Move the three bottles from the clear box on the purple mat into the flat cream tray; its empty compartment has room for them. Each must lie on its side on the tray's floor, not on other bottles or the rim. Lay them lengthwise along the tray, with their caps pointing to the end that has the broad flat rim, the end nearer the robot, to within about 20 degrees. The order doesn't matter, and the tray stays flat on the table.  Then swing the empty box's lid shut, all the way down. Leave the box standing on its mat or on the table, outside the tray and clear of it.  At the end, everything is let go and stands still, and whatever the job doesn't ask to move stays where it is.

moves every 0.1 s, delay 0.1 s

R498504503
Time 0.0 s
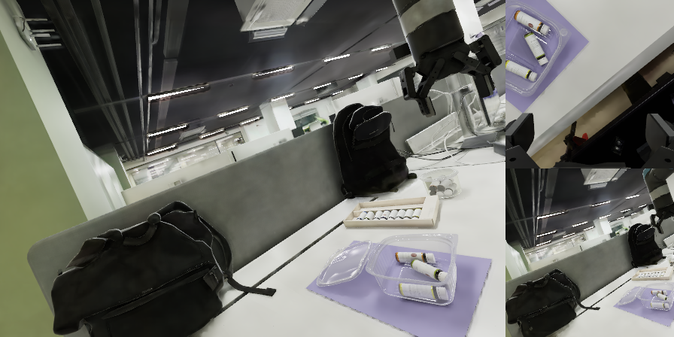C503 R594513357498600496597501476085

R493514511500497500500
R486529521501493500500
R478546529501489500500
R471560531501487499500
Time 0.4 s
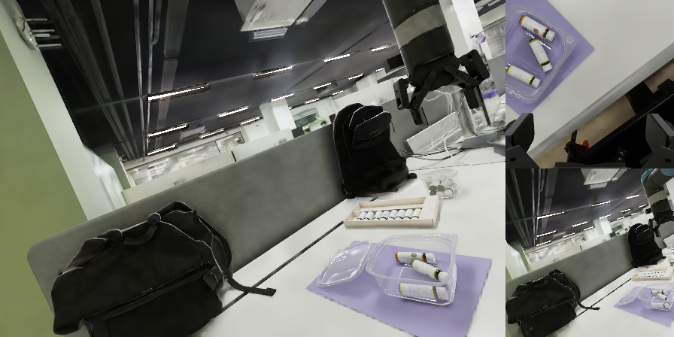C503 R591519363498600497598501481085

R465571529500485499500
R461578522500484499500
R460581513500484500500
R461580503501484500500
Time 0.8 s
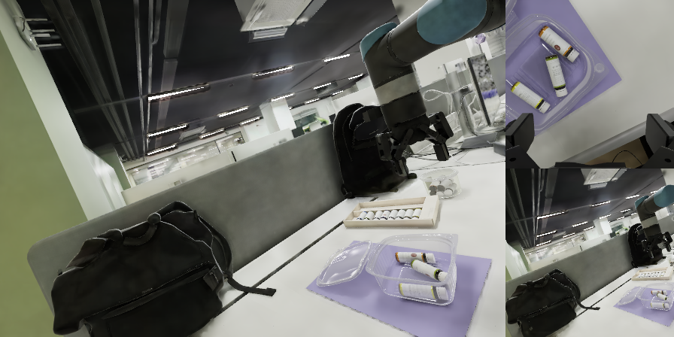C503 R578544373499600499600501499085

R465574496501485499500
R471564490500487499500
R479549489500490499500
R488532490500494500500
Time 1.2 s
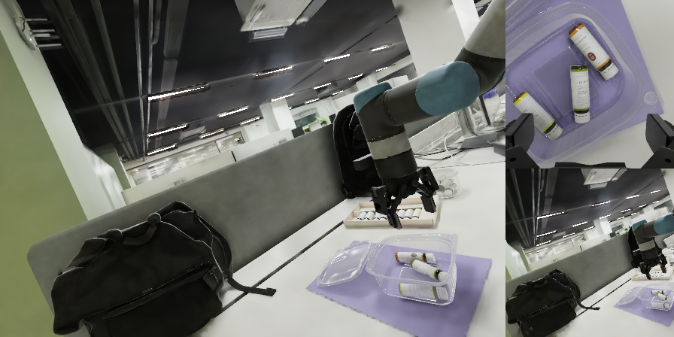C503 R566568373500600500599500517085

R495516493
R500506495
R501503496
R500502497
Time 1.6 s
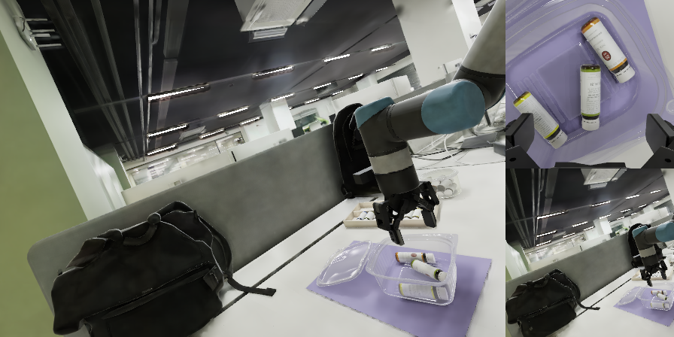C503 R564574372500600501598500521085

R500502497
R500502497
R501502498
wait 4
R500505500499500500460
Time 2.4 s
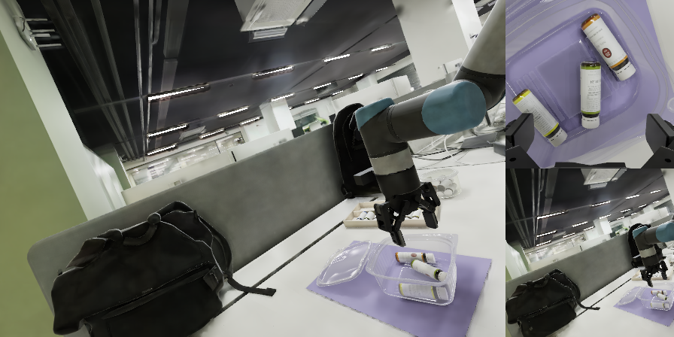C503 R564574371500600500598500521085

R500511500499500500460
R500515500500500500460
R501514501500500500467
R501514501500500500480
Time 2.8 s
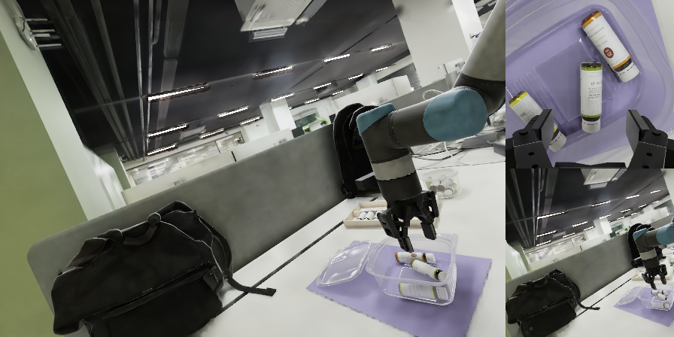C503 R564578371500600500598500521050

R501514501500500500492
R500515500
R500515500
R501514500
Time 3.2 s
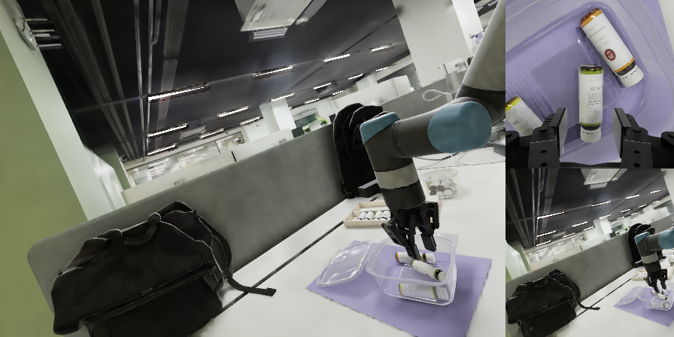C503 R564583371500600500598500521036

R501513501
R501513501
R500514501
R500514500
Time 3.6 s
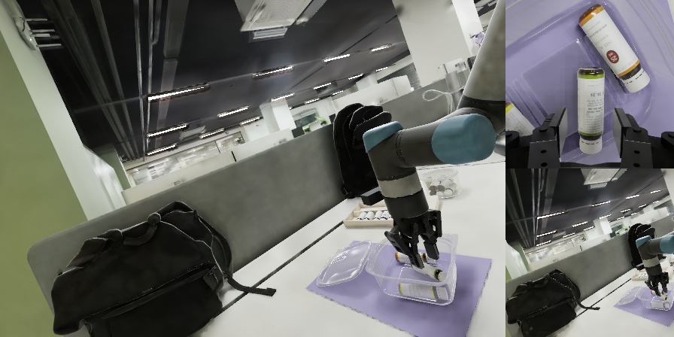C503 R564588371500600500598500521036

R501513501
R501511500
R501508500
R500505500
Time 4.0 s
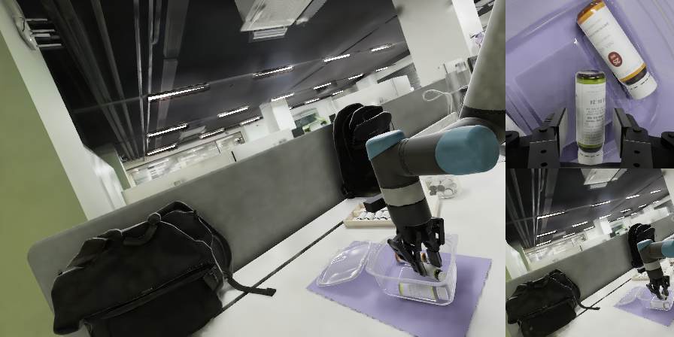C503 R564593371500600500598500521036

R500503501
hold
hold
R500500501500500500464
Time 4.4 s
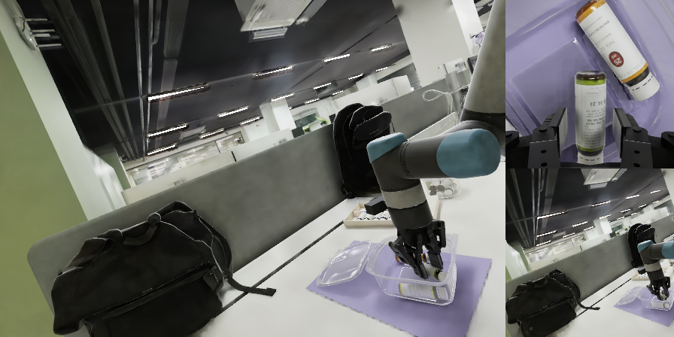C503 R564594371500600500598500521036

R500500501500500500464
R500500501500500500464
R500499501500500500478
R500499501500500500479
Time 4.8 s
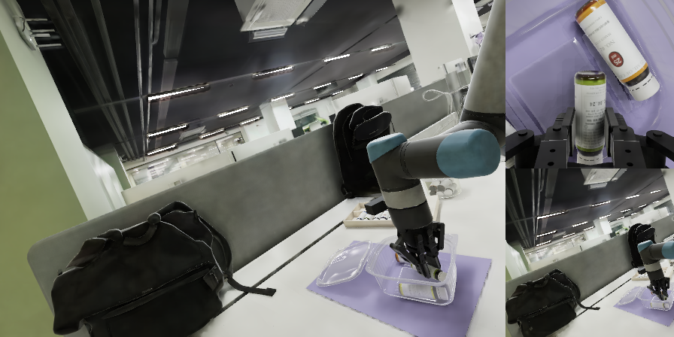C503 R564594371500600500598500521021

R500499501500500500479
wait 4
R500495500
R500490500
R500486500
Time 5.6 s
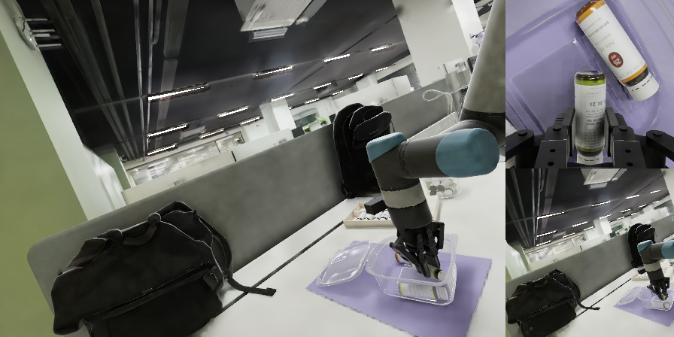C503 R564593371500600499598500521021

R500485501
R500485501
R500485501
R500485500
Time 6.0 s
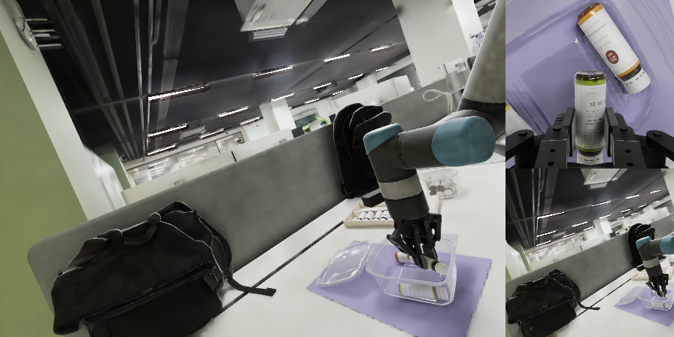C503 R564588371500600499598500521021

R500485500
R500485500
R500485501
R499485501
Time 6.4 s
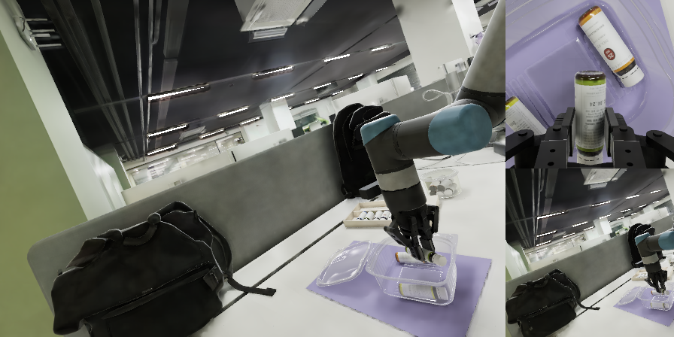C503 R564583371500600499598500521021

R499485501
R500485500
R500485500
R500490500
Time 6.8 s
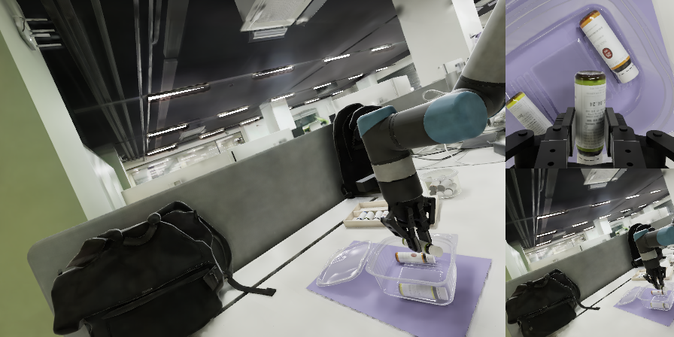C503 R564578371500600499598500521021

R499495500
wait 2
R499499504
R498497517501497500490
R496495535500495500490
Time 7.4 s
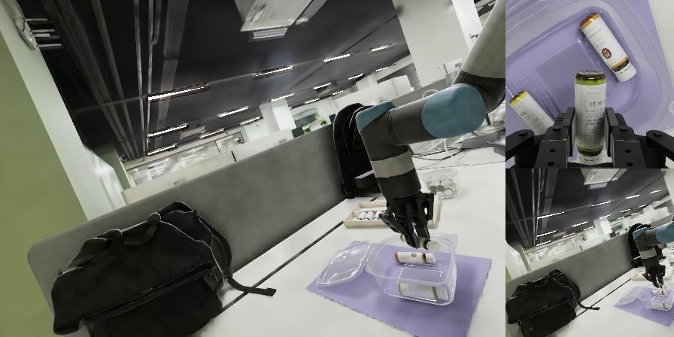C503 R564576372500600500598500521021

R496495555500493500490
R497495570500491500490
R500496583500489500490
R504498592500488500490
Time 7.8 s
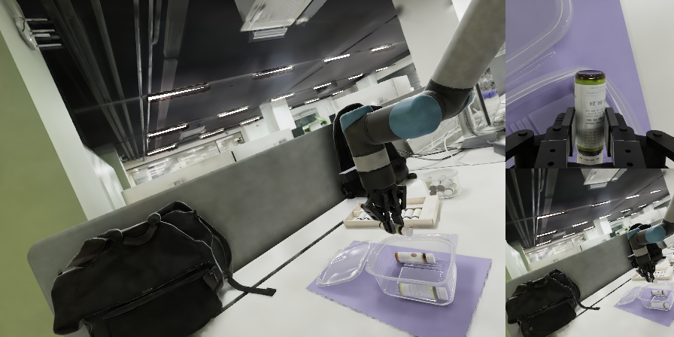C503 R563573393500600501595500530021

R510501599499487500490
R515504602499487500490
R521506602499486500490
R526509598500486500490
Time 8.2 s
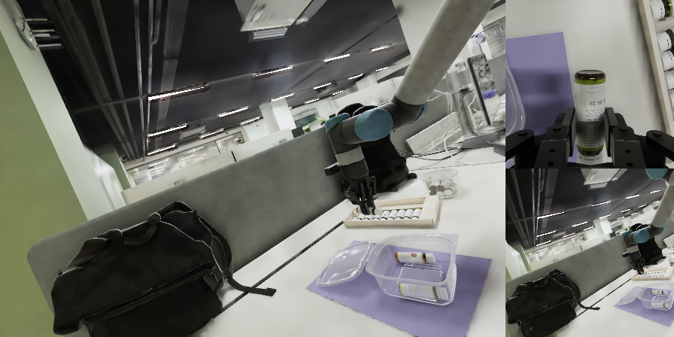C503 R566573429500600500589500545021

R530512591500486500490
R532515583500487500490
R533516573499489499490
R532516561499490499490
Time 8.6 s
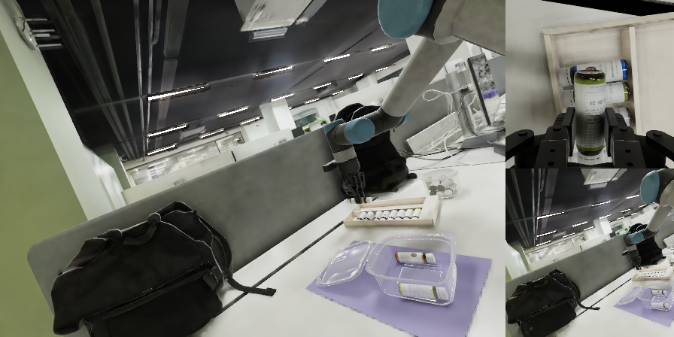C503 R577576461500600501580500560021

R529514548499492500490
R523513535499493500490
R515510521499496500490
R506507508
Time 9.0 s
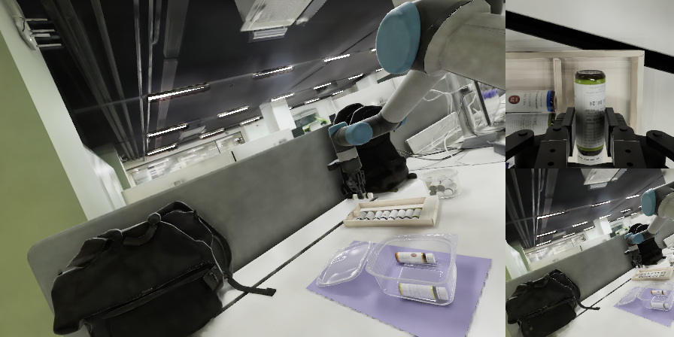C503 R587579478500600500574500568021

R502504501
R500504499
R500504499
R500504499
R500504499
R500503499
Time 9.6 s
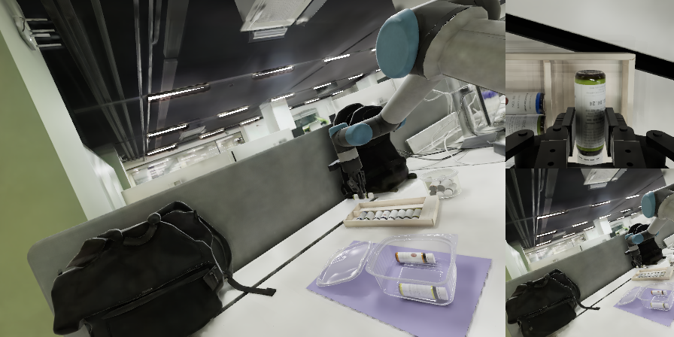C503 R588580480500600500573500568021

R500502499
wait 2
R500505499
R500509499
R501512499
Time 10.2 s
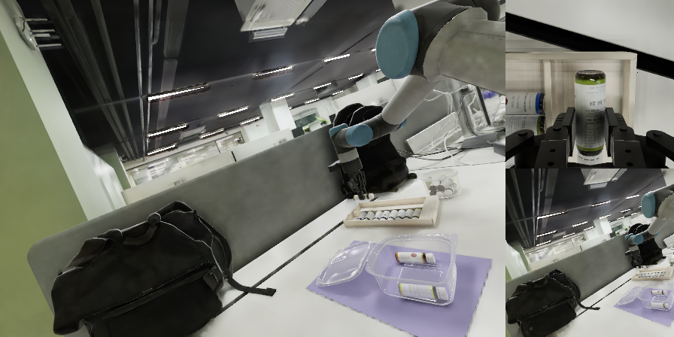C503 R588581479500600500573500568021

R501512499
R500512499
R500512499
R500514500
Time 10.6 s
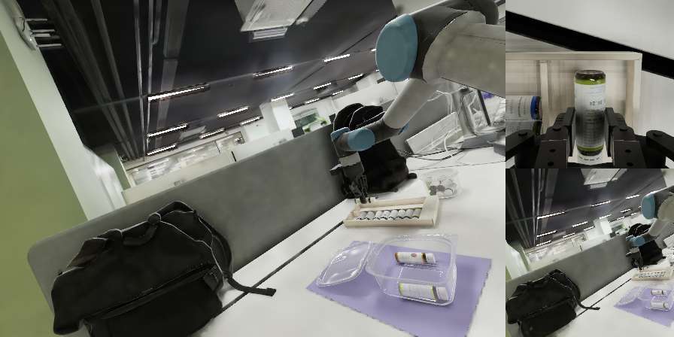C503 R588586479500600500573500568021

R500516500
R500511500
R500509500
R499509500
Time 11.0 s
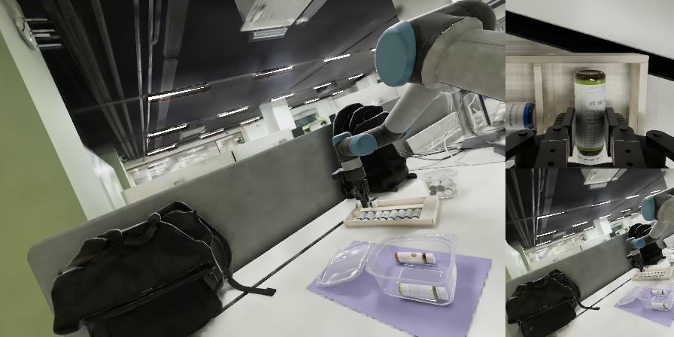C503 R588590479500600500573500568021

R499510501
R498508502
R497506502
R496504503
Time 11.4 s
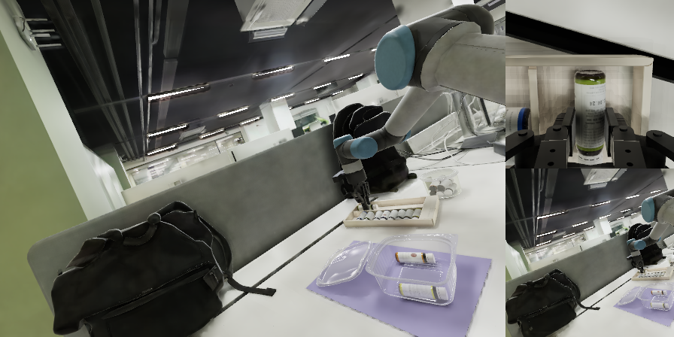C503 R588593479500600499573500568021

R497502502
R497501502
R498500501501499500514
R498500500501499500508
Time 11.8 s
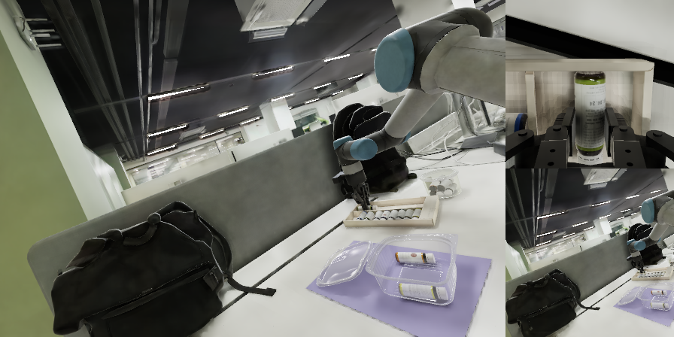C503 R588594480500600499573500568021

R498500500500499500508
R498500500
R498499500
hold
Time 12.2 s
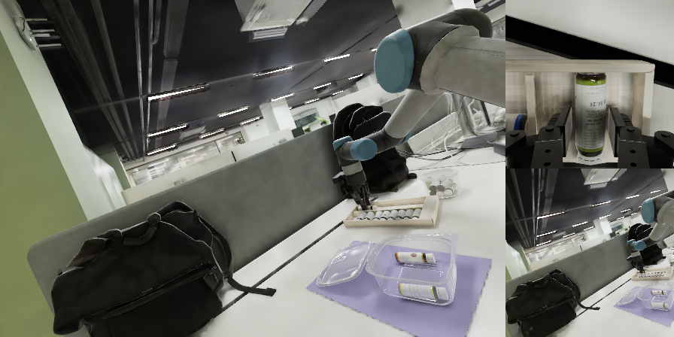C503 R588595480500600499573500569029

hold
R499498501
hold
hold
hold
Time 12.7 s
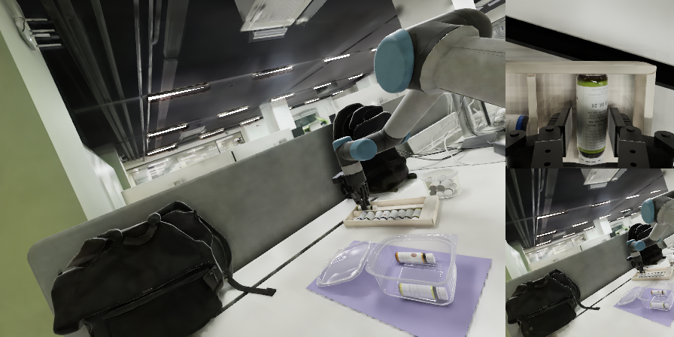C503 R587595480500600499573500569029

R500495500
R500490500
R500485500
R500483501
R500482501
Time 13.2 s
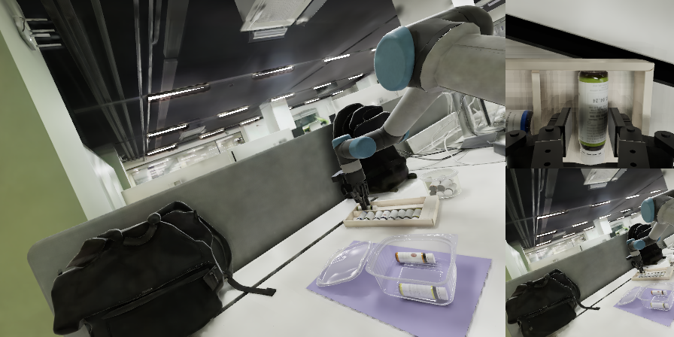C503 R587592480500600499573500569029

R500482501
R500487501
R500492502
R500496502
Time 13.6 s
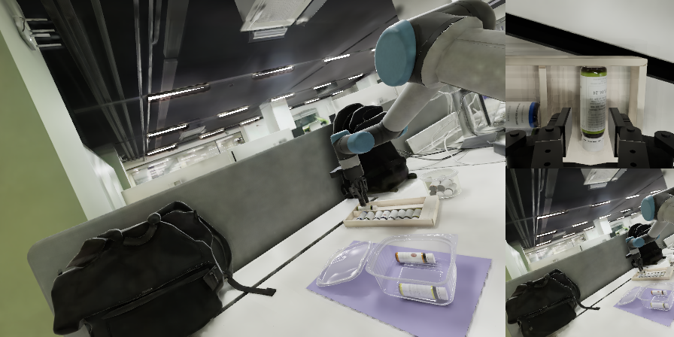C503 R587588480500600499573500569029

R500497502
R500497501
R500497501
R500498501
hold
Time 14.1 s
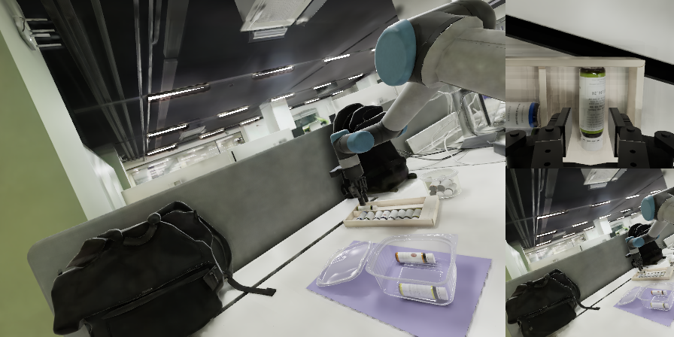C503 R587587480500600499573500569029

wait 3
R496499496
R485498485501500498500
R470495469502499495500
R457493451503498491500
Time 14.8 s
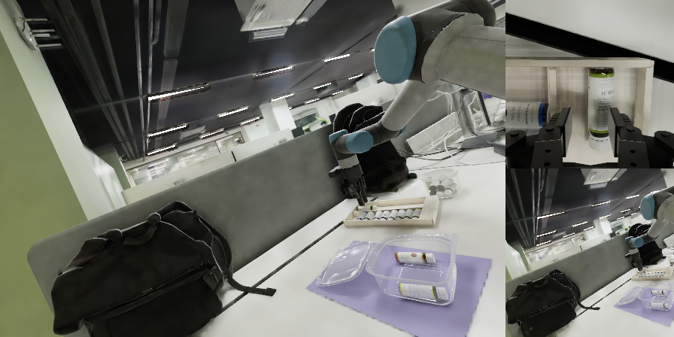C503 R584586477502600500572499569029

R449490434505498489500
R446488419506498488500
R447486406508497487500
R453485397510497487500
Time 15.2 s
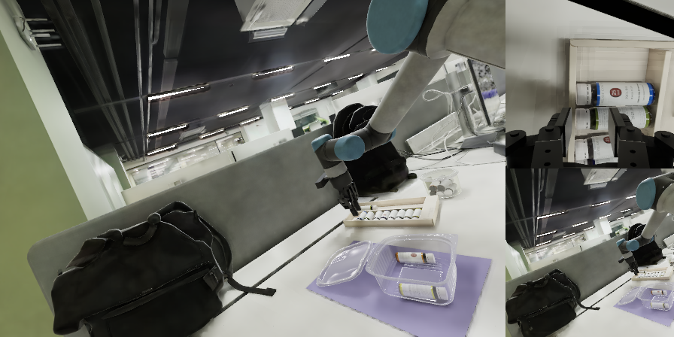C503 R566583453515599506569485570029

R463485391512497488500
R475485390513497490500
R486486393514496491500
R496487400514497492500
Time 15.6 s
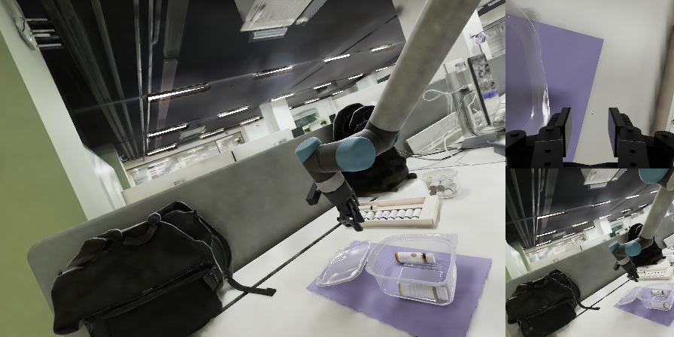C503 R553577414529593521563465570029

R503488412513497494500
R508490427511498496500
R509493446509498497500
R508496467506499498500
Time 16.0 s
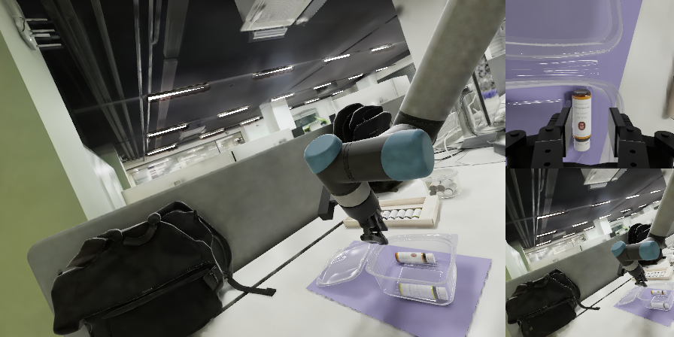C503 R553573383534587537557450565029

R504498486
R502500496
hold
hold
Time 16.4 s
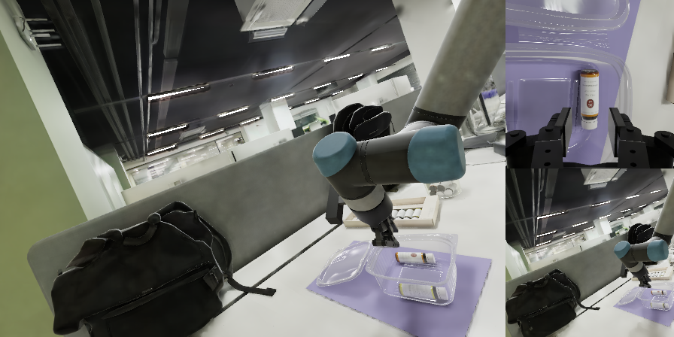C503 R554572378535585540556447564029

hold
R502505501
R504509503
R506513505
R507514506
R507514506
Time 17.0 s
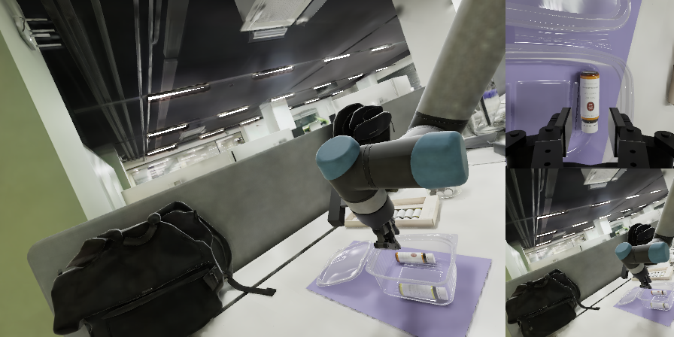C503 R555575379535585541556447563029

R507514505
R507515505
R507515505
R507515506
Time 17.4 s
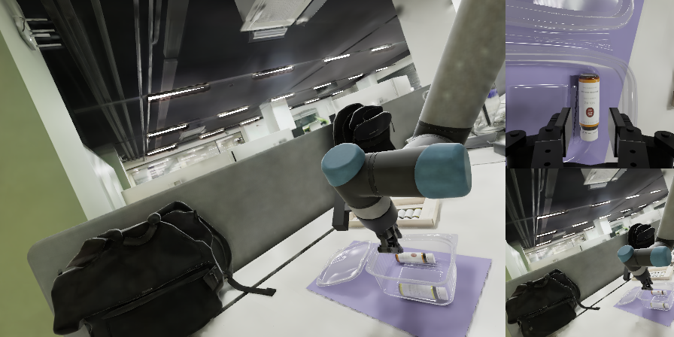C503 R557579381535584541556446563029

R507515505
R507516506
R507516505
R507515505
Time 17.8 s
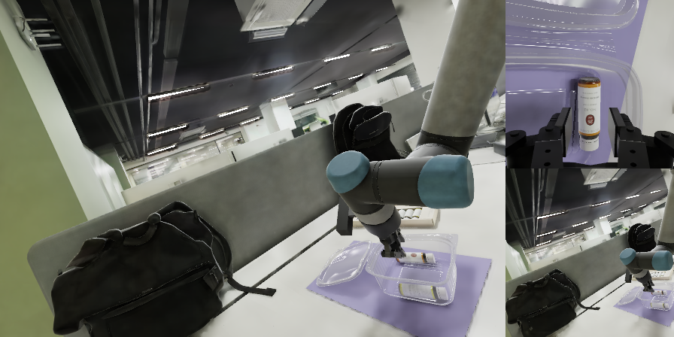C503 R559583383535584541556446563029

R507514504
R507514505
R507515505
R507514505
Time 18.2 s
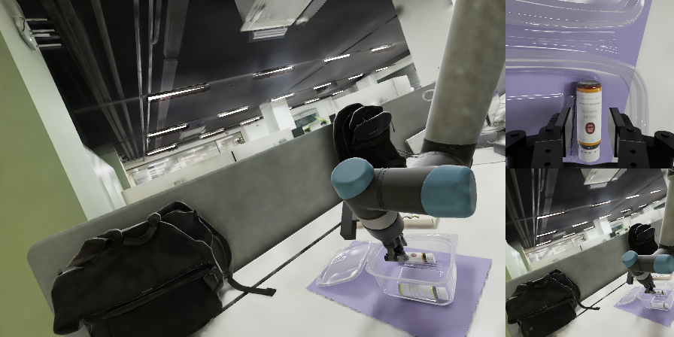C503 R560587385535584541556446563029

R507513504
R506511503
R505511503
R504508502
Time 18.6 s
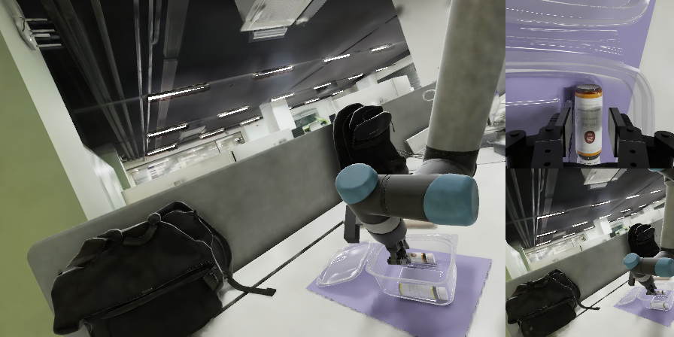C503 R562590386535584541556446563029

R504507501
R503505501499500500494
R502505500499500500494
R502504500499500500495
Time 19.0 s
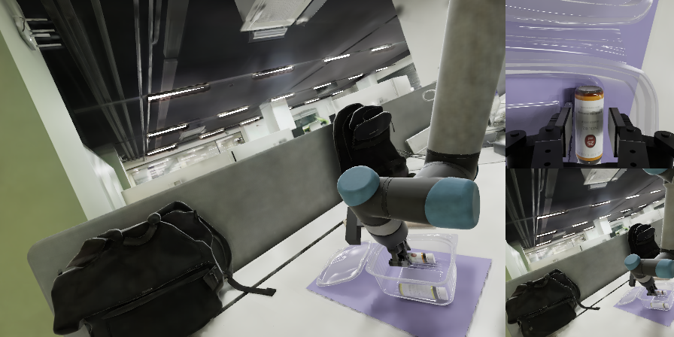C503 R562592387535585541556447564027

R502503500
R502503500
R502503500
R501502500500500500476
R501501500500500500476
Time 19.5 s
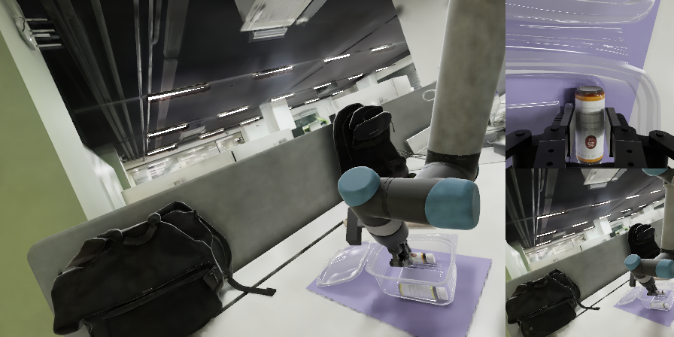C503 R563592387535585540556447564024

R501501500500500500476
R501501500499500500479
R501501499499500500479
R500501499500500500479
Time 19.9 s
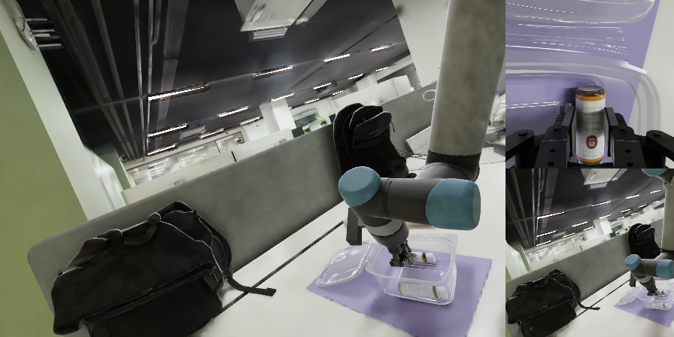C503 R563592387534585540556447564021

hold
hold
hold
hold
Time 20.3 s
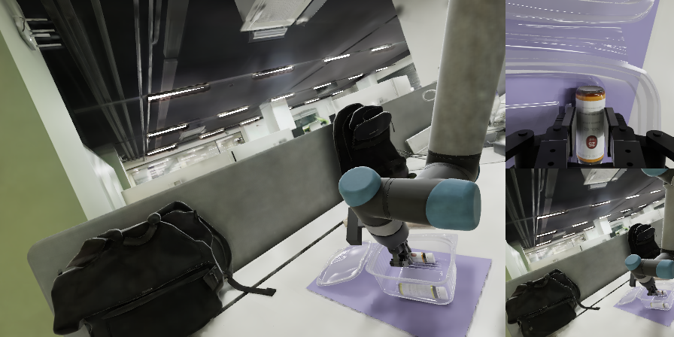C503 R563592387534585541556447564021

R499496498
R498490497
R498486496497500501490
R497484497495500504490
R496483498492500507490
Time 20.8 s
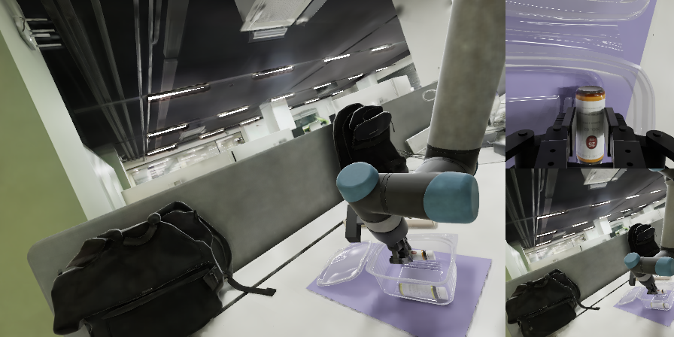C503 R563590386534586538556449565021

R496482499491500510490
R497482500489500511490
R497482500489500511490
R497482501489500511490
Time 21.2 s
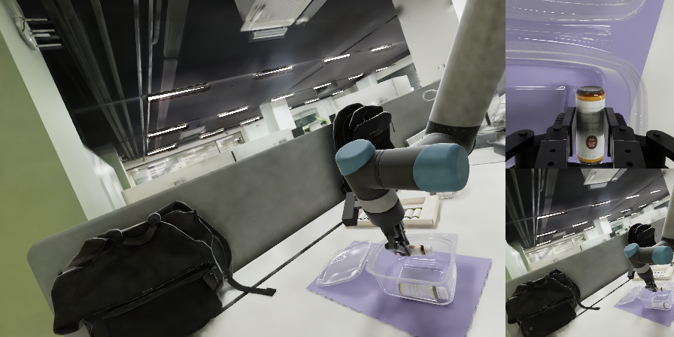C503 R562585385524593526561464571021

R497482501489500511490
R497482501489500511490
R497481501489500510490
R497481501489500510490
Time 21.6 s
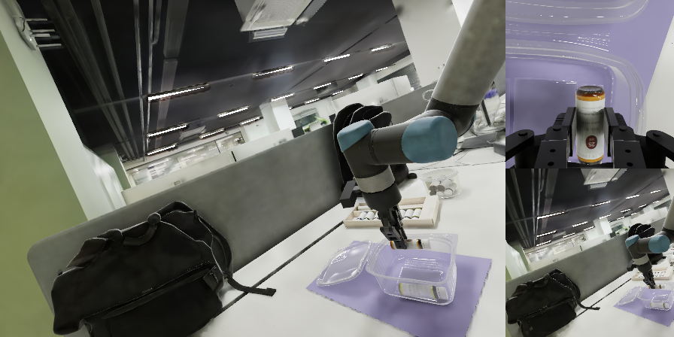C503 R561580384511599511565484575021

R497481501489500511490
R498487502493500507490
R499492503498500504490
R500496503
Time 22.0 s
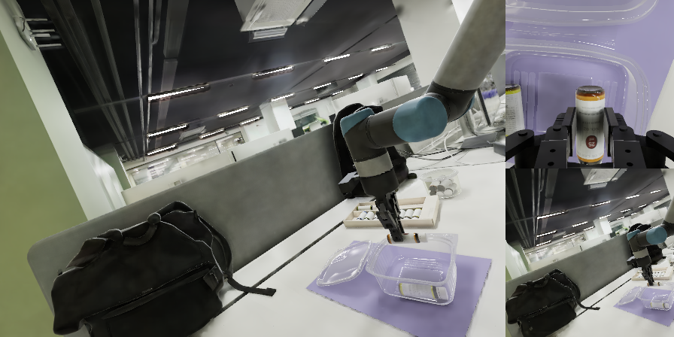C503 R560576383500600499565501576021

R500497502
R499497502
R499497502
R500497502
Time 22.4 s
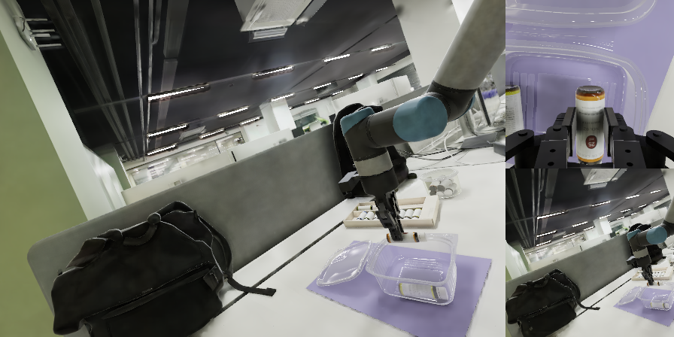C503 R560575384500600499565501576021

R500498501
hold
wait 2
R500499508
R503499528500501500490
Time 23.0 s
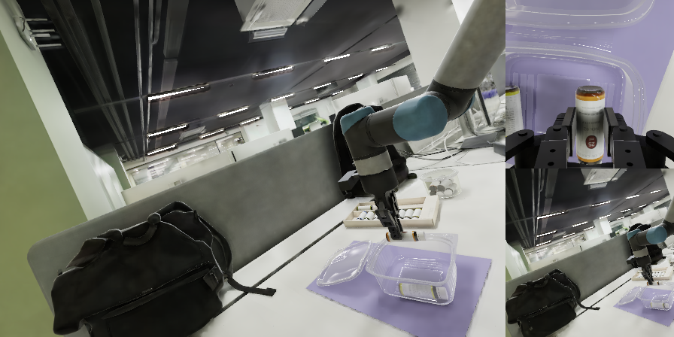C503 R560575384500600500565500576021

R508499557500502499490
R517501584500503499490
R527504603500504500490
R539508613499504500490
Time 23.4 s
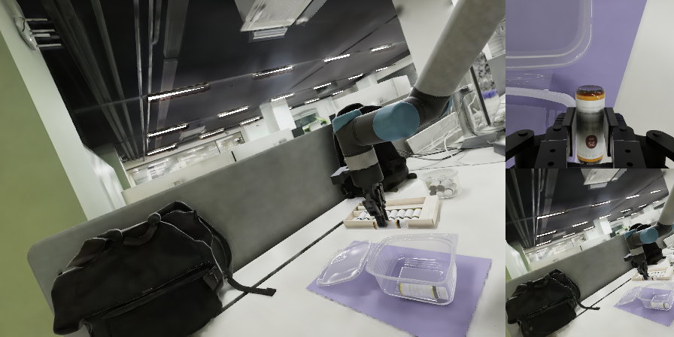C503 R564574406500600501567499574021

R550512615499504500490
R559515610499503500490
R563518598499504500490
R561519581499503500490
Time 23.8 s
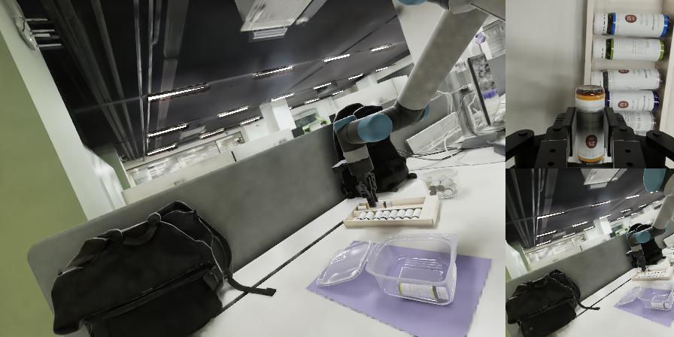C503 R582577447500600501571499571021

R551517560
R535513536499501500490
R516508515
R505506503
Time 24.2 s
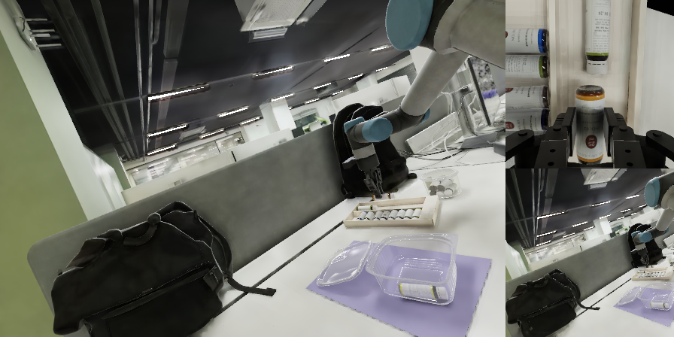C503 R599581467500600500572500569021

R501505499
R501505499
R501504499
R501504499
R500503500
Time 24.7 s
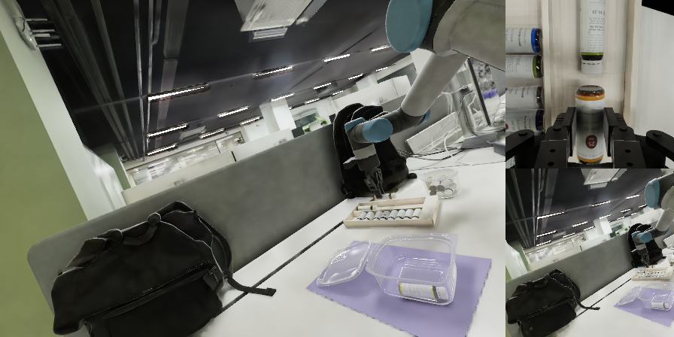C503 R599581467500600500573500569021

R500502500
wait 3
R500504500
R500507500
R500509499
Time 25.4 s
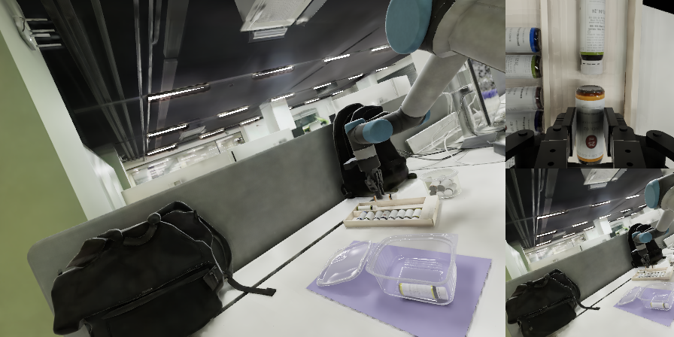C503 R599583467500600500573500569021

R500510499
R500512499
R500514500
R500511499
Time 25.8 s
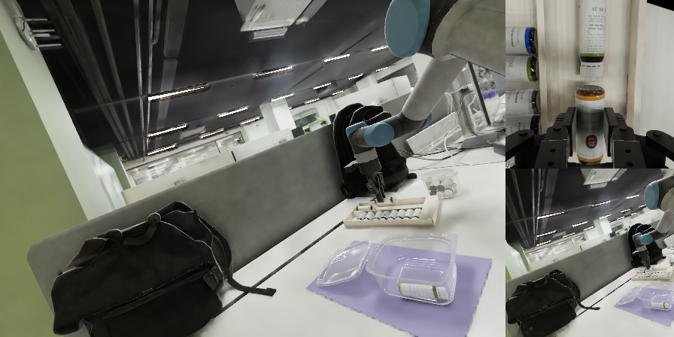C503 R599586467500600500573500569021

R500510499
R500510499
R500509500
R499507501
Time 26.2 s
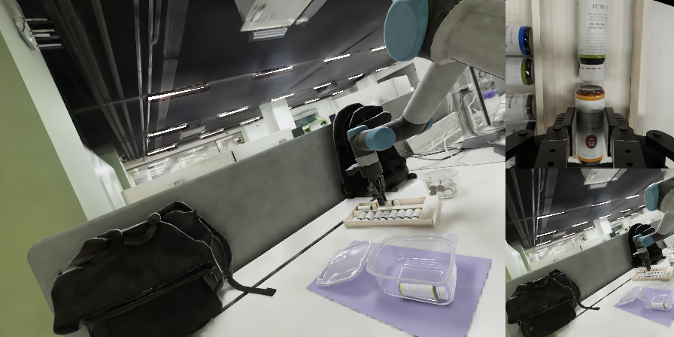C503 R599589467500600500573500569021

R498506501
R497506502
R497505502
R497503502
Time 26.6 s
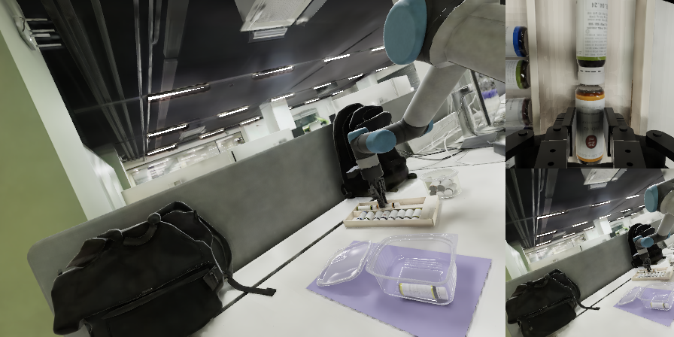C503 R599592468500600499573500569021

R497502502
R497501501501500500514
R497501501501500500509
R497500500501500500509
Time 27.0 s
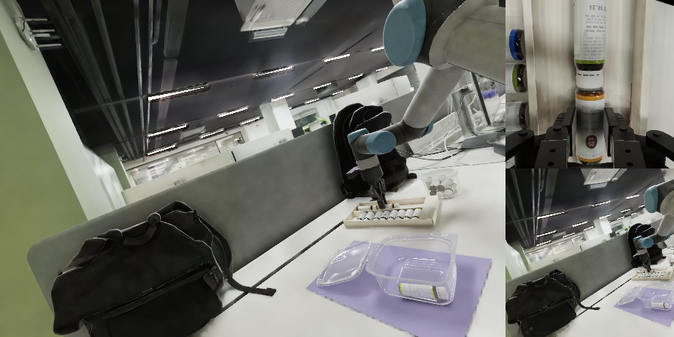C503 R599592468500600500573500568024

R497500500
R497500500
hold
hold
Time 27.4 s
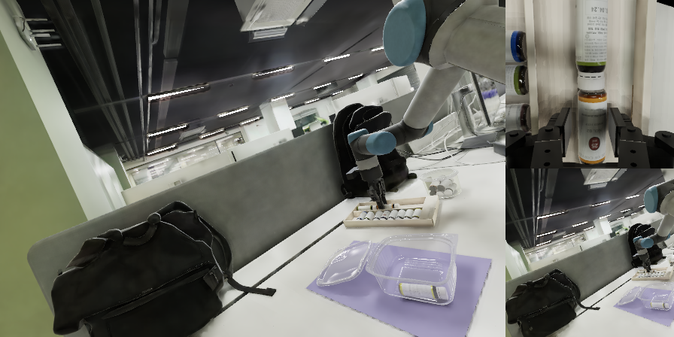C503 R598593468500600500573500569030

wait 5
R500494500
R500488500
R500483500
R500481501
R500486501
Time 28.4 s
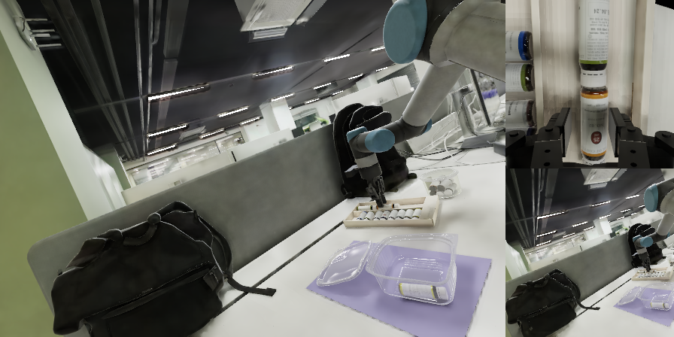C503 R598590468500600500573500569030

R500491502
R500495502
R500495501
R500496501
R500496501
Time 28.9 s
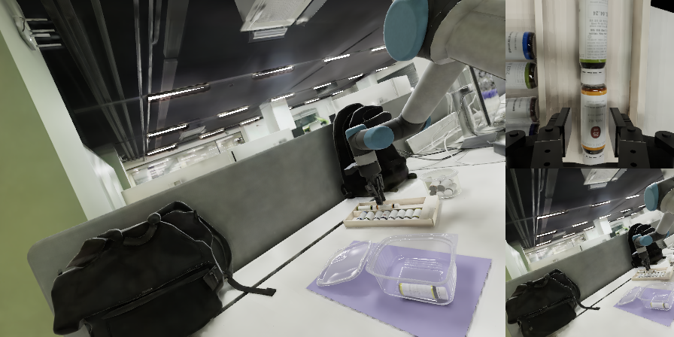C503 R598588468500600500573500569030

R500497501
R500498500
hold
hold
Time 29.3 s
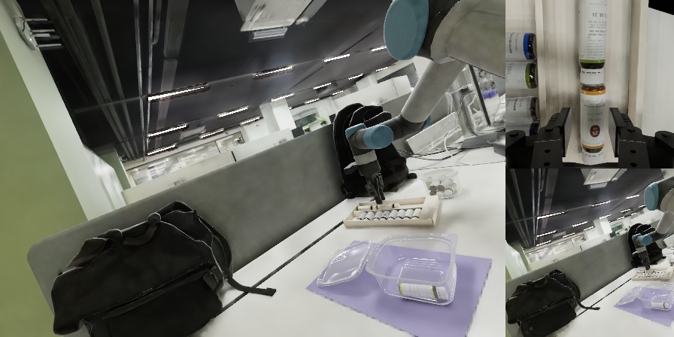C503 R598587468500600500573500569030

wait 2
R496498494499500501500
R483495476497498503500
R466490448494497507500
R450486420491496510500
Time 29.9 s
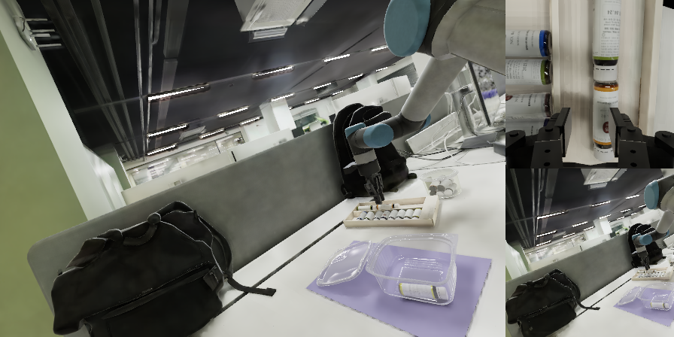C503 R595586463498600498572503569030

R442482397489495512500
R440481380487495512500
R443481368486495513500
R449483365486496512500
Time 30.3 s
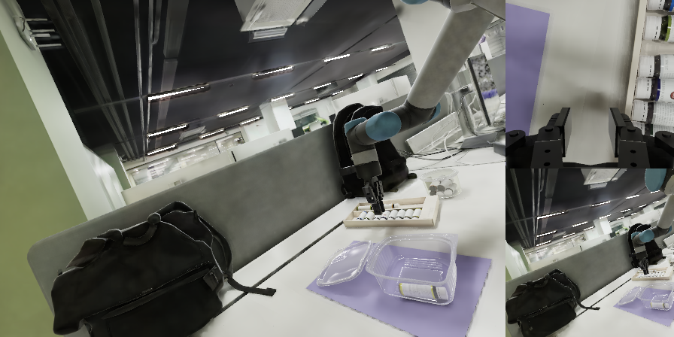C503 R574579426484597484566523572030

R458486371487496511500
R468490385488497509500
R479493409490498507500
R488496442494499505500
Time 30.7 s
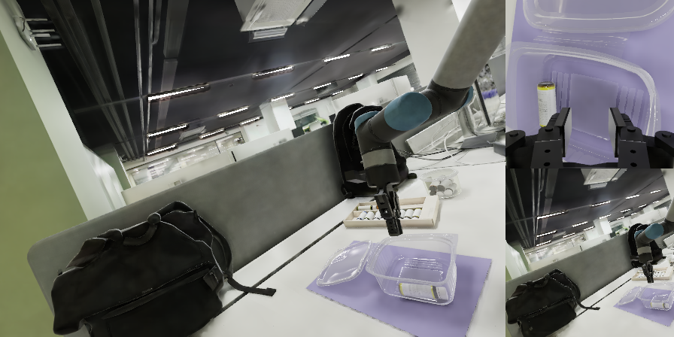C503 R559574381473591468558542569030

R495499474497500502500
R499501493
hold
hold
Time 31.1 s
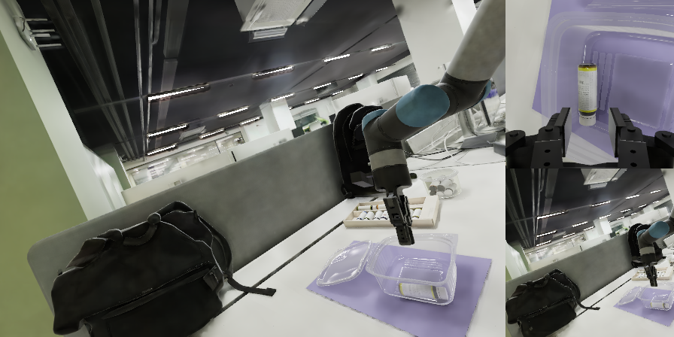C503 R557573371470588464557547568030

hold
R498506498
R497511496
R495516494
R495516493
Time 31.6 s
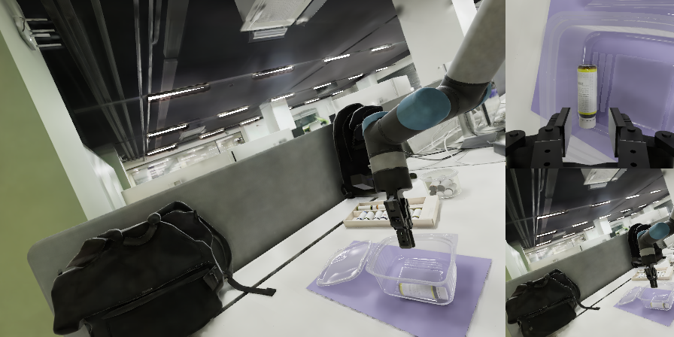C503 R556575370470588464557547568030

R495517493
R495516493
R495517493
R494516492
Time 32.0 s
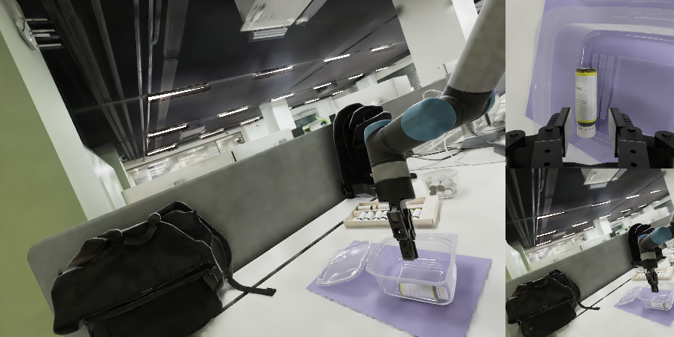C503 R555581368470589464557547568030

R495516493
R495515493
R496515494
R496514493
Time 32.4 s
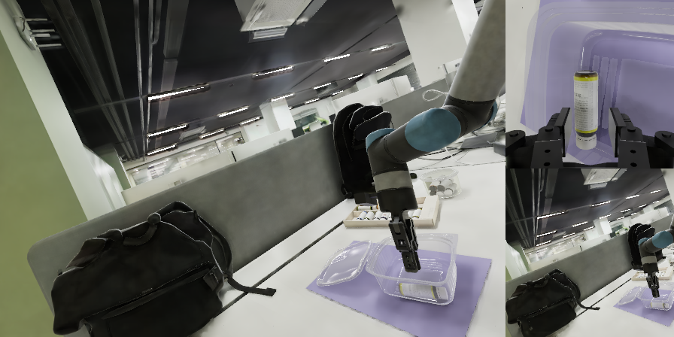C503 R553586366470589464557547568030

R496513494
R496512494
R498511497
R500510498
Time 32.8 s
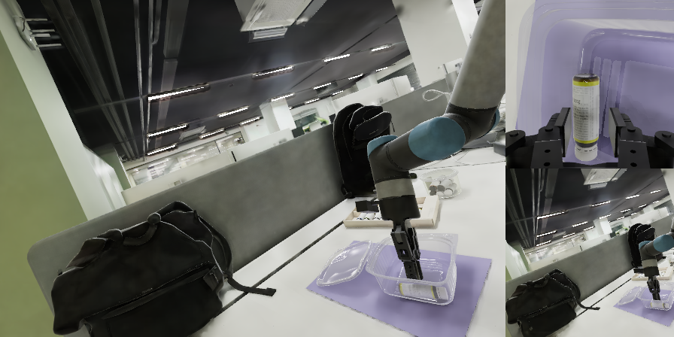C503 R552590364470589464557547568030

R501508499
R501506499
R501504500
R501503500
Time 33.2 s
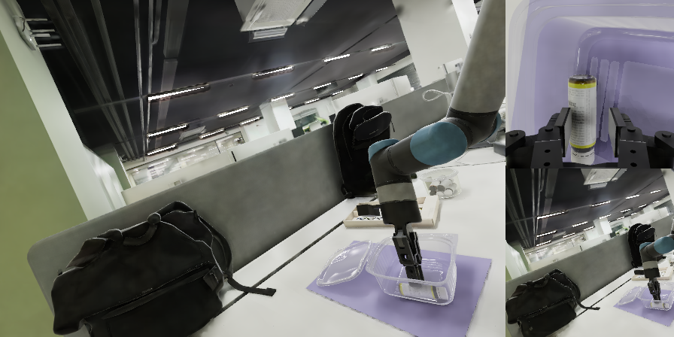C503 R552592364470588464557547568030

R501502500
R501502500
R501502501
R501502501
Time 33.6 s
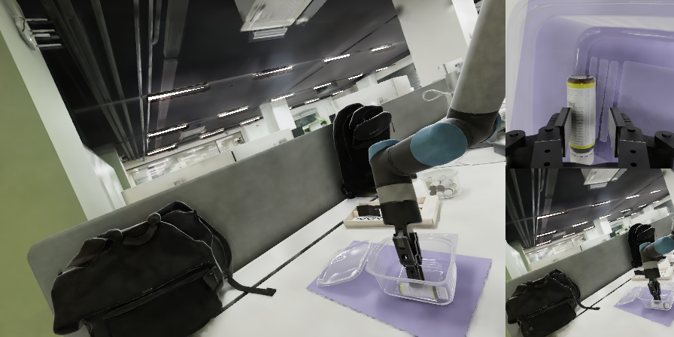C503 R552592364470588464557547568030

R502501502
R503501504
R505501505
R505501506
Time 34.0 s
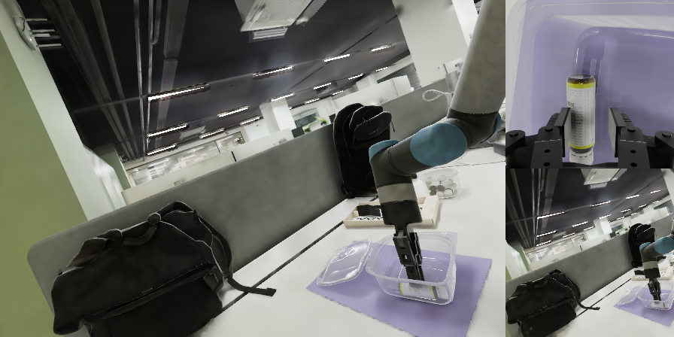C503 R552592365470588464557547568030

R506501506
R506501506
R506501505
R505501504
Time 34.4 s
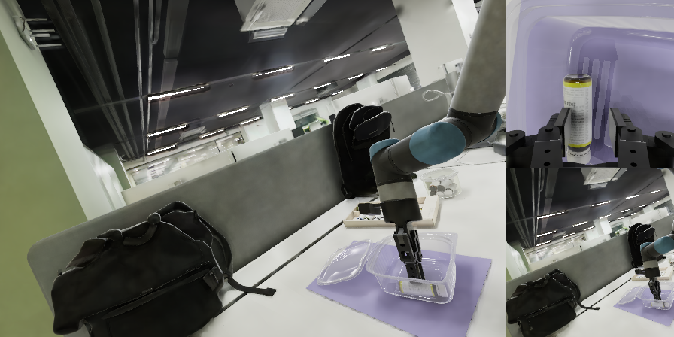C503 R553592366470588464557547568030

R503499503
R502497502
R501496500
R500496499
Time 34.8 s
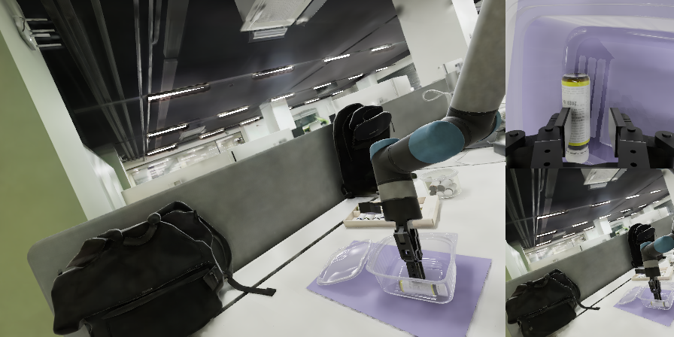C503 R554591367470588464557547567030

R499497499
R499497498
R499497498
R499497497
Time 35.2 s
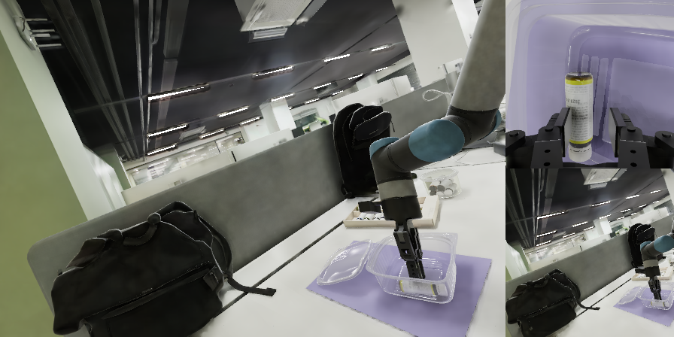C503 R554591366470588464557547567030

R499498498
R499498497
R498497498
R498497497
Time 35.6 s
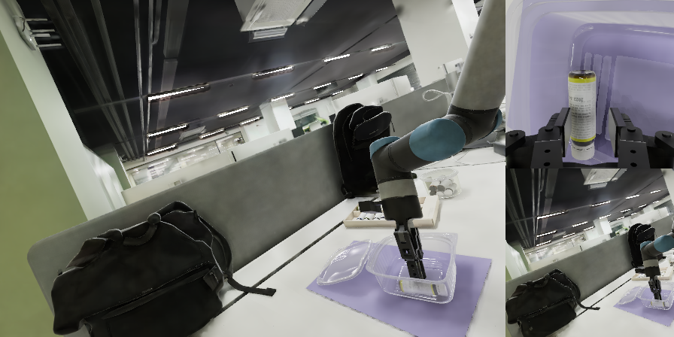C503 R554590366470588464557547567030

R498497498
R498497498
R498497498
R498497497
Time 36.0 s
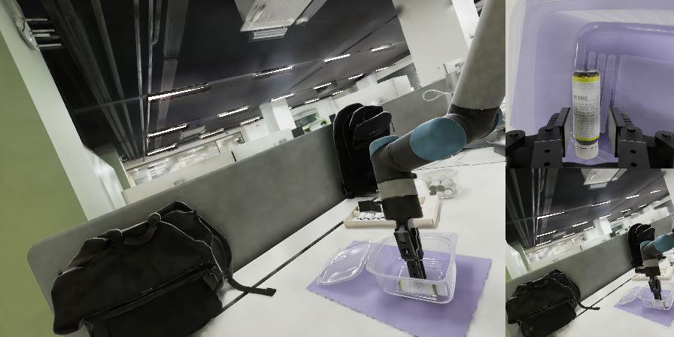C503 R554590365470588464557547567030

R498497497
R498497498
R499498499
R499498499
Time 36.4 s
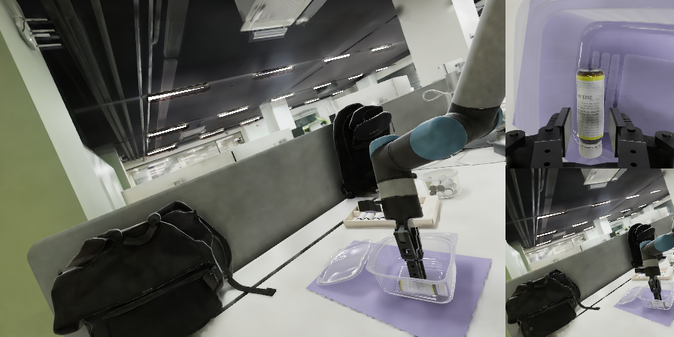C503 R553589364470588464557547567030

R499498499
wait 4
R502503498
R503506497
R502508496
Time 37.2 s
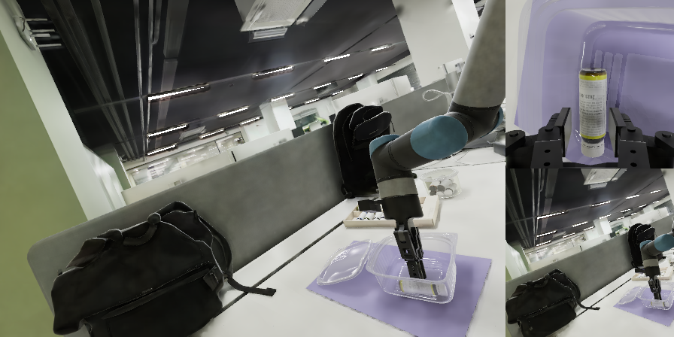C503 R553589364470588464557547568030

R500509497
R499508498
R499507498
R500504499500500500494
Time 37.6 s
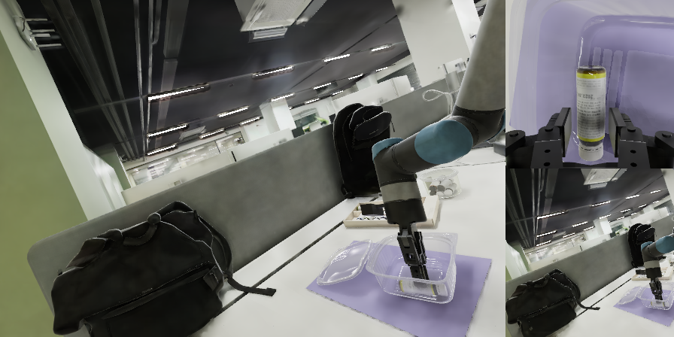C503 R553592363470588464557547568030

R500503499500500500494
R500503499500500500494
R500502499
R500502499
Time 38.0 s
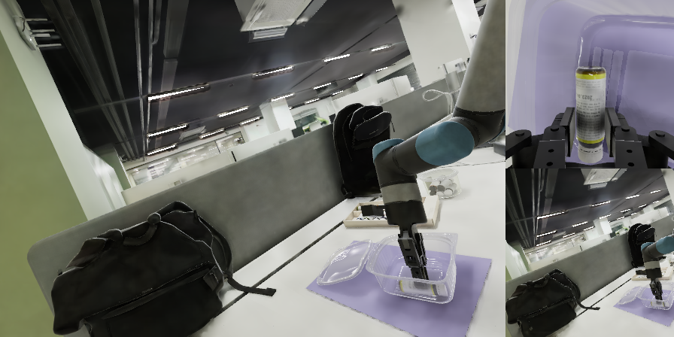C503 R553592363470589465557547568024

hold
R500501500500500500476
R500501500500500500476
R500501500500500500476
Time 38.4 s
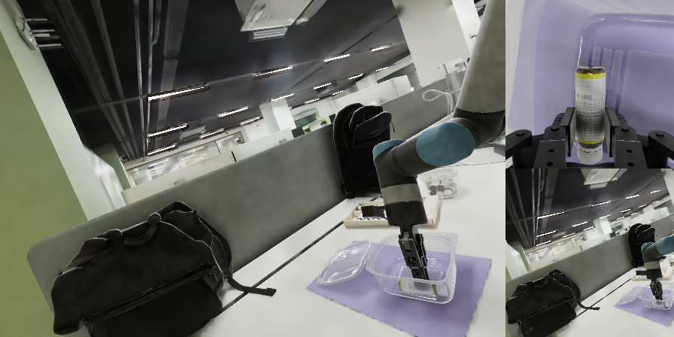C503 R553592363470588464557547568022

R500501500500500500479
R500500500500500500479
R501500500500499500479
hold
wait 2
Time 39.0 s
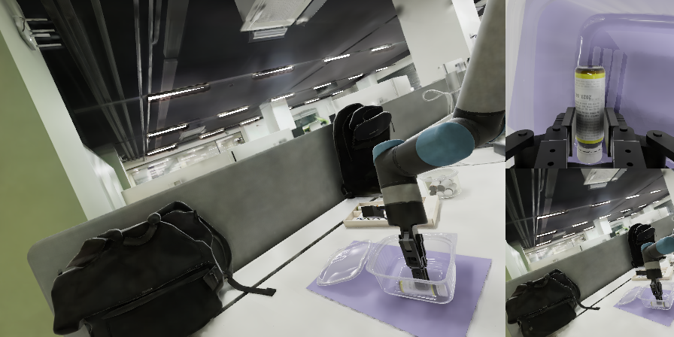C503 R553593362470588464556547568021

hold
R501495501
R502490502
R502485504502500498490
R502483505504501497490
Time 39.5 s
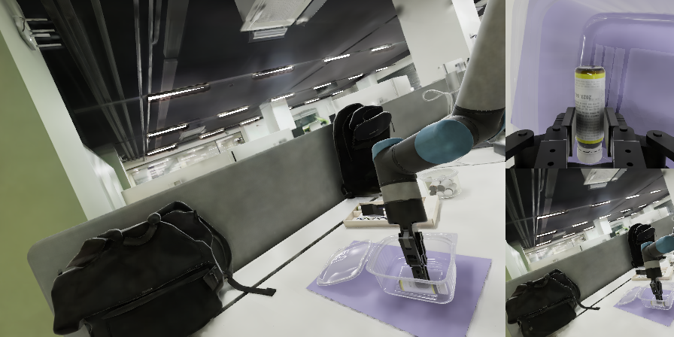C503 R553591362470588464556547568021

R502482505508501494490
R502482504510500493490
R502483504511499491490
R501483503511500491490
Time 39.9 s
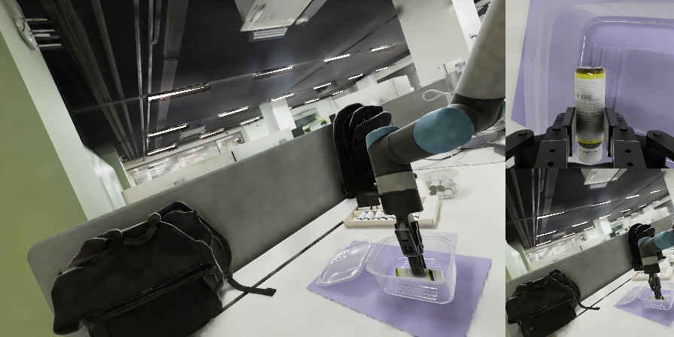C503 R555585364477593472560536571021

R501483503512500491490
R500482503512500492490
R501482503512500492490
R501482502511500492490
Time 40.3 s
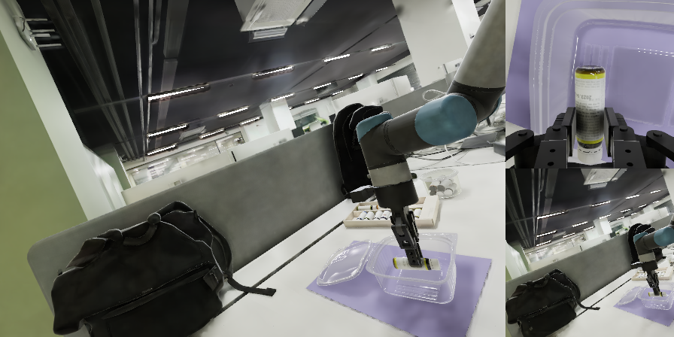C503 R555580365488598485563519575021

R501483502511500491490
R501483503511500491490
R500488503508500495490
R499493502504500498490
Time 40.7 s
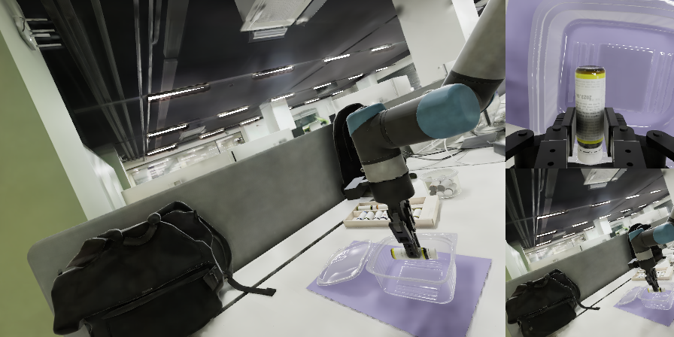C503 R556575365500600498564502577021

R498497501
R499497501
R499498501
R499498501
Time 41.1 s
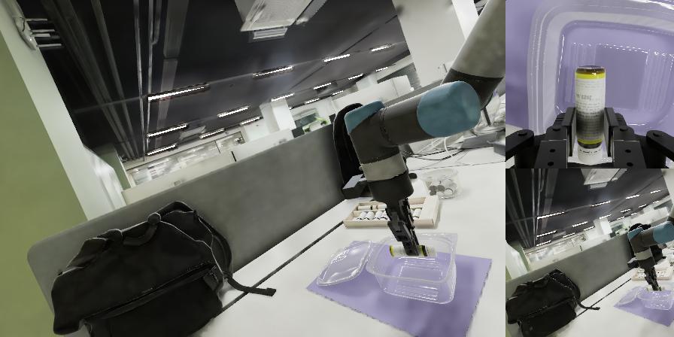C503 R556574365501600499564500577021

R499498501
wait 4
R502500511
R509499540500501501490
R523501581500503500490
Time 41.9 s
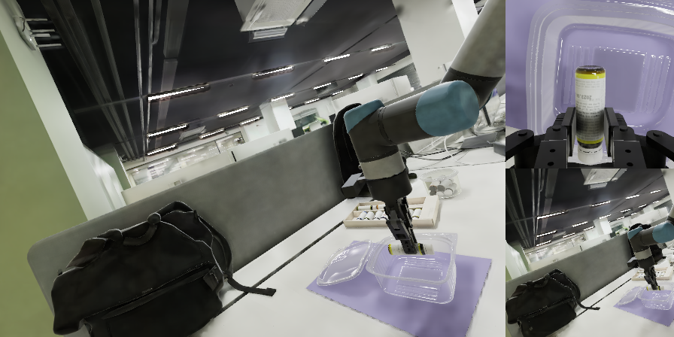C503 R556573368500600500564500577021

R543504618500504500490
R566509638500505500490
R551508592500504500490
R565512590499504500490
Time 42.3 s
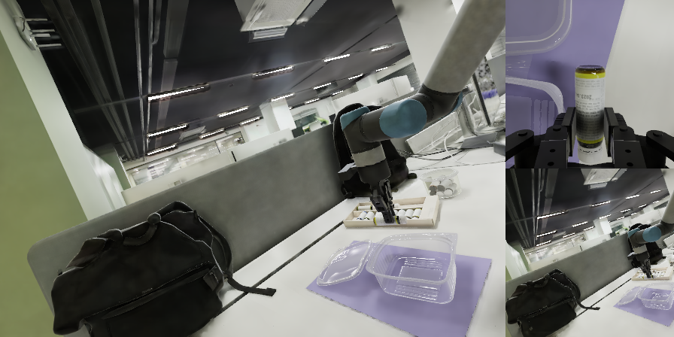C503 R572574408500600501568500573021

R582516592499504500490
R574514582499503500490
R573515562500503500490
R568515550499503500490
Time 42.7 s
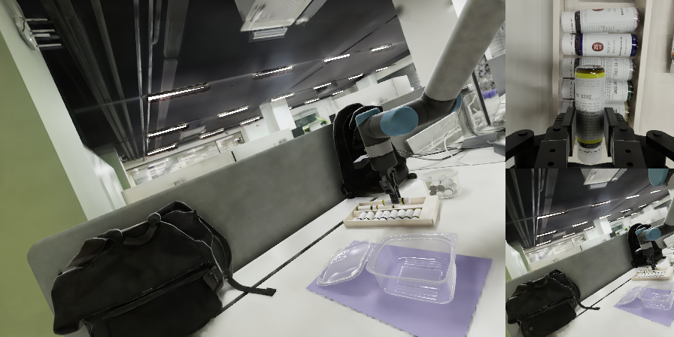C503 R596578437500600500571500571021

R571516550500503500490
R534510521
R510506503
R502503499
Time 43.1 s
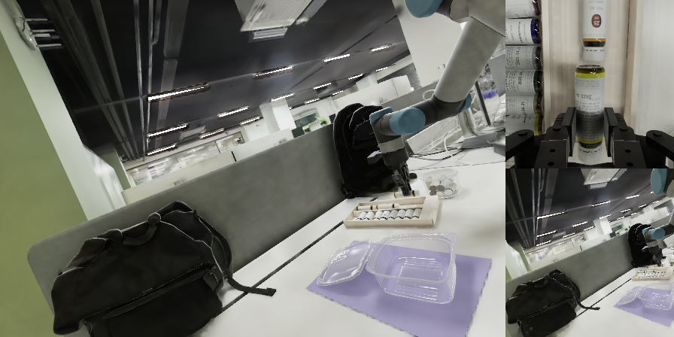C503 R615581450500600501573500569021

R501504499
R501503499
R502503500
R501502500
R501502500
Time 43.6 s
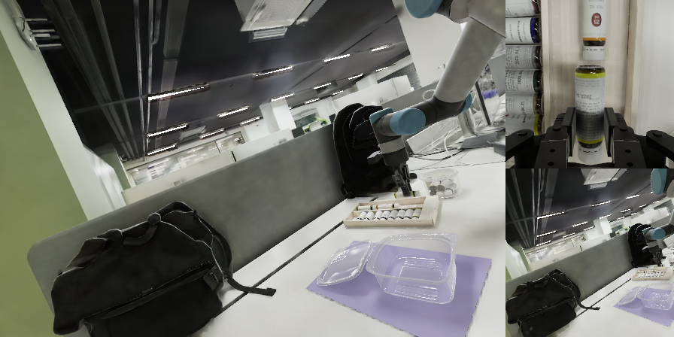C503 R615582450500600500573500569021

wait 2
R500504499
R500507499
R501510499
R501510499
R500512499
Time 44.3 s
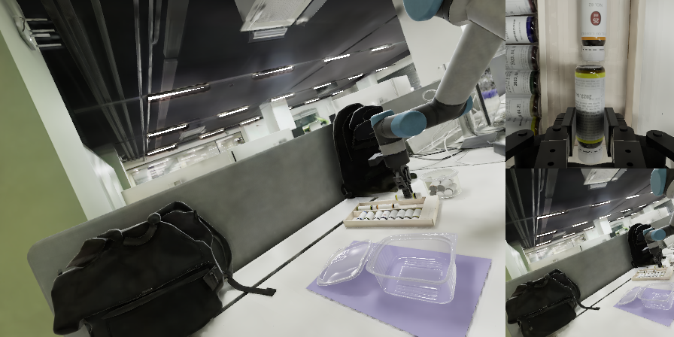C503 R615584450500600501573500569021

R500513499
R500511499
R500511499
R500511499
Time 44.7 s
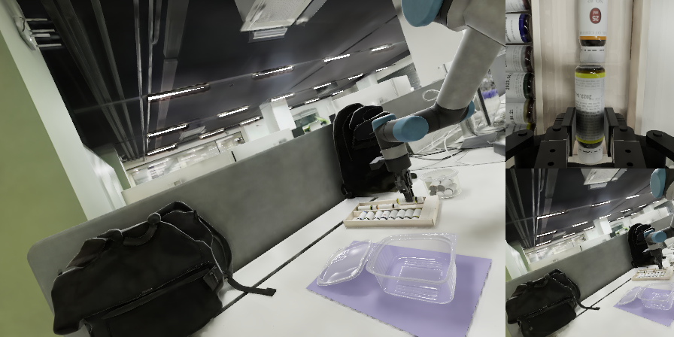C503 R615588450500600501573500569021

R500509499
R500507498
R500506498
R500507499
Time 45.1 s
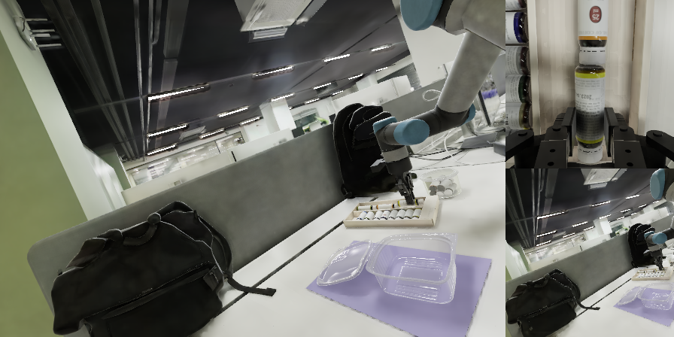C503 R615590450500600501573500569021

R500505499
R500504499
R500503499
R500503499499500500514
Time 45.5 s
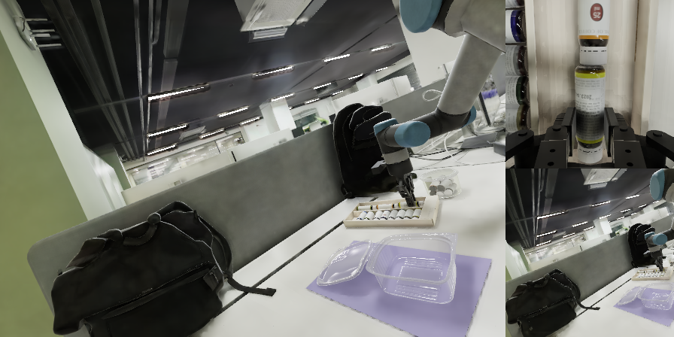C503 R615592450500600500573500569021

R500502499499500500508
R500501499500500500508
hold
hold
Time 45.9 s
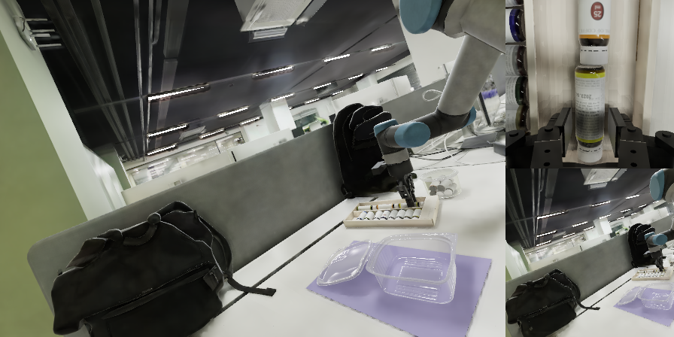C503 R615593450500600500573500569029

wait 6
R500495501
R500491501
R500488500
R500488500
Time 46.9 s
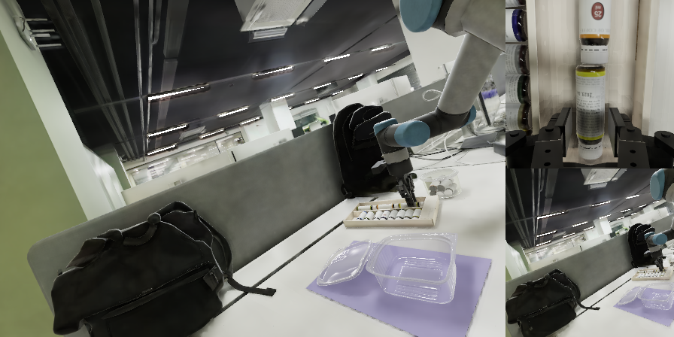C503 R615591450500600500573500569029

R500487501500500500510
R500487501500500500510
R500491501500500500510
R500495501
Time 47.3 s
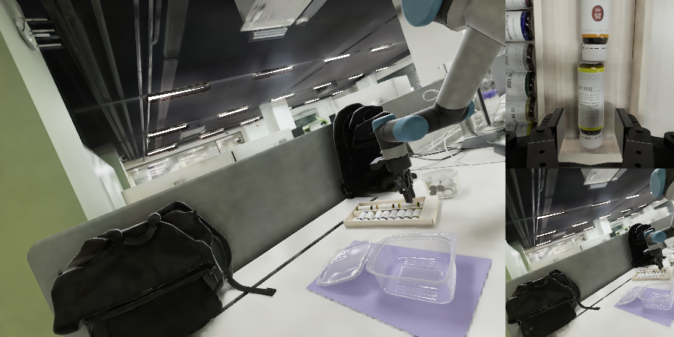C503 R615587450500600500573500569039

R500498501
R500498501
hold
hold
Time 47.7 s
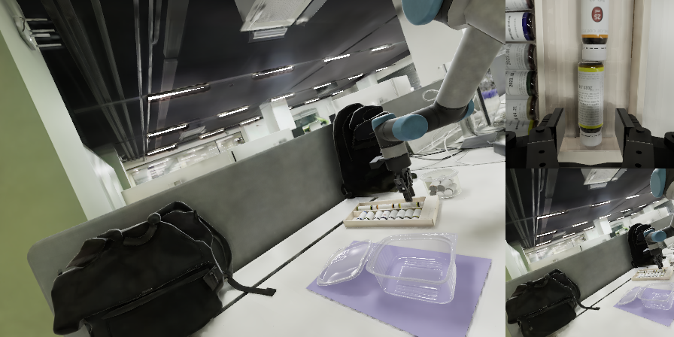C503 R615587450500600500573500569039

hold
R494500499500500499500
R477499494500500497500
R453498487499500494500
R428496477499500491500
R410495466500500488500
R397493455503499486500
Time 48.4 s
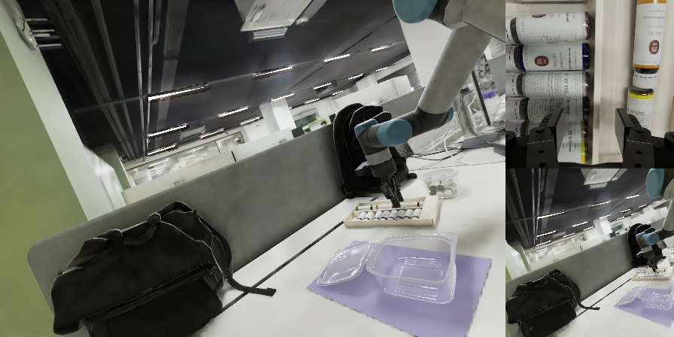C503 R598585445508600499573495568039

R391491443505498485500
R389489432508498485500
R392486423511498486500
R398485417514497487500
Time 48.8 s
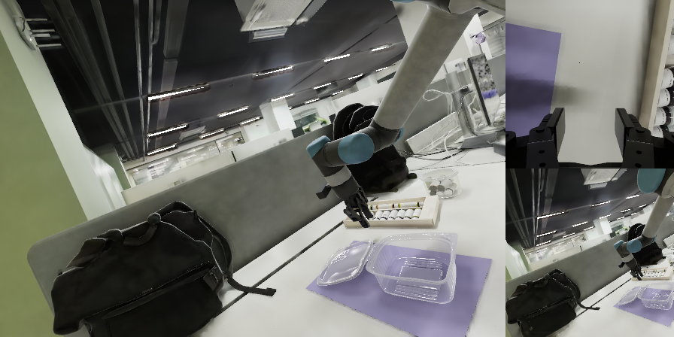C503 R559582425526596507569477568039

R408484415516496489500
R420484416516496492500
R434485421516496495500
R448486431514496497500
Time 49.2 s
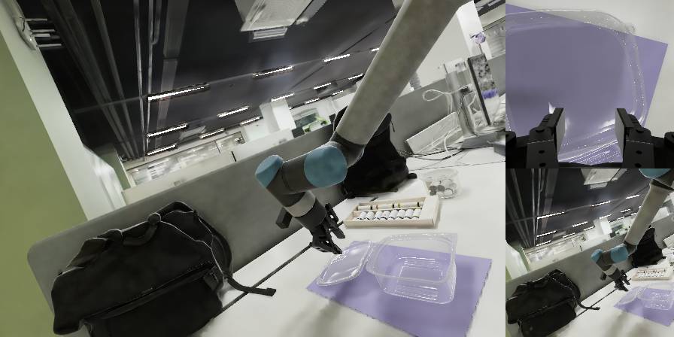C503 R526575396537589526562455564039

R463490445511497498500
R478494465507498499500
R491498483503499499500
R498500495
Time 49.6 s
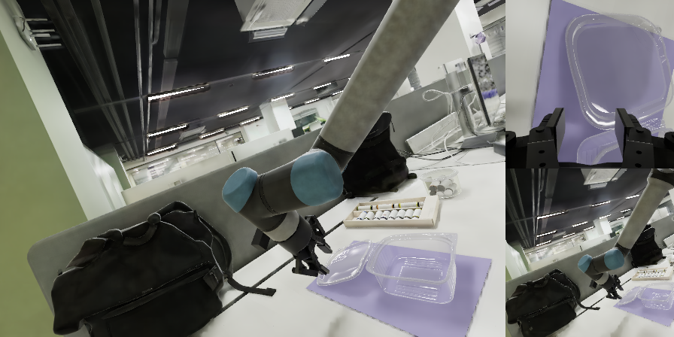C503 R513572378538584539559446560039

R500501498
R500501498
R500501498
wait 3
R501507500504500496500
R502512500509500492500
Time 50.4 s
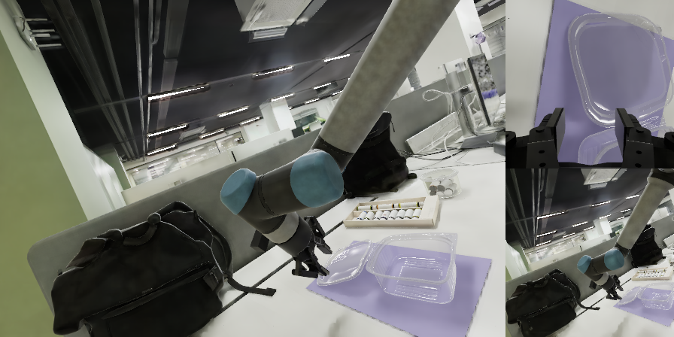C503 R513572378539583539558445560039

R502512500509500492500
R502512500509500491500
R502514501509500490500
R501513501508500491500
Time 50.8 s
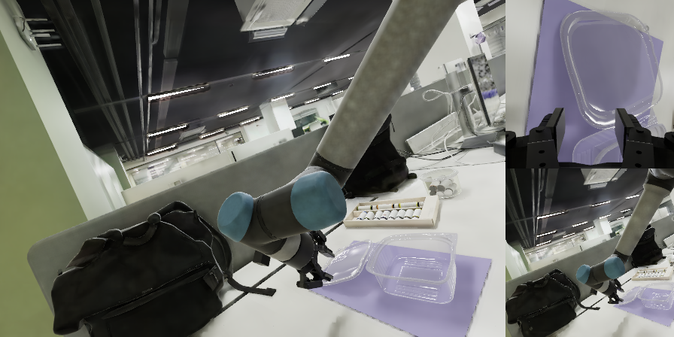C503 R514575378547574548552433553039

R502513502508500492500
R502514502509500491500
R502514501509500492500
R502513502509500491500
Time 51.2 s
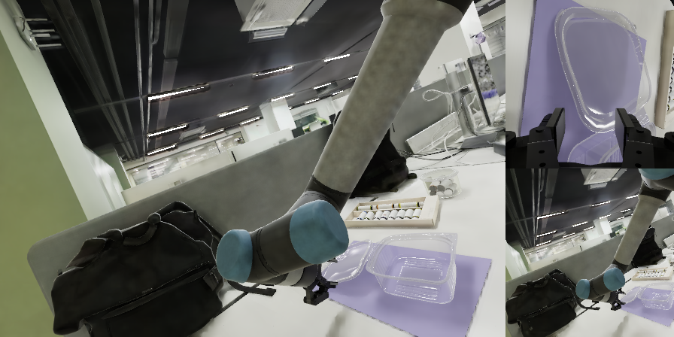C503 R514579378555562556544422544039

R503514502509500490500
R503513502508500491500
R504513503509500491500
R505513504510500491500
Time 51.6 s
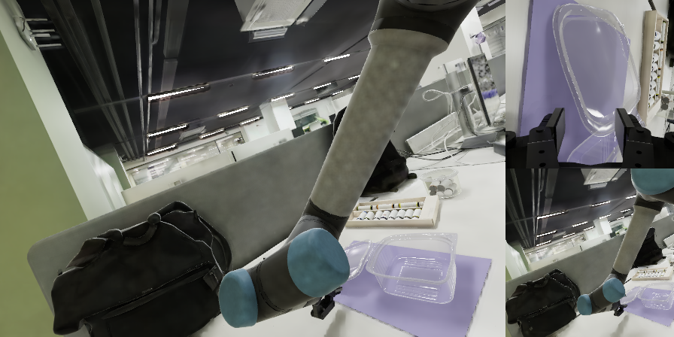C503 R516583379561549562535413535039

R504513504508500491500
R505510505504500496500
R507510508
R507508507
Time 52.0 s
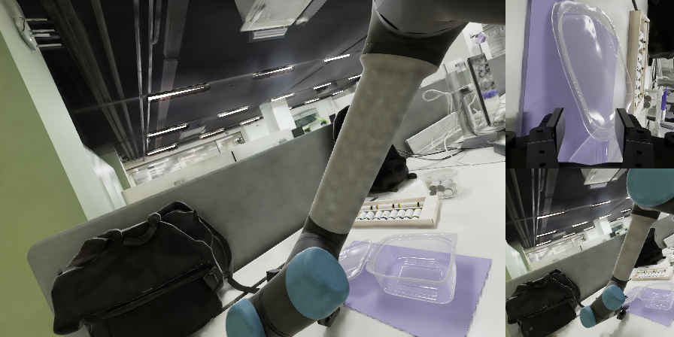C503 R517586380564539566528408528039

R508506508
R510504509
R513504512
R513503513
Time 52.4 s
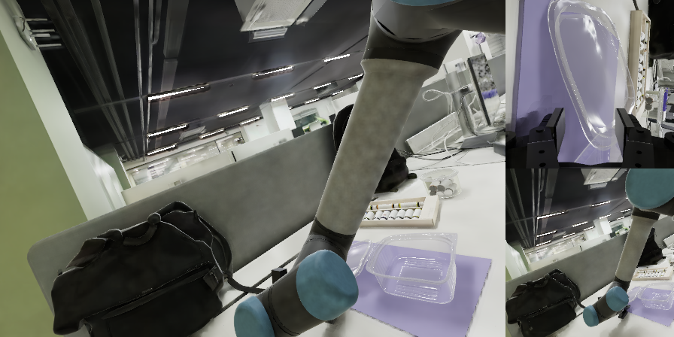C503 R520588383564539566528408527039

R513502513
R509495511505503505500
R505489508510507511500
R501484505514509516500
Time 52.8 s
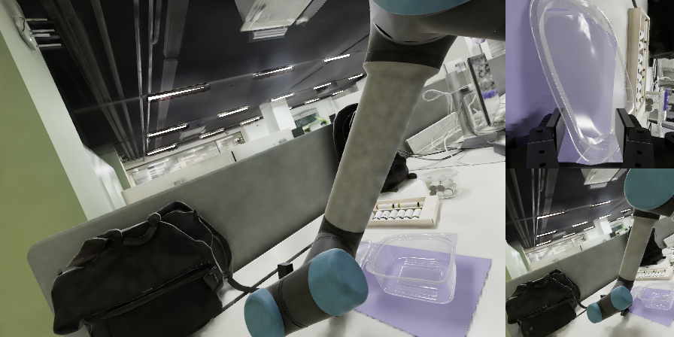C503 R523587387564539566531408524039

R501484503515510516500
R501484502515510516500
R502483501515510516500
R503483499515509516500
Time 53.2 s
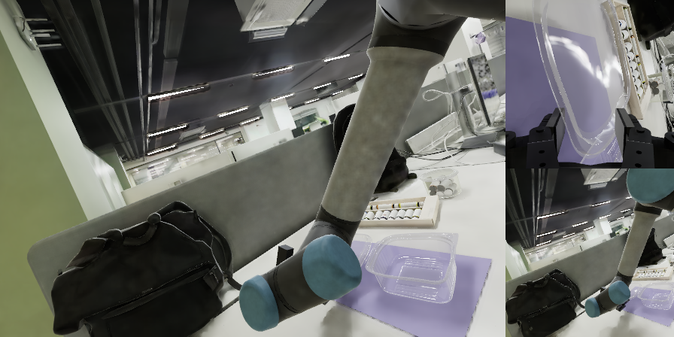C503 R523582387564539566550414502039

R505484498515509515500
R506485496515510515500
R507486495515510516500
R508487494515509516500
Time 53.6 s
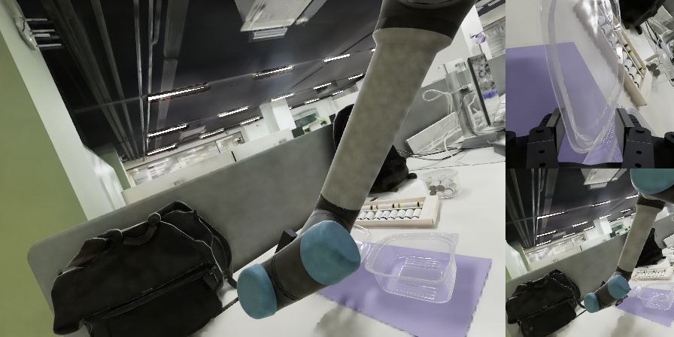C503 R525576386564539566565426480039

R509488493515509516500
R509488492514509515494
R509489491514509516494
R509490491514509516494
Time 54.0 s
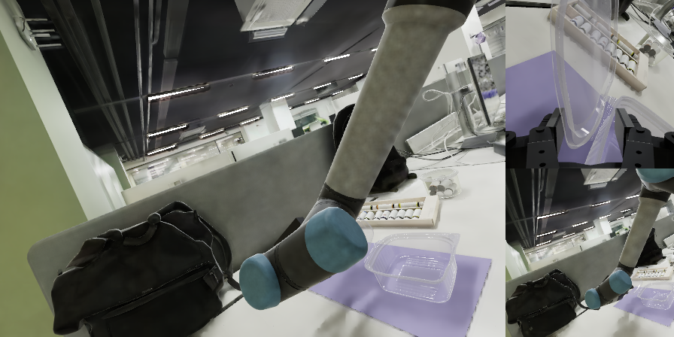C503 R528572384564539566574446460036

R510491490515509516500
R510491490515509515500
R511492489515509515500
R507495493509506510500
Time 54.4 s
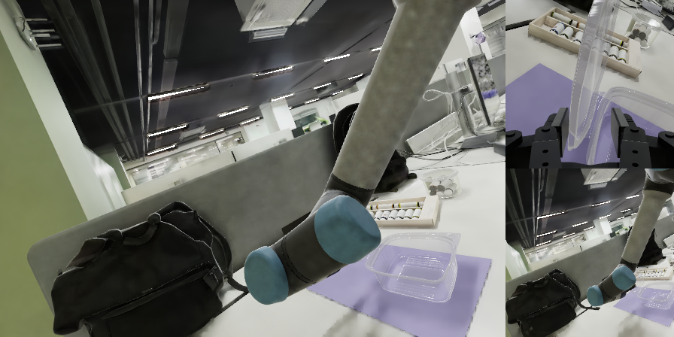C503 R531569380564539566577470443033

R507496492509506510500
R508496491510507511500
R507496491510506510500
R507497491509506510500
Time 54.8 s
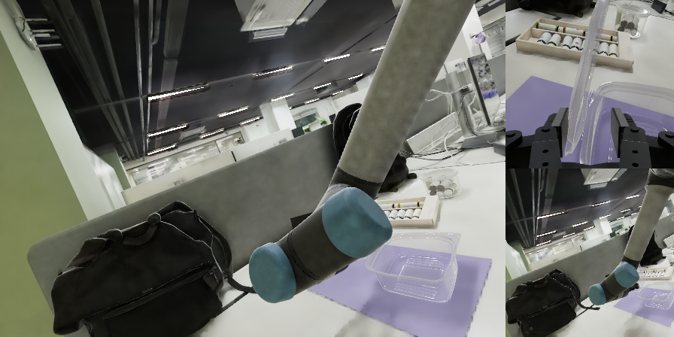C503 R534567377564539566575489434033

R508498490510506511500
R508498491509506510500
R508499491509506510500
R509499490510506511500
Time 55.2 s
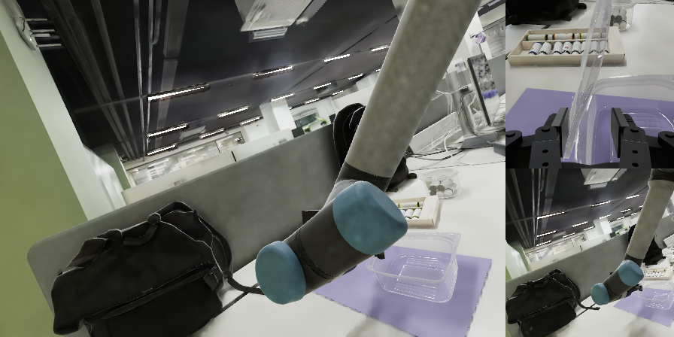C503 R537567374564539566570506429033

R508499490510506510500
R508499490510506510500
R508500490510507511500
R509501491509506511500
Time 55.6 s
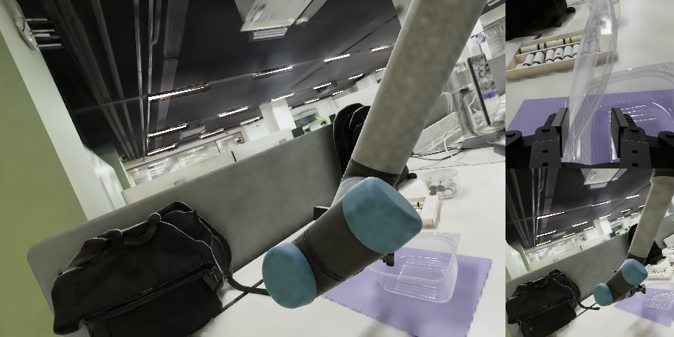C503 R540566370564539566563523426033

R508502491509506510500
R509503490510506510500
R508502490510506510500
R509503490510506510500
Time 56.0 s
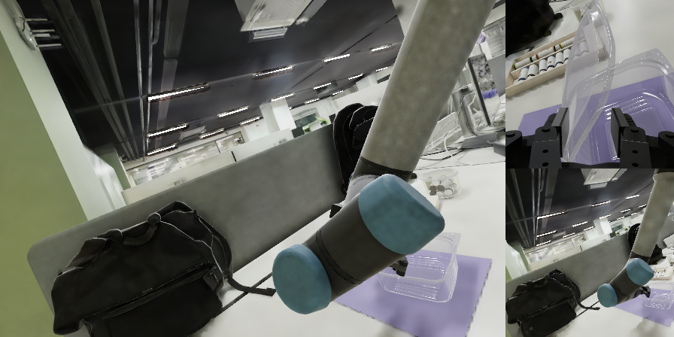C503 R543567367564539566552541425033

R509504490510506511500
R509505490509506511500
R508505491509506511500
R509506491510507511500
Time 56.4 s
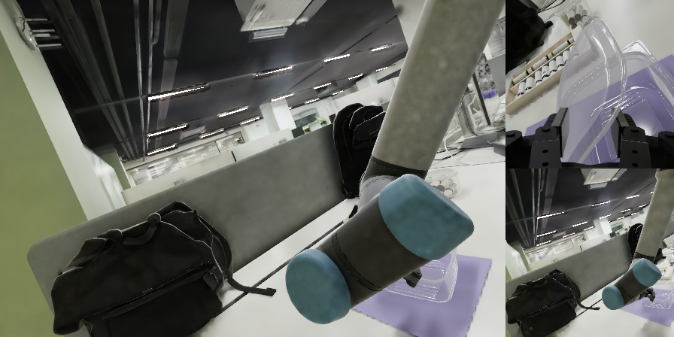C503 R546569364564539566541556428033

R509506491510506510500
R509507491510506510500
R508508491510506511500
R508507492510506510500
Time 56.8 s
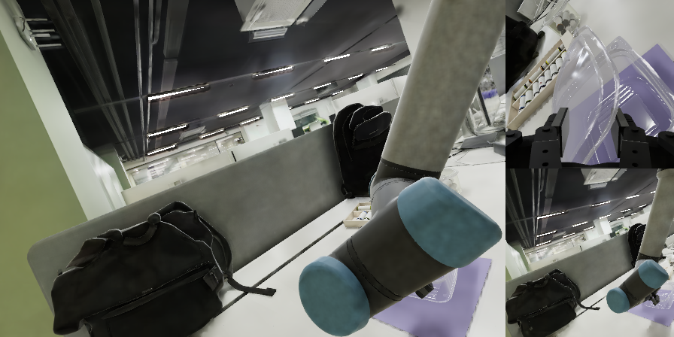C503 R549571361564539566527569433033

R503505489510506511500
R499503486511507512500
R497502488509506510500
R494500490507505507500
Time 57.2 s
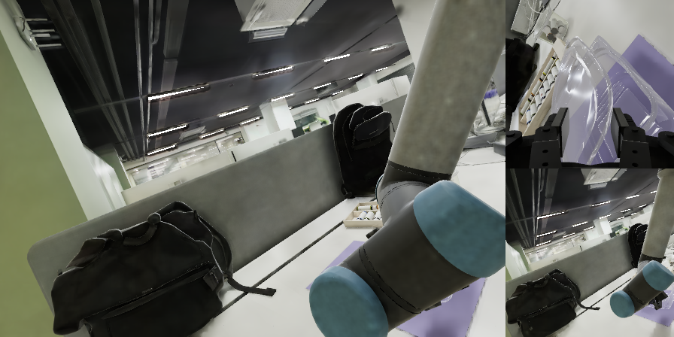C503 R550572357564539566511580442033

R491499490505504506500
R489499488506504507500
R490499488506504506500
R490499490506503506500
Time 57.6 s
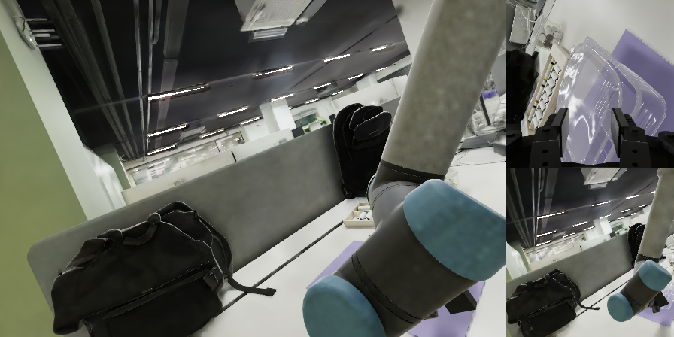C503 R547572353564539566502585448033

R492495491504503504540
R493491493502502503540
R494486494501501502540
R493486495501501502540
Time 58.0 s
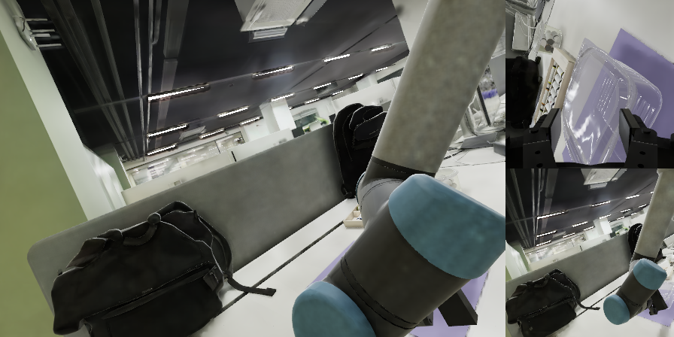C503 R544569350564539566496588452051

R494485495502501502528
R493485495502501502517
R494485494502501502505
R495490496
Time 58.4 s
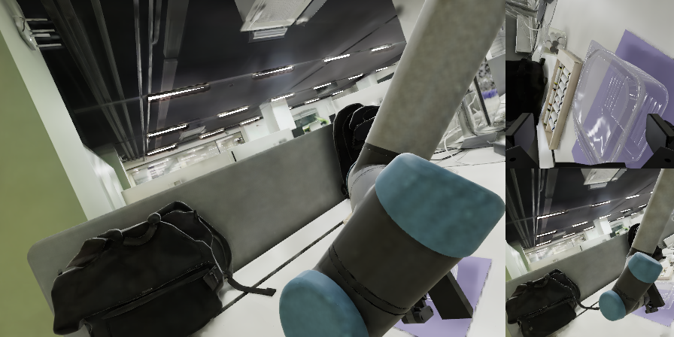C503 R543564348564539566494589454085

R497495498
hold
hold
hold
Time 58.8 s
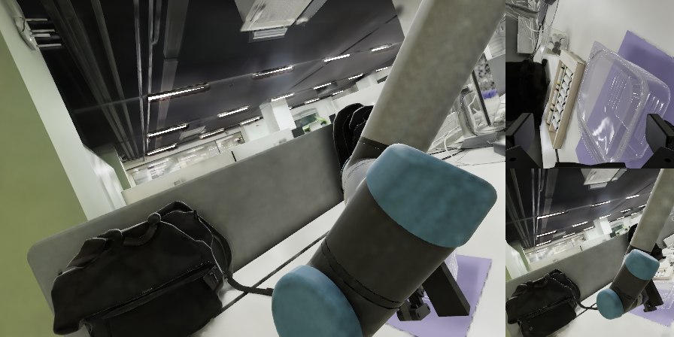C503 R542562347564539566493589455085

hold
hold
hold
hold
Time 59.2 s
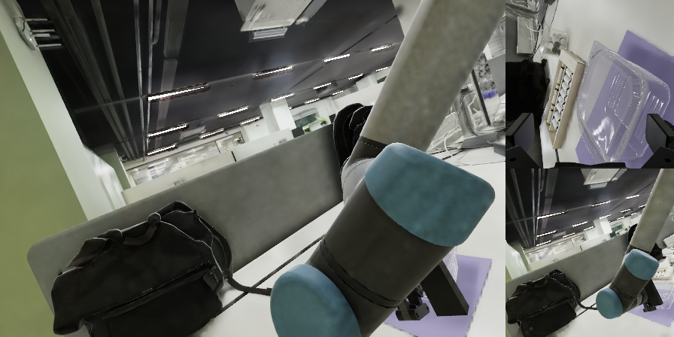C503 R542562347564539566493589455085

hold
hold
hold
hold
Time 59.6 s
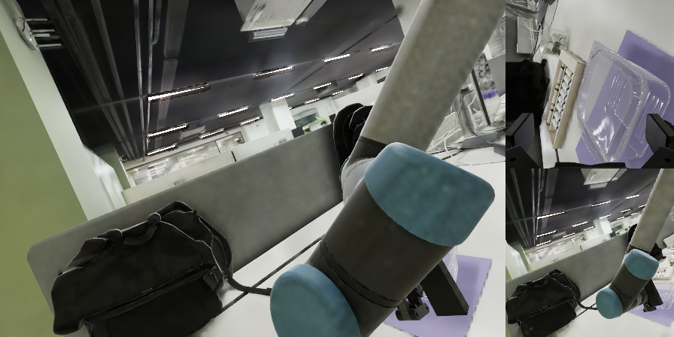C503 R541562347564539566493589455085

hold
hold
hold
hold
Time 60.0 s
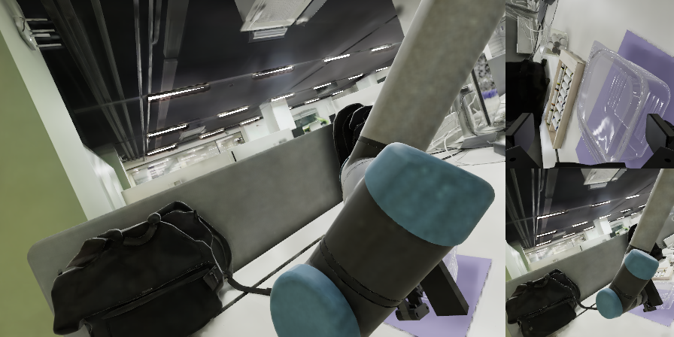C503 R541562347564539566493589455085

done
